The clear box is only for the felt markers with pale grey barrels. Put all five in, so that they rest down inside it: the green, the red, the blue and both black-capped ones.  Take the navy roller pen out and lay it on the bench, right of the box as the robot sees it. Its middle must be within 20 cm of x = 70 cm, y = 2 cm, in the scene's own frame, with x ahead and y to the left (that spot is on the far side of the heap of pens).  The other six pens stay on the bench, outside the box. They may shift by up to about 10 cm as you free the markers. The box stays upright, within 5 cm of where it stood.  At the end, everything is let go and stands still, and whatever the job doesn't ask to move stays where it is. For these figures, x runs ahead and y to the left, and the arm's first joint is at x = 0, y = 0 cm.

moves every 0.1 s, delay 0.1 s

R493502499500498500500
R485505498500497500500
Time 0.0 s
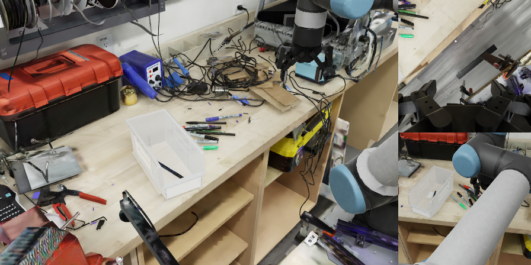C535 R568626488501600499600499506085

R466511494500492500487
R449517492500487500487
R429524488500478500474
R413529485500471500474
R402533483500464500466
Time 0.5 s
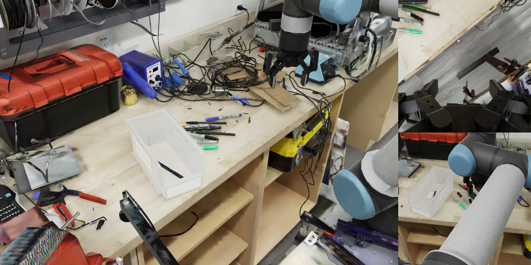C535 R554631487501600499598499520072

R396535481500459501474
R393536481500455501466
R391537480500452501473
R391538480500452501476
R390538480500451500484
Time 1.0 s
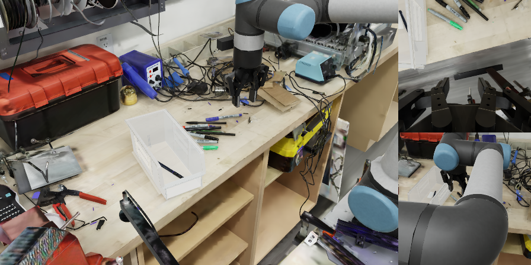C535 R523641482500600499580500560040

R390538479500453500490
R390538479500455500500
R397536481500461500500
R404534482500467500500
R423528485500475500500
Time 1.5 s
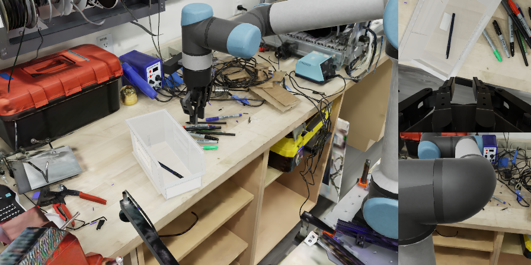C535 R491651477500600500545500589030

R439523488500482500500
R460516491500489500500
R476511494500494500500
R487507496500497500500
R494504498
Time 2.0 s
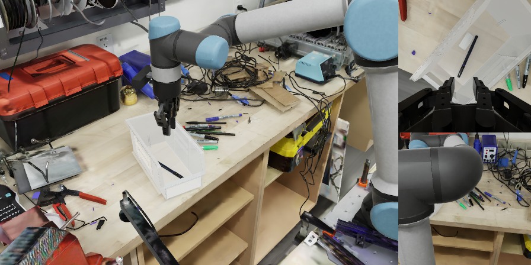C535 R476656474500600500532500595030

R497503499
R499502499
R500502499
hold
hold
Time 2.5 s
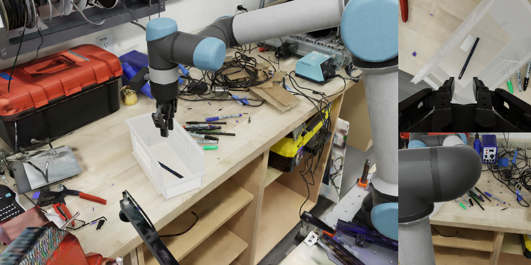C535 R475657474500600500531500595030

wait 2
R499506504
R497512508500499500500
R494530513500497500500
R492545517500496500500
R494560515500496500500
R496570511500497500500
R499569507
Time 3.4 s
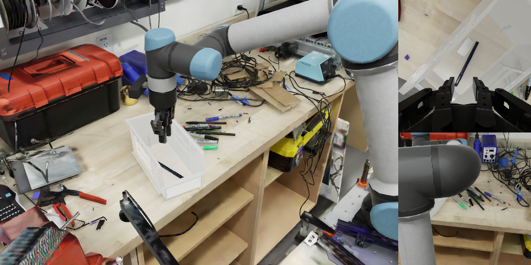C535 R473666477500600500528500596030

R501565504
R502559502
R502554501
R502546501
R502540501
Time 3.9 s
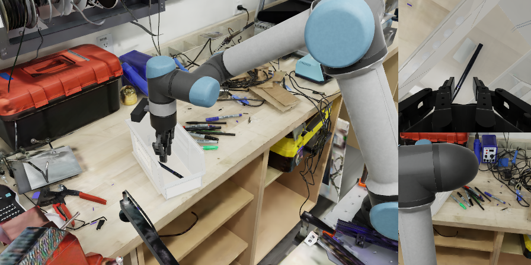C535 R473686478499600500527500596030

R502532501
R502526501
R502518501
R502511501
R502507501
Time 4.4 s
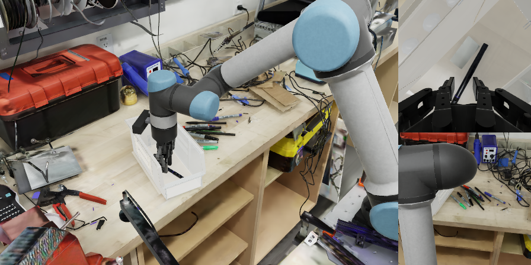C535 R473694478499600500527500596030

R502504501
R502502501
R502502501
R502501501
hold
hold
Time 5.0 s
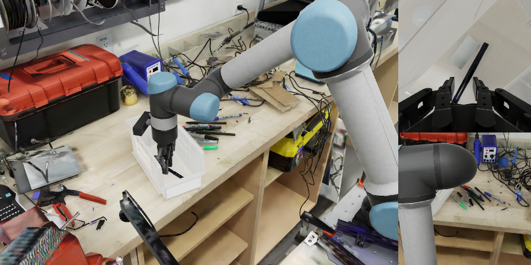C535 R473695478500600500527500596030

hold
hold
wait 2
R499500500500499500470
R499500500500499500470
R499500500500500500470
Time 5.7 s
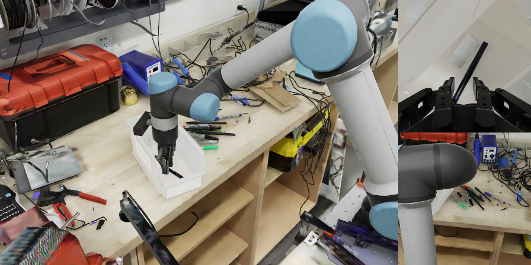C535 R474695478500600500527500596030

hold
R499499500500500500477
R500500499500500500491
R500500499500500500491
R500500499500500500491
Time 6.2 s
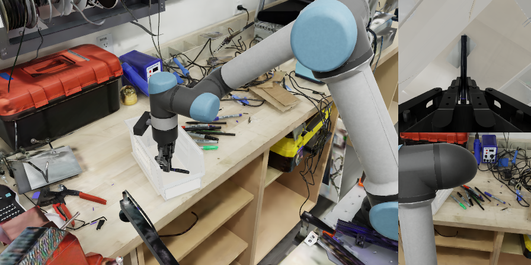C535 R473695478500600500527500596009

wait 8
R500493500
R500486500
R500468500
R499451501
R499428501
R498410502
R498399502
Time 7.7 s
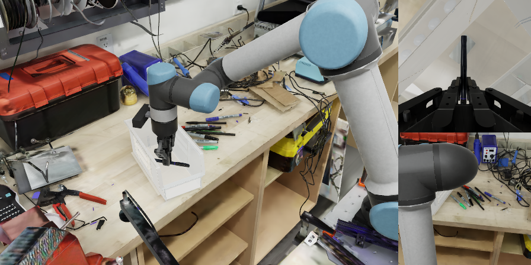C535 R474684478501600500527500596009

R499394502500499501491
R501407512500498501491
R504422522500497501491
R508445546501495501491
R512464567501493501491
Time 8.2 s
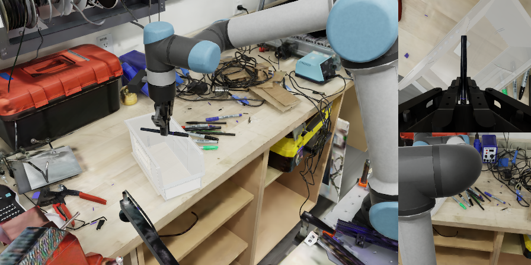C535 R474658481501600499525501597009

R515483586501490501491
R518496599501488500491
R520512605501487500491
R521524608500486500491
R521537606500486500491
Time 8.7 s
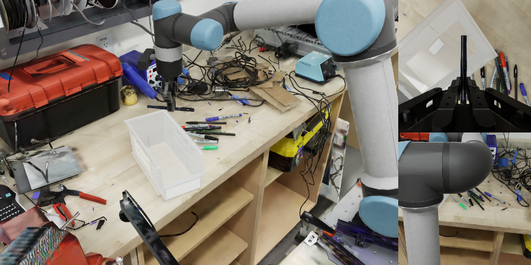C535 R478656507500600500514500599009

R520546605500486500491
R519552603501486500491
R519556601501486500491
R518554594501488500491
R517551588501490500491
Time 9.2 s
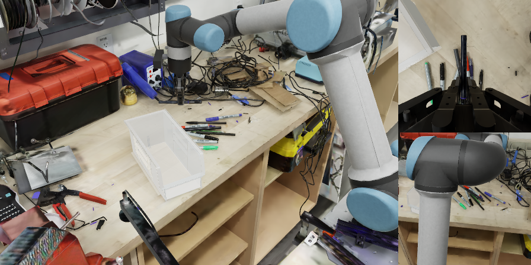C535 R484670537501600499499501600009

R514541572501493500491
R511533558501495500491
R508521540500497500491
R505513526
R504506515
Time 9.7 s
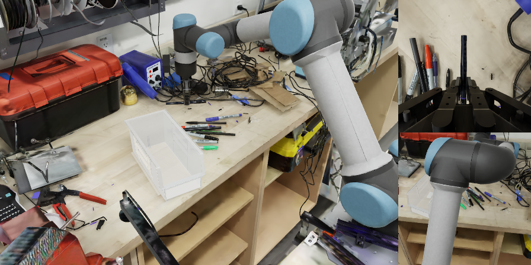C535 R487681554501600499492501600009

R502502509
R502501506
R501500504
R501500503
R501499502
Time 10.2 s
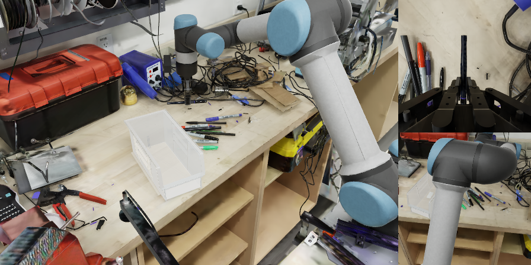C535 R488682556501600499492501600009

hold
hold
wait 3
R501507499
R502514499
R502526499
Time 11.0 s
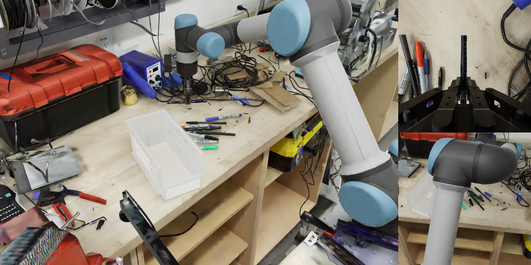C535 R488682556501600500492500600009

R503536499
R503538500
R503536500
R502530499
R502524499
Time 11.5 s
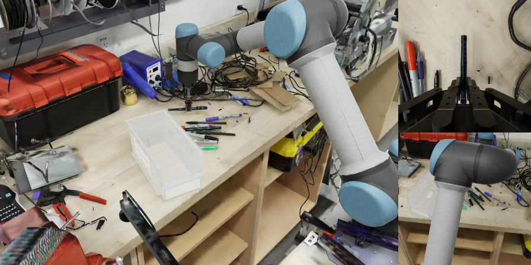C535 R488690557500600500492500600009

R501517499500500500514
R501512499500500500506
R501508499500500500506
R501506499500500500506
R501505499500500500506
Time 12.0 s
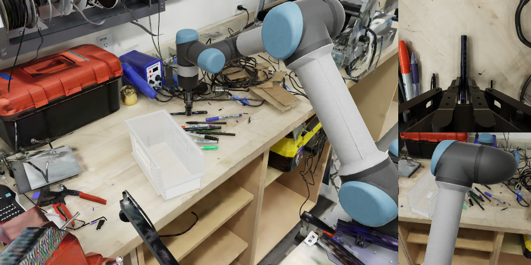C535 R488694557500600500492500600020

R501504499500500500495
R501503499
hold
hold
hold
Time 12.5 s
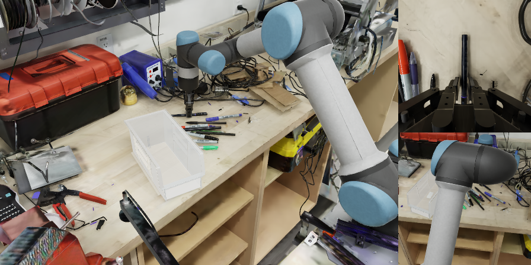C535 R489696556500600500492500600015

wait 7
R500493500
R500487500
R499475498
R499463497
R497460481501497501500
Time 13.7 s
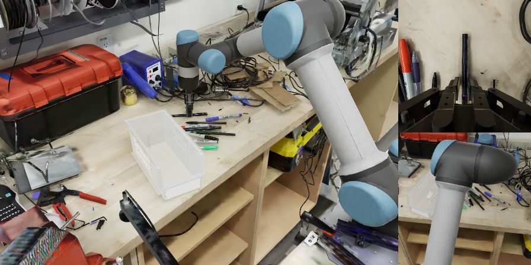C535 R489694556501600499492501600015

R496461465501496501500
R494468448501494501500
R493474435500493501500
R493481438500494500500
R494486446500495500500
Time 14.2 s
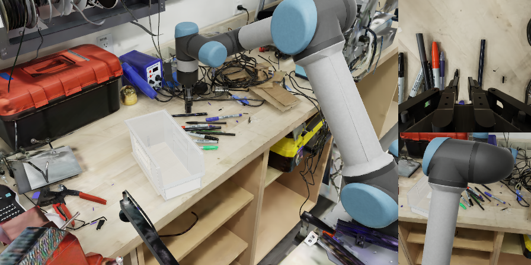C535 R488684543500600500487500599015

R495490462501496500500
R497493476
R498495487
R499496493
R499497496
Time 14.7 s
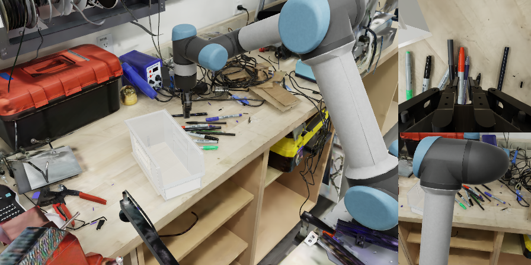C535 R487682535501600500484500599015

R499497497
R499497498
R499498499
hold
hold
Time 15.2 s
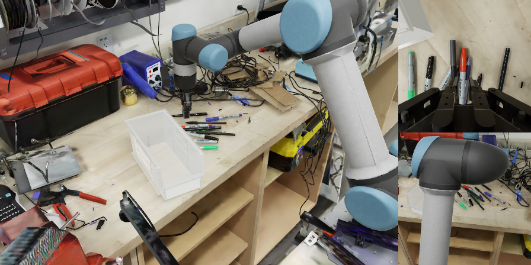C535 R487682534500600501484499599015

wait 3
R495504500499501501500
R489507499
R477514497499502504500
R465521496498503507500
R464526495498503507500
R466529496499503506500
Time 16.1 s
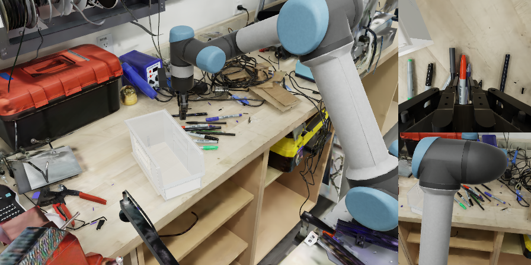C535 R481684533497600500486500599015

R476529497499502504500
R484528498
R491524499
R495521499
R497515499
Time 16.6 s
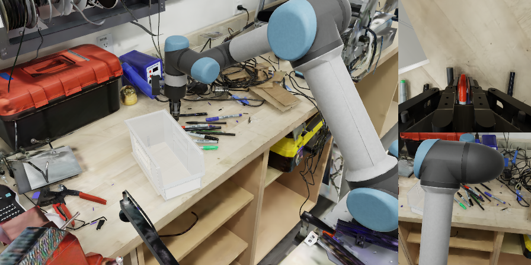C535 R476691533493600500488500599015

R498511499
R499509499
R499507499
R500506499
R500505499
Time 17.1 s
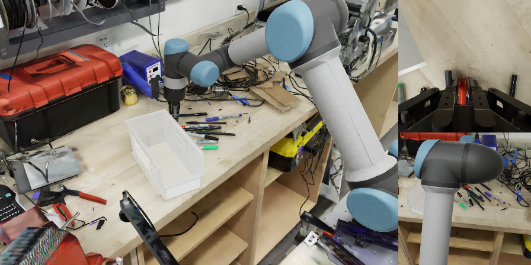C535 R475693533493600500488500599015

R500504499
R500503499
R500502499
hold
hold
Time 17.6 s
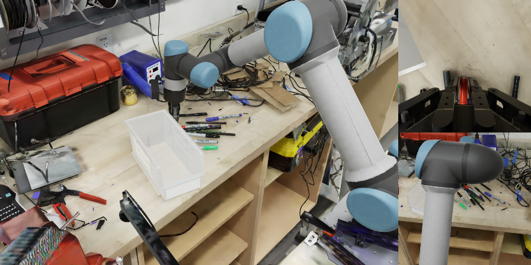C535 R475695532493600499488500599015

hold
hold
hold
R500499500500500500485
R500499500500500500485
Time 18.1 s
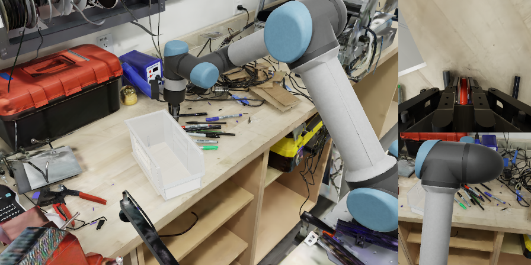C535 R475695532493600499488500599015

R500499500500500500485
hold
R500499500500500500490
R500499500500500500490
R500499500500500500490
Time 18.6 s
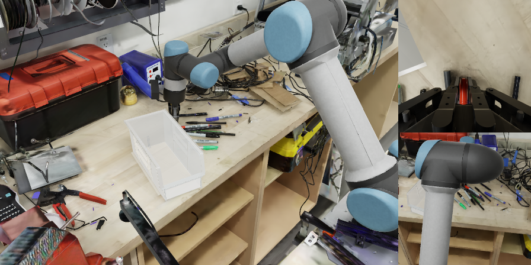C535 R475695532493600499488500599011

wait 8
R500494501
R500488501
R500475500499501500490
R499462500498502501490
R498442497495507501490
R497424494491511502490
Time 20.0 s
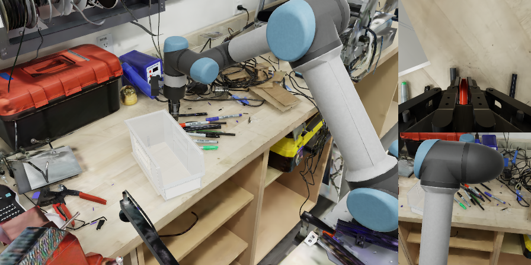C535 R475690532493600498488501599011

R494412487487516502490
R491405480484520503490
R484414462481523503490
R478425446480525503490
R471447428479526503490
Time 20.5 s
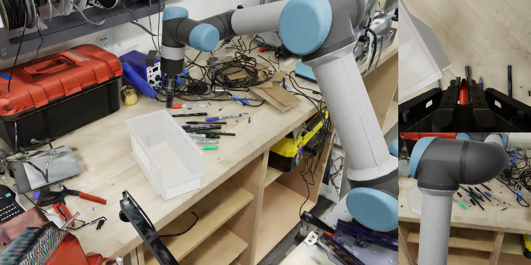C535 R472663525489598484507517598010

R465465414479526503490
R463480412481524503490
R464490413483521502490
R471496428487515502490
R477499442490511501490
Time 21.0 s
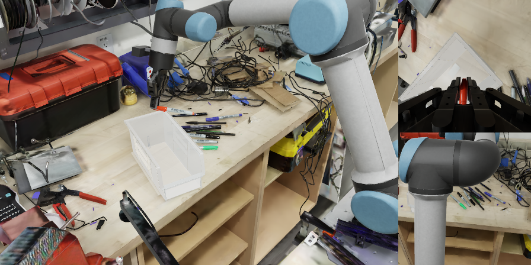C535 R462655500480593469529536589010

R485500462494507501490
R491501477497504500490
R495501488
R498501494
R499501497
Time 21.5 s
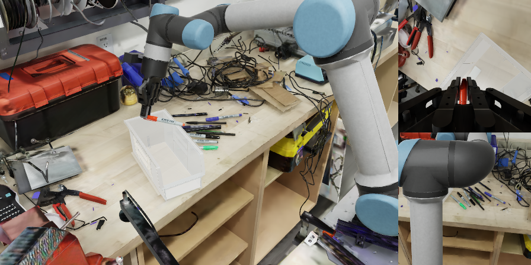C535 R458655491478591466534540585010

hold
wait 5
R499507500499501500490
R498515499
R497534498499503500490
R497552498499503499490
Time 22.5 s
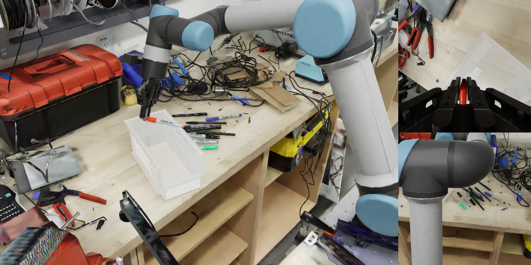C535 R458656490478591466535540585010

R497565498499503499490
R498573499
R499564499
R500554499
R500541499
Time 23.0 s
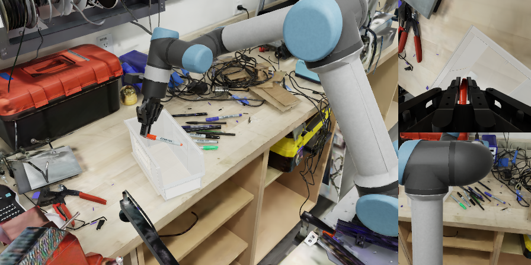C535 R457672490477591466537541584010

R500531499
R500524499
R500520499
R501518499
R501518499
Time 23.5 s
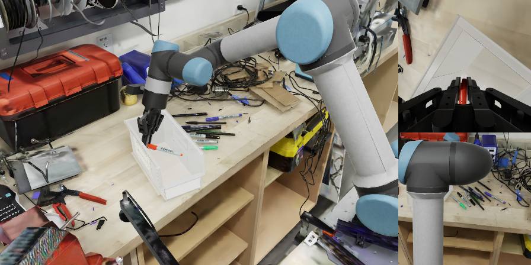C535 R457681490477591466537541584010

R501518499
R500518499
R500517499
R500517500
R500517499
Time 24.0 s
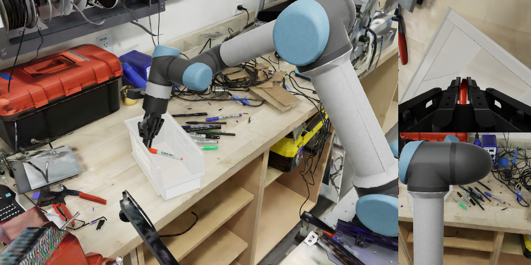C535 R457684490477591466537541584010

R501517499
R501517499
R501517499
R501517499
R500518500
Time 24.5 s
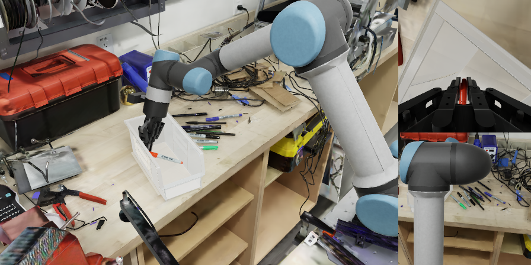C535 R457688490477591466537541584010

R500518500
R500517500
R501514499500500500514
R501511499500500500510
R501509499500500500510
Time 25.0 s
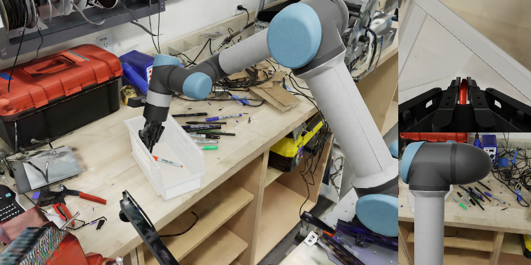C535 R457691490477591466537541584010

R501507499499500499510
R501506499499500499509
R501505499
R500503500
hold
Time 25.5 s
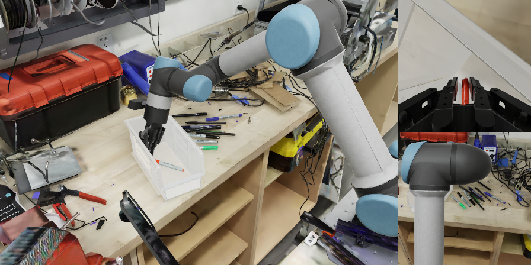C535 R457693490477591466537541583020

hold
hold
hold
hold
hold
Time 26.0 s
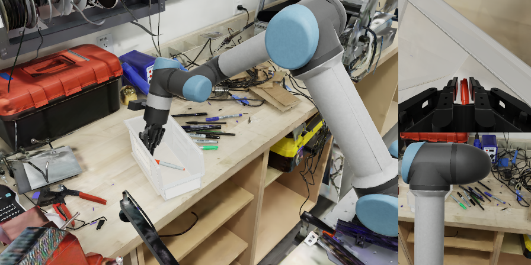C535 R457693490478591465537541583020

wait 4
R500492501
R500485501
R500469501
R499453501
R499430502
R500412502502499501500
R510406506505495500500
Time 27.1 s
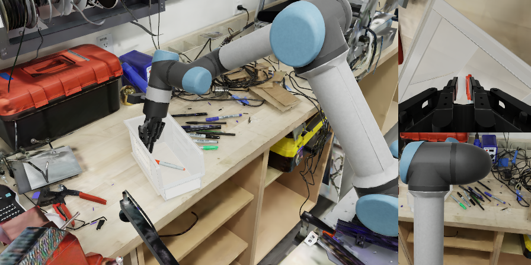C535 R457683490478591465538541583020

R521406509508492499500
R543424517513486497511
R563441525516482496511
R580465531520478494511
R592484536522475493511
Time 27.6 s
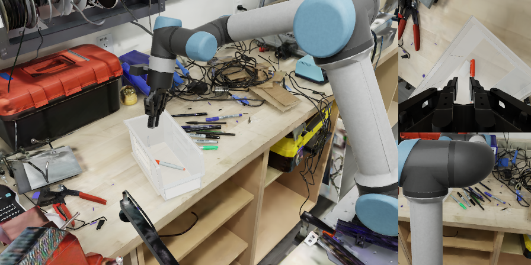C535 R468661494485595472528531591024

R592511535523474493506
R588533533523474493500
R571550527520477494500
R555560521518480494500
R538555515514485496500
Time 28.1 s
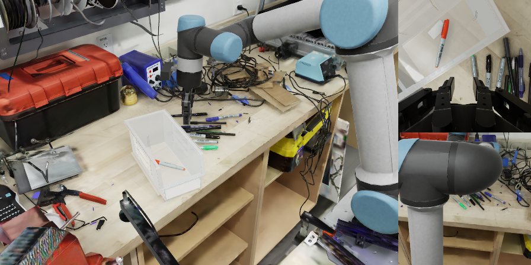C535 R491668502496599489506511599030

R526546510510489497500
R516531507507493498500
R510519505504496499500
R506510503
R504504502
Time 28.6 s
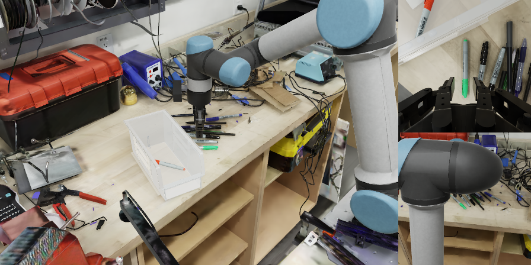C535 R498681505500600499495501600030

R503501502
R502500502
R502499502
R501499501
hold
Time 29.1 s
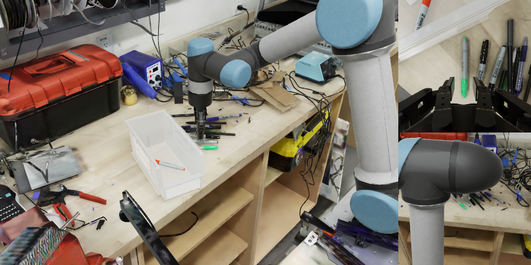C535 R499682505500600500494500600030

hold
R500498500
R499498500
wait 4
R497507500
R495514500
R493525500
R491535500
R493537500
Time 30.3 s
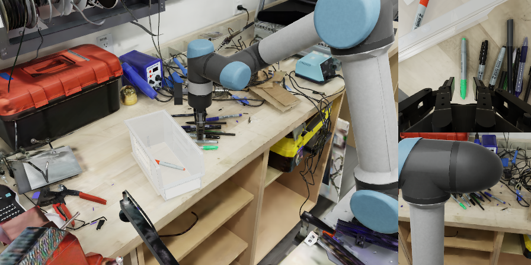C535 R498684506499600500495500600030

R495537499
R497532499
R499527498
R500520498
R500514498
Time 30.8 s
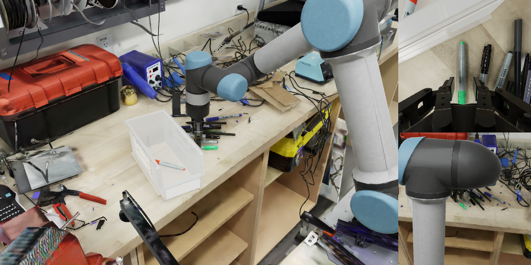C535 R497693506499600501495499600030

R501510497
R501507497
R501506497
R501505498
R500505498
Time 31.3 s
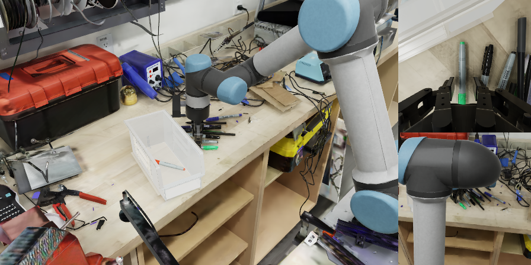C535 R497694506499600500495499600030

R500503498
R500502499
hold
hold
hold
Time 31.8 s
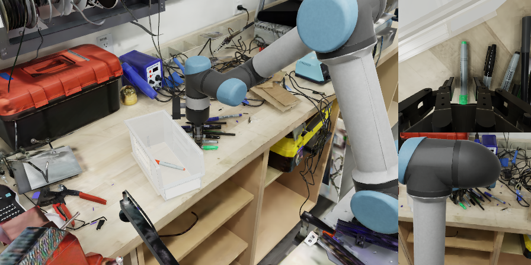C535 R497696505500600500494500600030

hold
R500499500500500500470
R500499500500500500470
R500499500500500500470
hold
R500499500500500500477
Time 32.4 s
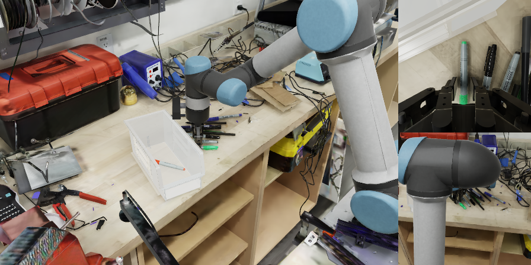C535 R497696505500600500494500600011

R500499500500500500489
R500499501500500500489
R500499501500500500489
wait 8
R500493501
R500487501
R505473504
R509460507
R508438507500503500490
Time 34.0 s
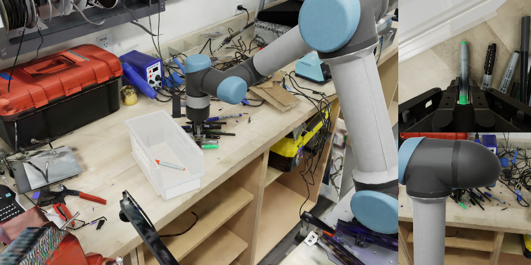C535 R498692505500600499494501600011

R507419507500507500490
R501408504501511500490
R497402502501514501490
R480416496501515501490
R464431490501516501490
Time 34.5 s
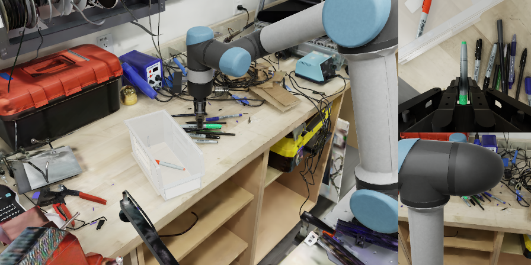C535 R498669507500600499504501600011

R440454482501517500490
R420472475500518500490
R412486473500517500490
R410495472500516500490
R423499476500512500490
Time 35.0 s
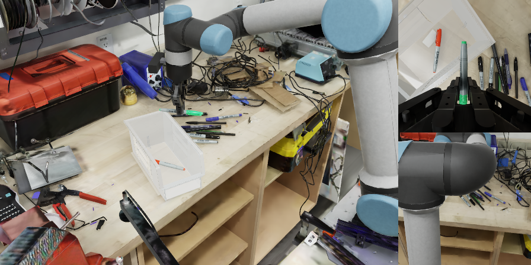C535 R478657501500600500521500598011

R438501480500509500490
R458501486500506500490
R474501491500503500490
R486501495
R492501498
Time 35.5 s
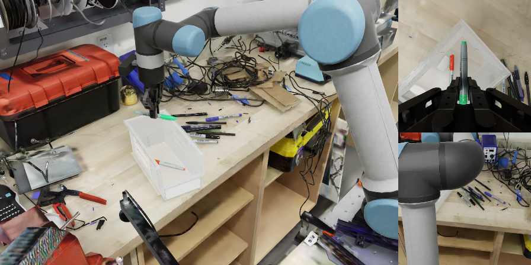C535 R464657496500600500528500596011

R496501499
R497501500
R498501500
hold
hold
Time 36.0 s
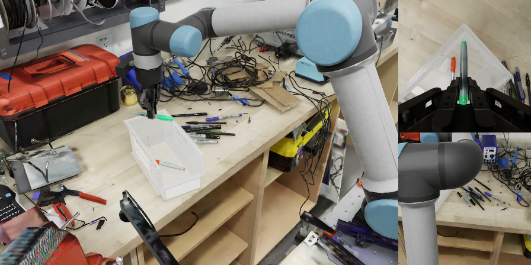C535 R463657496500600500528500596011

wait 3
R501508500
R501516500
R501535500
R501553500
R501565500
R501573500
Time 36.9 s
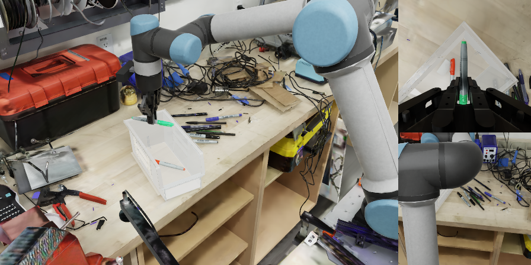C535 R462666496500600500528500596011

R502571500
R502567500
R502558500
R502552500
R502542500
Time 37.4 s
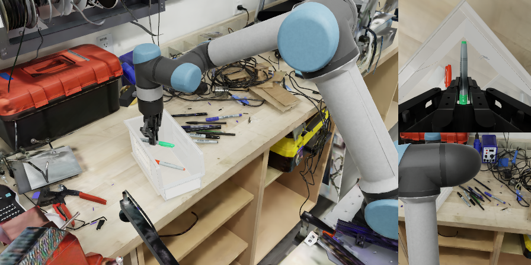C535 R462685496500600500528500596011

R502535500
R502524500500500500514
R502516500500500500509
R502509500500500500509
R502506500500500500509
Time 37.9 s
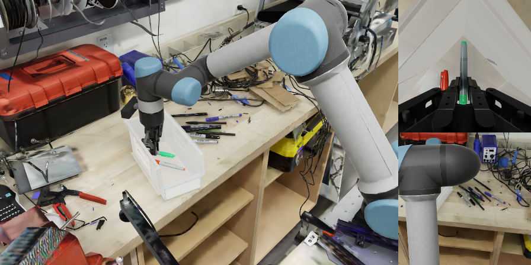C535 R462693496500600500528500596011

R502504500500500500508
R502503500
R502502500
hold
hold
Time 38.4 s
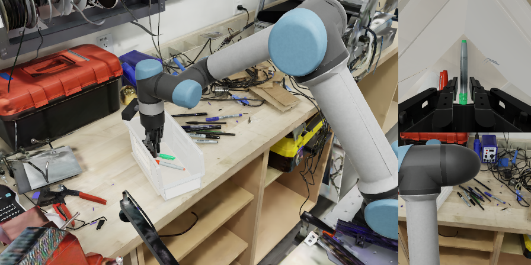C535 R463694496500600500528500596020

hold
hold
hold
R499498500
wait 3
R499498500
R499498500
hold
hold
R499493500
R499486500
R500472500
R500459500
R500439500
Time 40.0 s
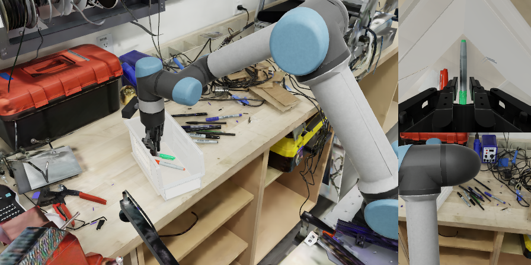C535 R463690496500600500528500596020

R501423500
R509417504500498500500
R518415509500496500500
R538431519500494500500
R555446528500492500500
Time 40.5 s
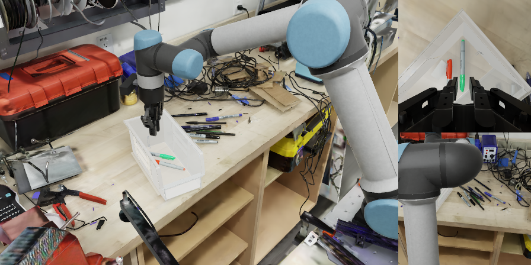C535 R464670497500600500527500596020

R570470536500490500500
R581490541500489500500
R580517540500488500500
R577537537500488500500
R562553530500489500500
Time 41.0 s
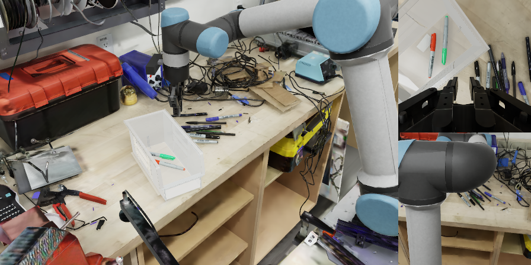C535 R486662508500600500516500599020

R549562523500491500500
R534557515500493500500
R524550510500495500500
R515536505500497499500
R510524502
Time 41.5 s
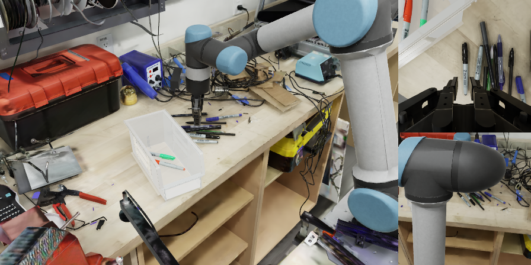C535 R497676514499600500508500600020

R506515501
R504510500
R504508500
R503507500
R503506500
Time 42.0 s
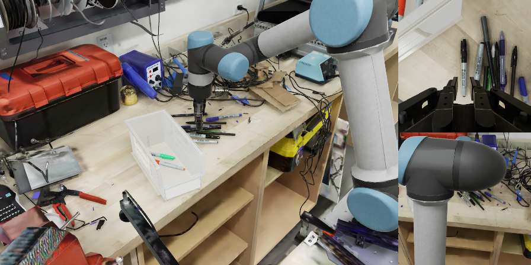C535 R499680514500600501507499600020

R502504500
R501502500
hold
hold
hold
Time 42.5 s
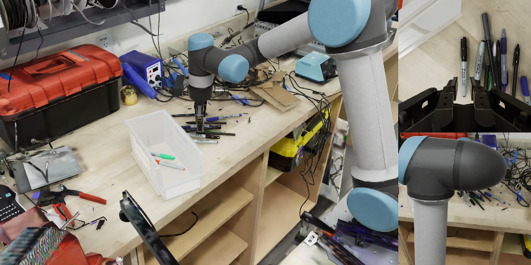C535 R499682514500600500507500600020

hold
R498506500
R495513501
R493524501
R492534501
R493535500
R495534499
R497528499
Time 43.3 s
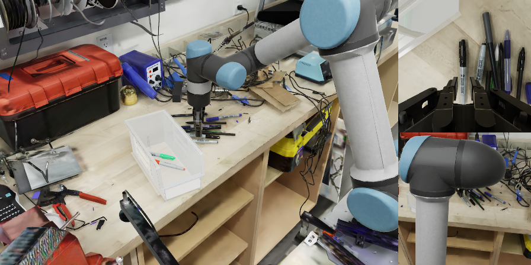C535 R498690515500600500507500600020

R498523499
R498516499
R499510498
R499505498
R499503498
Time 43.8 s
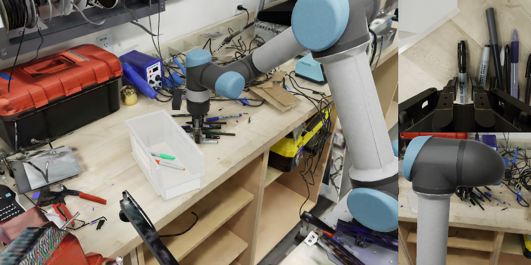C535 R497695515500600500507500600020

R499501498
R499501498
R499501498
hold
hold
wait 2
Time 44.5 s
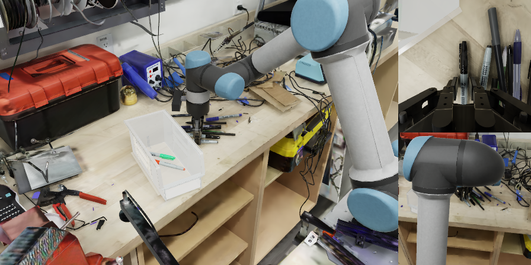C535 R497695515500600500507500600020

hold
R500499501500500501480
R500499501500500501480
R500499501500500501480
hold
R500499501500500500487
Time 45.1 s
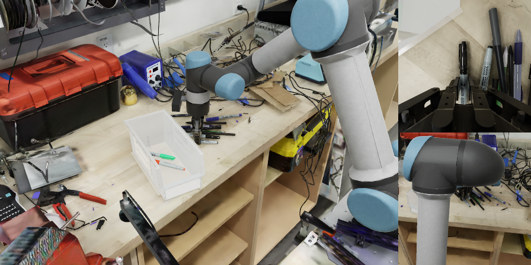C535 R497696514500600500507500600012

R501499501500500500489
R501499501500500500489
R501499501500500500489
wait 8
R500493500
R500487500
R500472500
R500459501
R499436501500503500490
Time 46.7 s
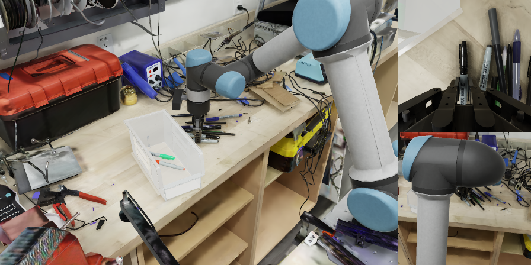C535 R497692514500600500507500600011

R498417500500505500490
R492408491500507500490
R487404482500509500490
R475418461501510500490
R466432444501511500490
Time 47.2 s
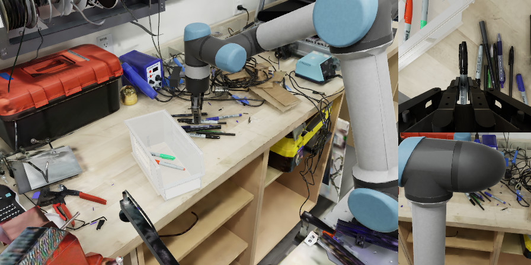C535 R496669512500600499513501599011

R456454427501511501490
R449471415501511501490
R448484413501510501490
R449491415500509500490
R457495429500506500490
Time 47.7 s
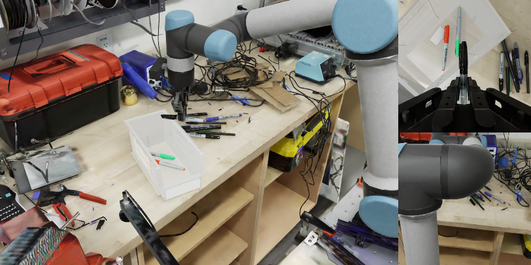C535 R482658489500600500525500597011

R466498443500505500490
R476499462
R485499476
R491500487
R495500493
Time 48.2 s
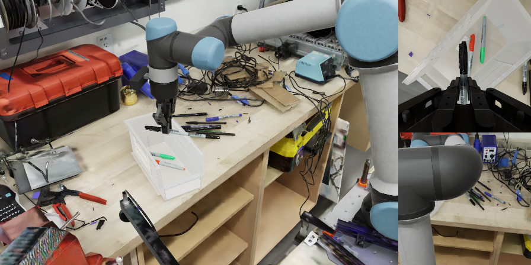C535 R475658477500600500529500596011

R496500496
R497500498
R498500499
hold
hold
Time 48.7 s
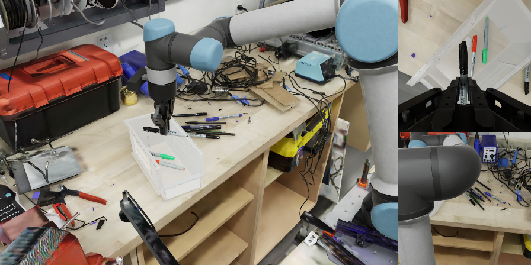C535 R474658475500600500529500596011

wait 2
R499507502
R498515504
R498534504
R498551504
R500564503
R501572502
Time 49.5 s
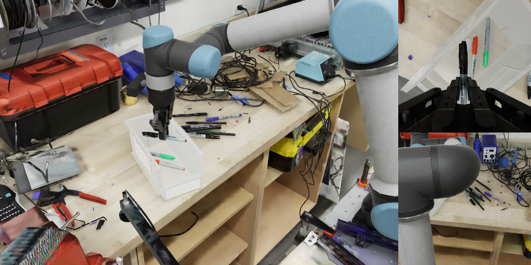C535 R473666476500600500529500596011

R502570501
R502567501
R503559501
R503552501
R503542501
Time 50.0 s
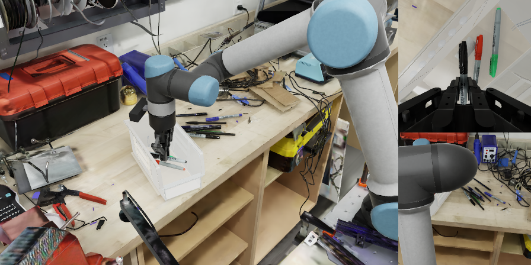C535 R472685476500600500529500596011

R503534501
R502524501500500500514
R502516501500500500509
R502509501500500500509
R502506501500500500509
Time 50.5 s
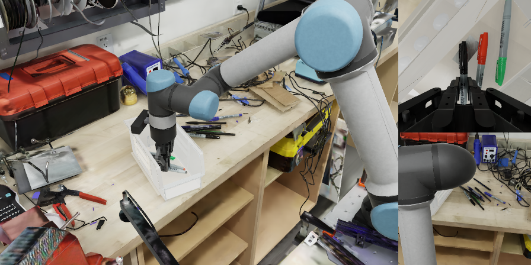C535 R472693476500600500528500596011

R503503500500500500509
R503502500
R502501500
hold
hold
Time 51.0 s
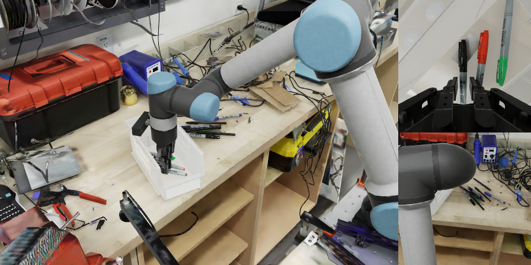C535 R473694476500600500528500596020

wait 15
R500494500
R500487500
R500469500
R500454500
R501432501
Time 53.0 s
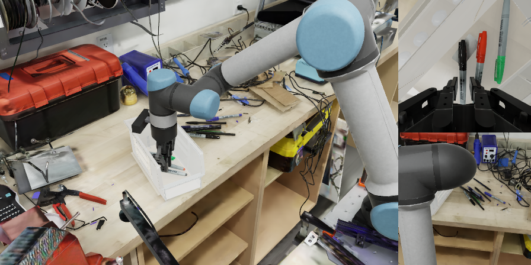C535 R473689476500600500528500596020

R502415502
R510414515500498500500
R518417527
R531437548500496499500
R542456566500495499500
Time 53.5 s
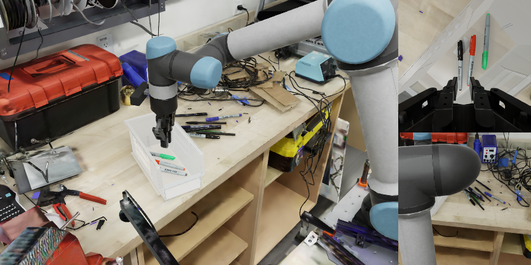C535 R475668479500600500527500596020

R551480579500494499500
R557498588500494500500
R557521588500493500500
R557540585500493500500
R550554574500494500500
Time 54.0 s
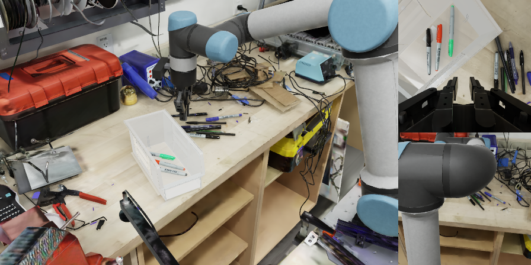C535 R490662504500600500521500598020

R543563563499495500500
R533559548499497499500
R525552535
R517538522
R511526512
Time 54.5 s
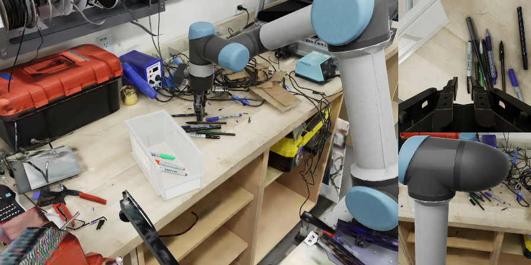C535 R500677521499600500517500599020

R507517506
R505511502
R504508501
R502504500
hold
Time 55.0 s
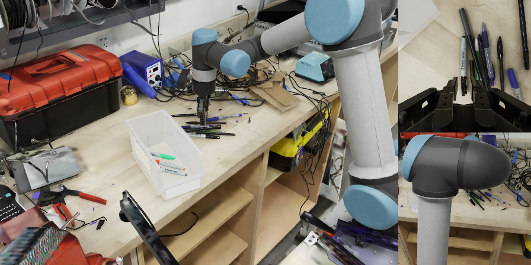C535 R502682522500600500517500599020

hold
R499498499
R499497499
R499497499
R499497499
R499497499
R499497500
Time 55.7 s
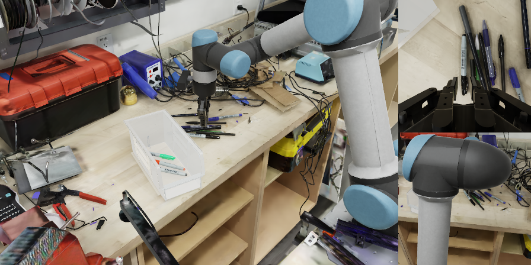C535 R502682522501600499517501599020

R499497500
R499498501
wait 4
R500501500
R500502500
R500503500500499500500
R500504500
R500505499
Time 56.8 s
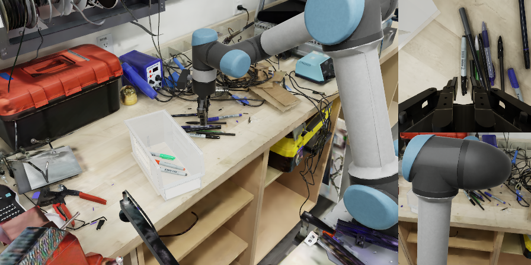C535 R502681522500600500517500599020

R501507499
R501508498
R501509498
R502509497
R502510497
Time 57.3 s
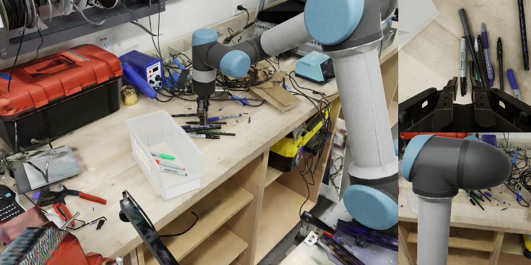C535 R502682523500600500516500599020

R502510497499499500500
R502510497
R502510497
R502510497
R502510497
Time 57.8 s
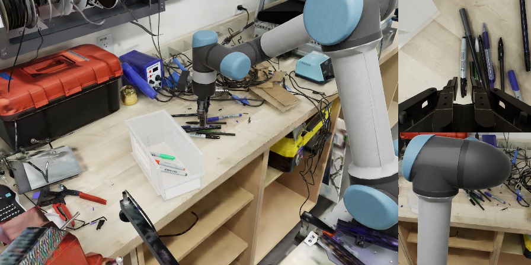C535 R502683522499600501515500599020

R502510497
R502510497
R502510497
R502510497
R502510497
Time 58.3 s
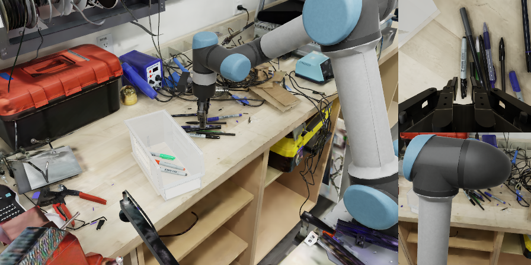C535 R502684522499600501515500599020

R502510497
R502510497499499499500
R502510497
R502510497
R502511497
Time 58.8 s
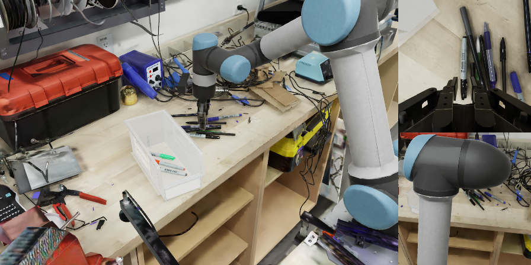C535 R502685522499600501515500599020

R502511497
R502511497
R502511497
R502510497
R502510497
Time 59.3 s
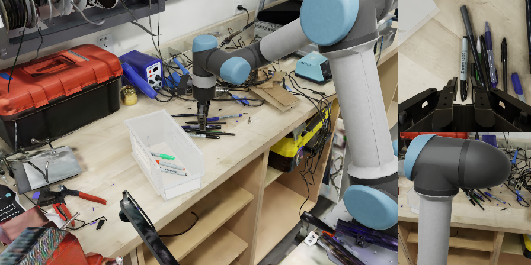C535 R502686522499600501515500599020

R502510497
R502510497
R503511497
R503511497
R503511497
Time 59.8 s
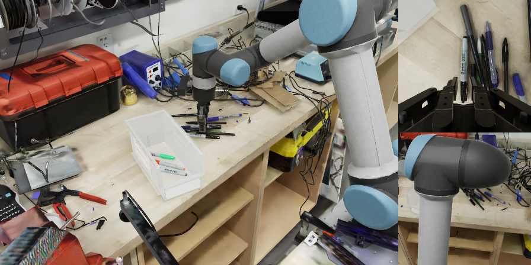C535 R502687522499600501514500599020

R502510497
R502510497499499499500
R502510497
R502510497
R502510497
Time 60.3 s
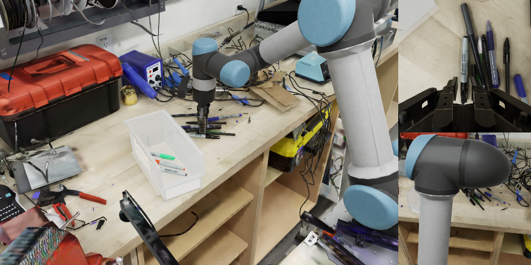C535 R501689522499600500514500599020

R503510497
R503511497
R503511497
R502511497
R502510497
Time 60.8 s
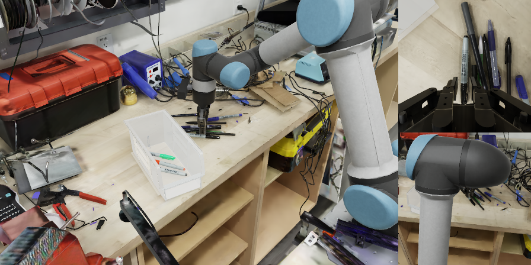C535 R502690522499600500514500599020

R502510497
R502510497
R503510497
R503511497
R503511497
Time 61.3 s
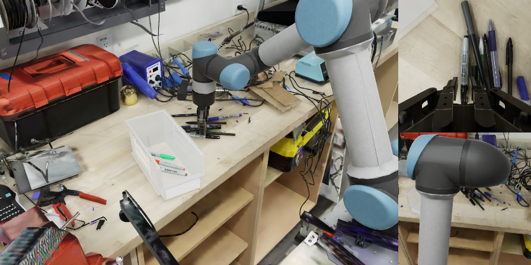C535 R501691522499600500514500599020

R503511497
R503510497
R502509498
R502509498
R502509498
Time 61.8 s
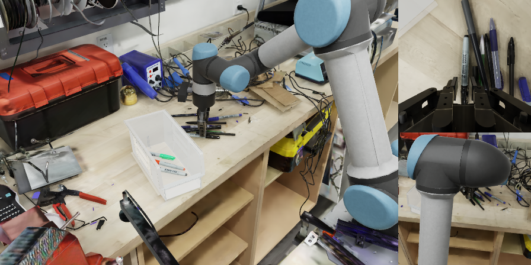C535 R502692522499600500514500599020

R502510498
R502510498
R502510497
R503510497
R503509497
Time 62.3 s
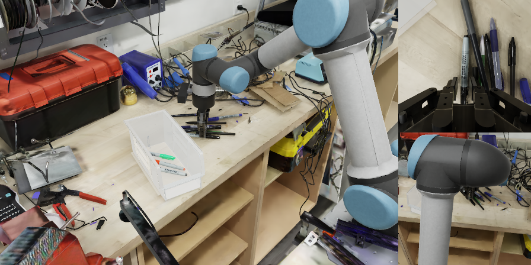C535 R501693522499600501514500599020

R503508497
R503508497
R503508497
R503508497
R503508497
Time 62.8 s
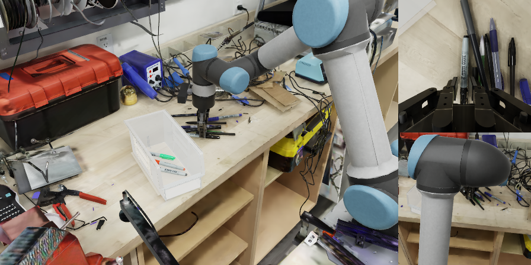C535 R501693522499600501514499599020

R503508496
R503507496
R503507496
R503507496
R503507497
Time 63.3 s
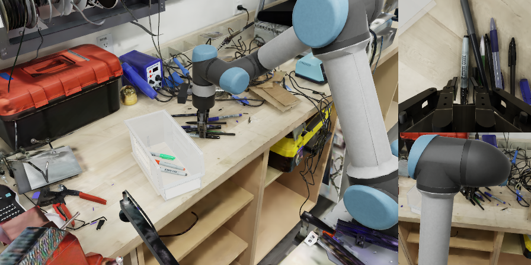C535 R501694522499600501514500599020

R503506497
R502505498
R502502499
R501500500
hold
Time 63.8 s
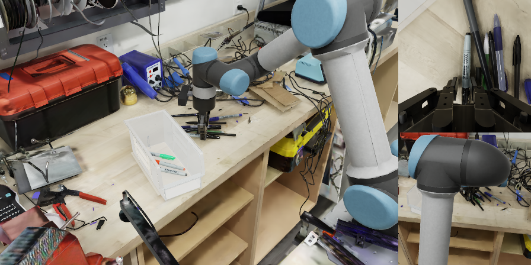C535 R502695521500600500514500599020

hold
R500498500500500500480
R500498500500500500480
R500498500501500500480
hold
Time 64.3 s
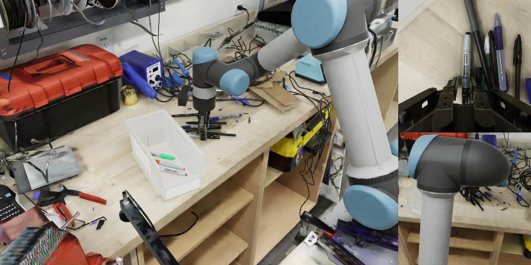C535 R502695521500600499514501599014

R500498501501500500487
R500497501500500500488
R500497501500500500488
R500497501500500500488
R500497501
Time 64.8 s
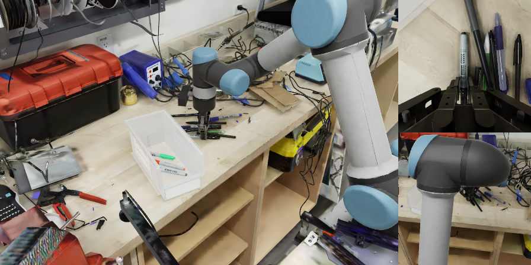C535 R502695521500600499514500599012

R500497501
R499497501
R499497501
R499497501
R499497501
R499497501
R499497501
R499497501
R499497501
R499497501
R499497501
R499491501
R499485501
R499470499
R497455498502501501490
R493433490503502501490
R489415481505504501490
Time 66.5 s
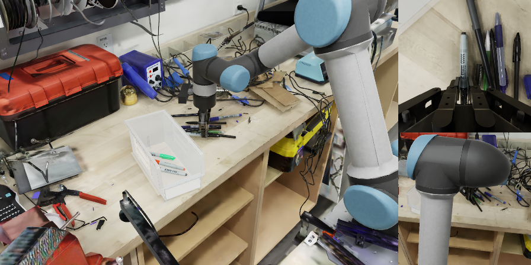C535 R503690520501600499514501599012

R482408465506506500490
R477405452507507500490
R470420433508508500490
R465435419508508500490
R461455407509508500490
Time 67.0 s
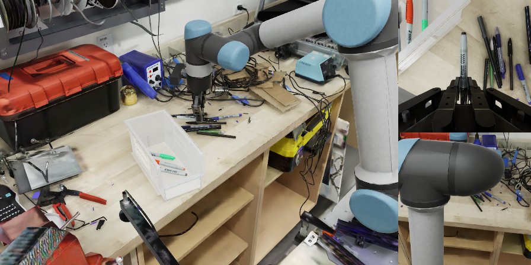C535 R497666506503600504520495598012

R459471399508508500490
R460481402508507500490
R462488406507507500490
R468490423505505501490
R474492439504504501490
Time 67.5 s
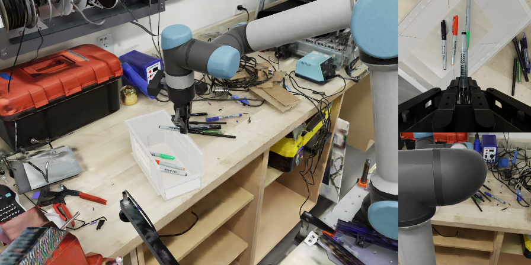C535 R487661480505599511527489596012

R482493460502502501490
R488494476
R493495488
R495495495
R496495498
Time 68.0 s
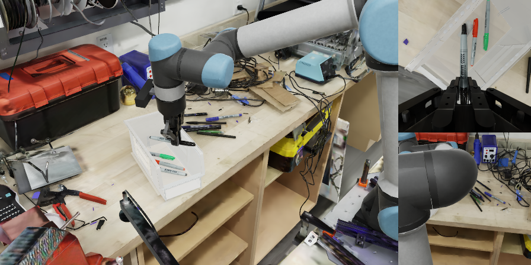C535 R482661467505599512529487595012

R497495500
R498496501
R499497501
R500498501
hold
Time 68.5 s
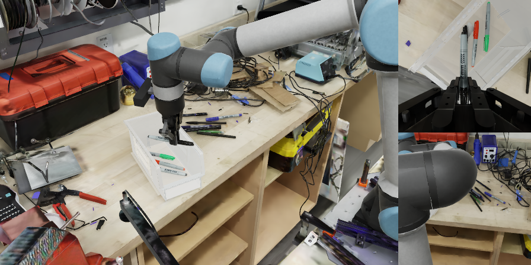C535 R481660467504599513529486595012

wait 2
R499507503
R498514505
R498533505
R499551504
R500564503
R501571502
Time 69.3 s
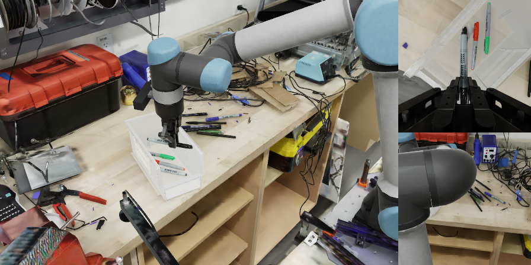C535 R480666468504599513529486595012

R501570501
R502567500
R502559500
R503553499
R503544499
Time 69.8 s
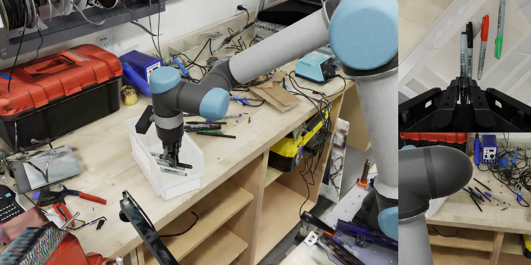C535 R480684468503599513529486595012

R503537499
R503527499500500499514
R502519500500500499508
R502513500500500499508
R502509499500500499508
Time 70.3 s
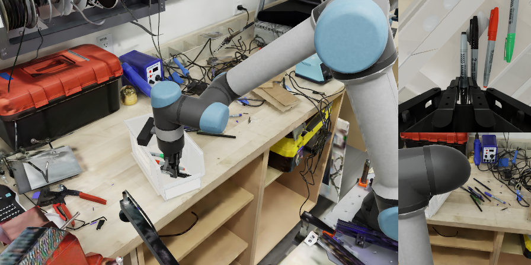C535 R480692468504599513529486595012

R502507499500500499508
R503506499
R502505499
R502504499
R501502499
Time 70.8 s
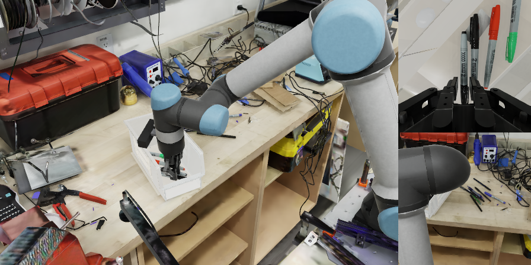C535 R480693469504599514529486595020

R501502499
R501502499
R501502499
R501502499
R501501499
R501501499
R501501499
R501501499
R501501499
R501501499
R501501499
R501501499
R501495499
R501488499
R501471499
R500454499
R500430500
R499412502500499501500
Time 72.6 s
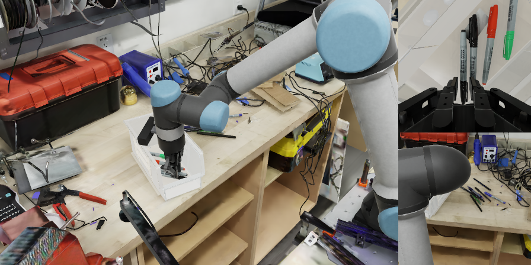C535 R481687468505599513529486595020

R504408512499497501500
R510409522499494501500
R521429543498491501511
R530448560497489501511
R538471576496486502511
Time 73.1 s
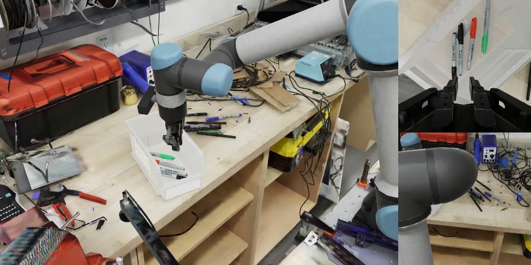C535 R484665475505599512524487596020

R544488586496485502511
R548504592495483501506
R549514594495481501500
R550521595495480501500
R550525595495480501500
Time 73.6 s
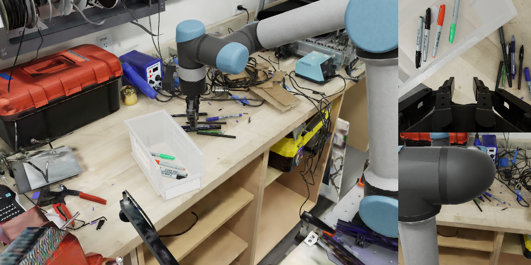C535 R497664501502600508507492599030

R551528595495480501500
R551530595495480501500
R551531595495481501500
R551532595496482501500
R547529589496485501500
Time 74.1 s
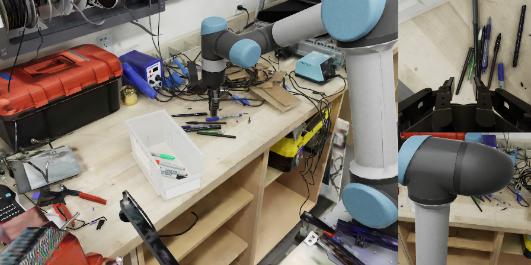C535 R513674529501600503486498599030

R543526584497487501500
R535520568498491501500
R527515555499493501500
R517509537500496501500
R510504524
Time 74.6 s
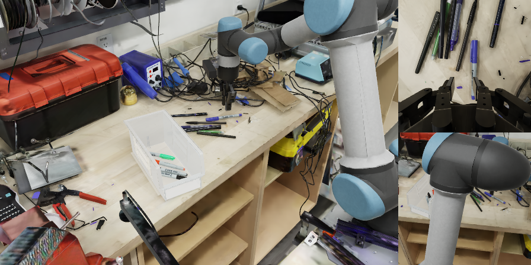C535 R524682549501600500475500597030

R505500514
R502498508
R500497505
R499497504
R499497502
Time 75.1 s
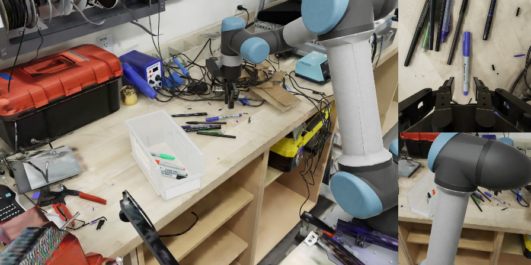C535 R525682552500600500474500597030

R499498501
hold
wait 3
R497507498
R493514498
R489525497
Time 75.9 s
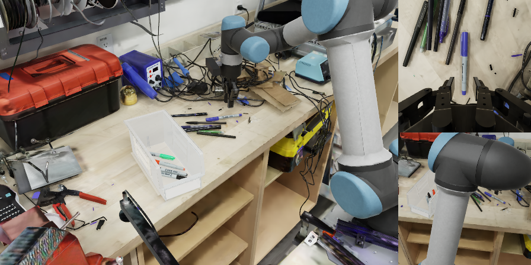C535 R525682553500600500474500597030

R486535496
R488537496
R492536496
R495531497
R498526497
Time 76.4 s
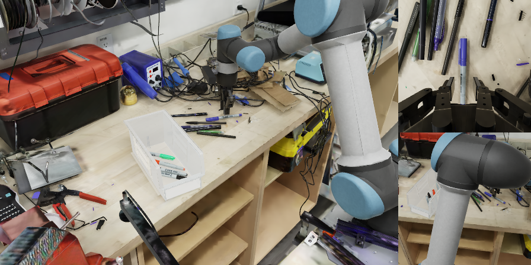C535 R521691553500600501474499597030

R499519497
R500513497
R500509497
R500506497
R500504497
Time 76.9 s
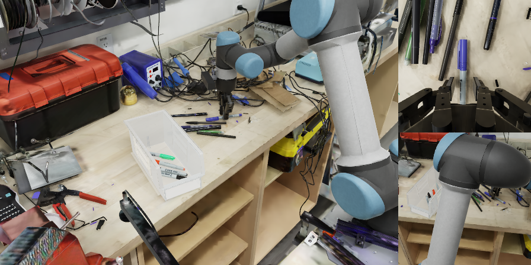C535 R521695553500600501474499597030

R501502498
hold
hold
hold
hold
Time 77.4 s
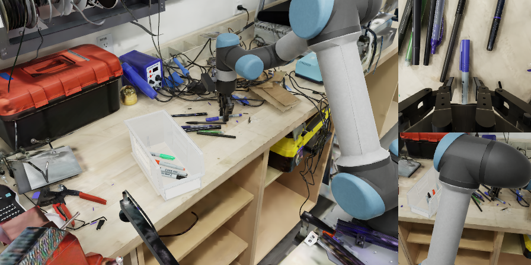C535 R521696552500600500474500597030

hold
R500499501500500500470
R500499501500500500470
R500499501500500500470
hold
R500499501500500500477
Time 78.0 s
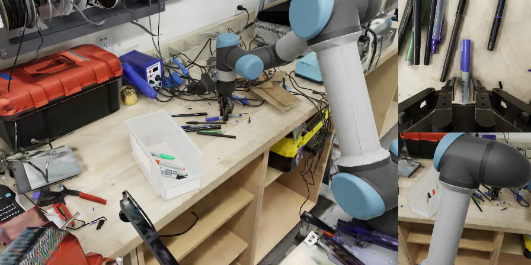C535 R521696552500600500474500597010

R500499501500501500490
R500499501500501500490
R500499501500501500490
hold
hold
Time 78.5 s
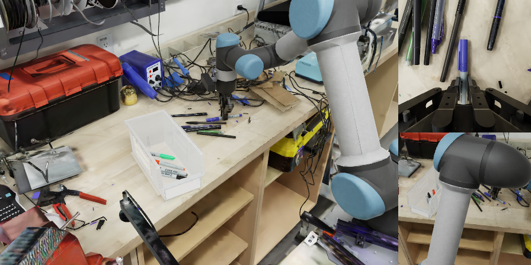C535 R521696552500600500475500597010

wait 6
R499494500
R499489500
R498475499
R497463497
R487453485500504500490
R476446473500506500490
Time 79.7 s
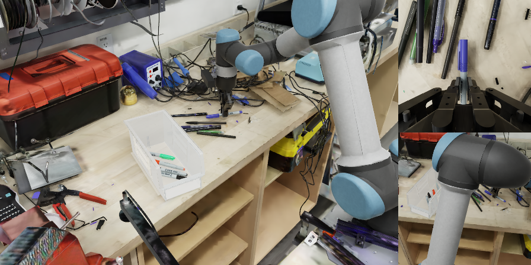C535 R521690552500600500475500597010

R462442458500511500490
R451441446500514500490
R443440438500517500490
R439441433500519500490
R436444429500521500490
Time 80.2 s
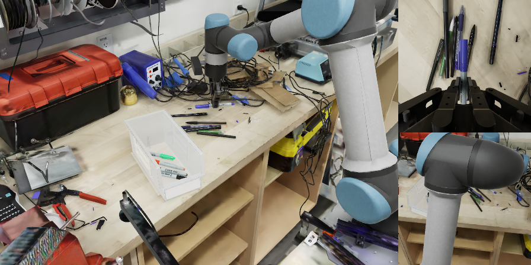C535 R508673538500600500489501599010

R434448426500522500490
R432456423500522501490
R430463420500522501490
R428473418500521501490
R427482417500520500490
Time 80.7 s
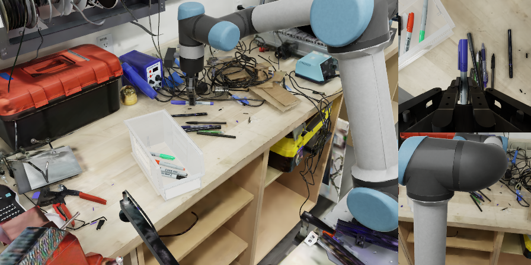C535 R490661519500600500509500600010

R431490422500518500490
R435497427500515500490
R448501441500511500490
R459503453500508500490
R473503468500505500490
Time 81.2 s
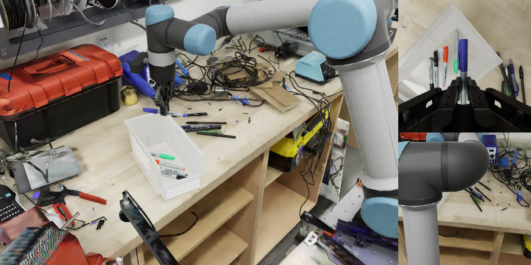C535 R469657496500600500528500596010

R484503480
R491503488
R495503493
R498503496
R499503497
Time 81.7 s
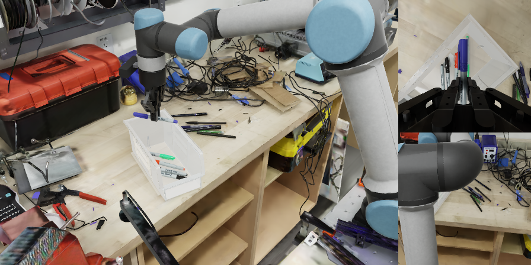C535 R466657492499600500530500595010

R500502499
hold
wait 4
R501507501
R501514500
R501533500
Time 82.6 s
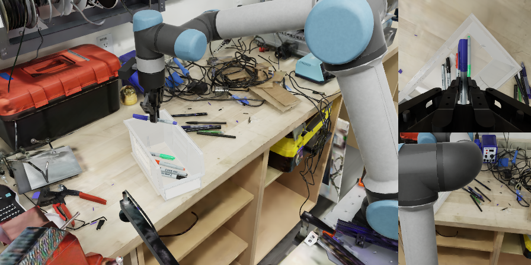C535 R465658491500600500530500595010

R501549500
R501561500
R501567500
R501566500
R501563500
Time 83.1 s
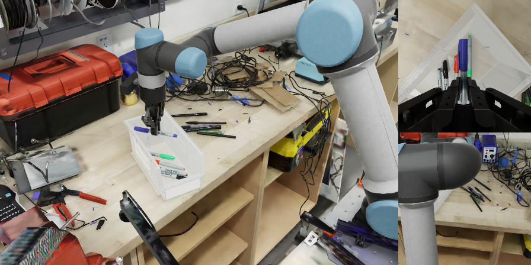C535 R465673491500600500530500595010

R502555500
R502549500
R502540499
R502533500
R501523500499500499514
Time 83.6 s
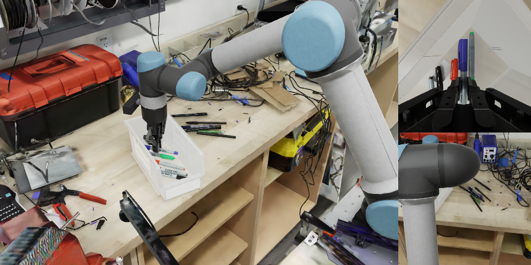C535 R465687491500600500530500595010

R501515500499500499510
R501509500499500499510
R501505500500500500510
R501503500500500500510
hold
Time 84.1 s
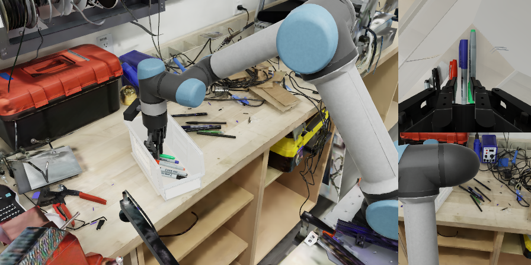C535 R465691491500600500530500596020

hold
hold
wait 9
R499492500
R499484500
R499465500
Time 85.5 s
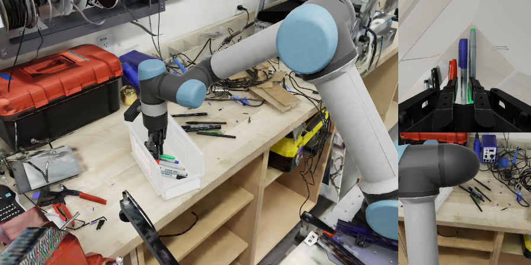C535 R466691491501600499530500595020

R499448500
R499424500
R499406501
R498399501
R499398500
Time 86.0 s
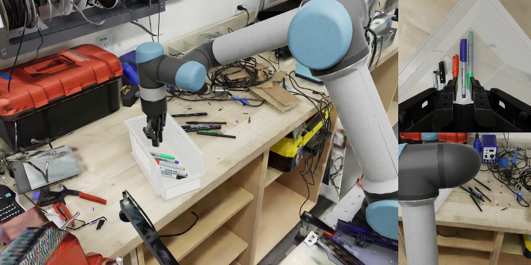C535 R466673491501600499530500595020

R499413500
R499429500
R499451500
R499468500
R499480500
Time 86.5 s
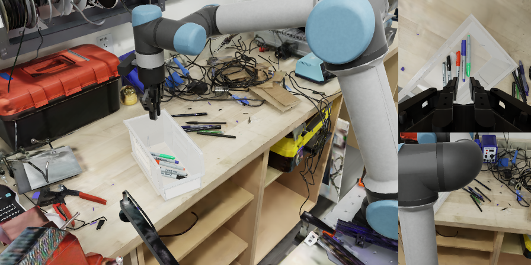C535 R466653491501600499530500595020

R499488500
R499492500
R499496500
hold
hold
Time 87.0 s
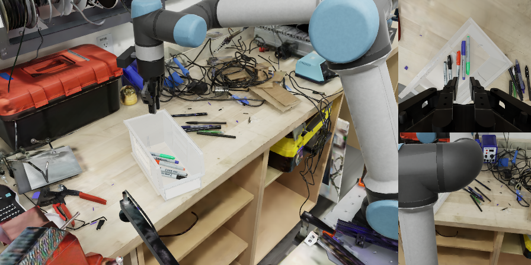C535 R465649491500600500530500595020

R500503500
R500503500
R500503500
R501503499
R501503499
R501503499
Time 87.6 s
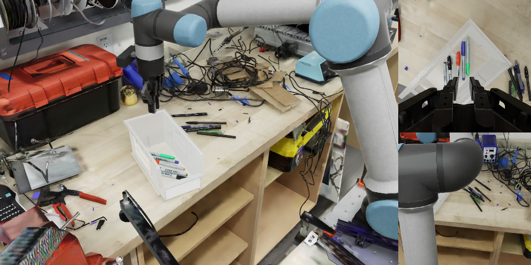C535 R465649491500600500530500595020

R501502499
hold
hold
hold
hold
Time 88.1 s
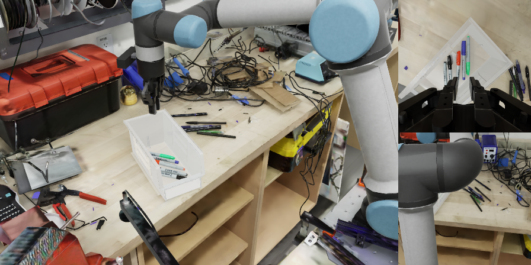C535 R466649491500600500530500595020

hold
hold
hold
hold
hold
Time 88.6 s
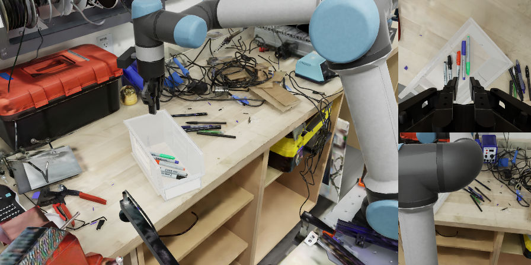C535 R466649491500600500530500595020

hold
hold
hold
hold
hold
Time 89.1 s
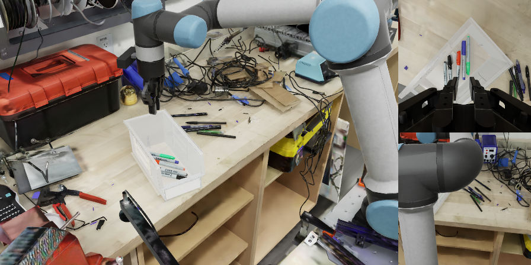C535 R466649491500600500530500595020

done
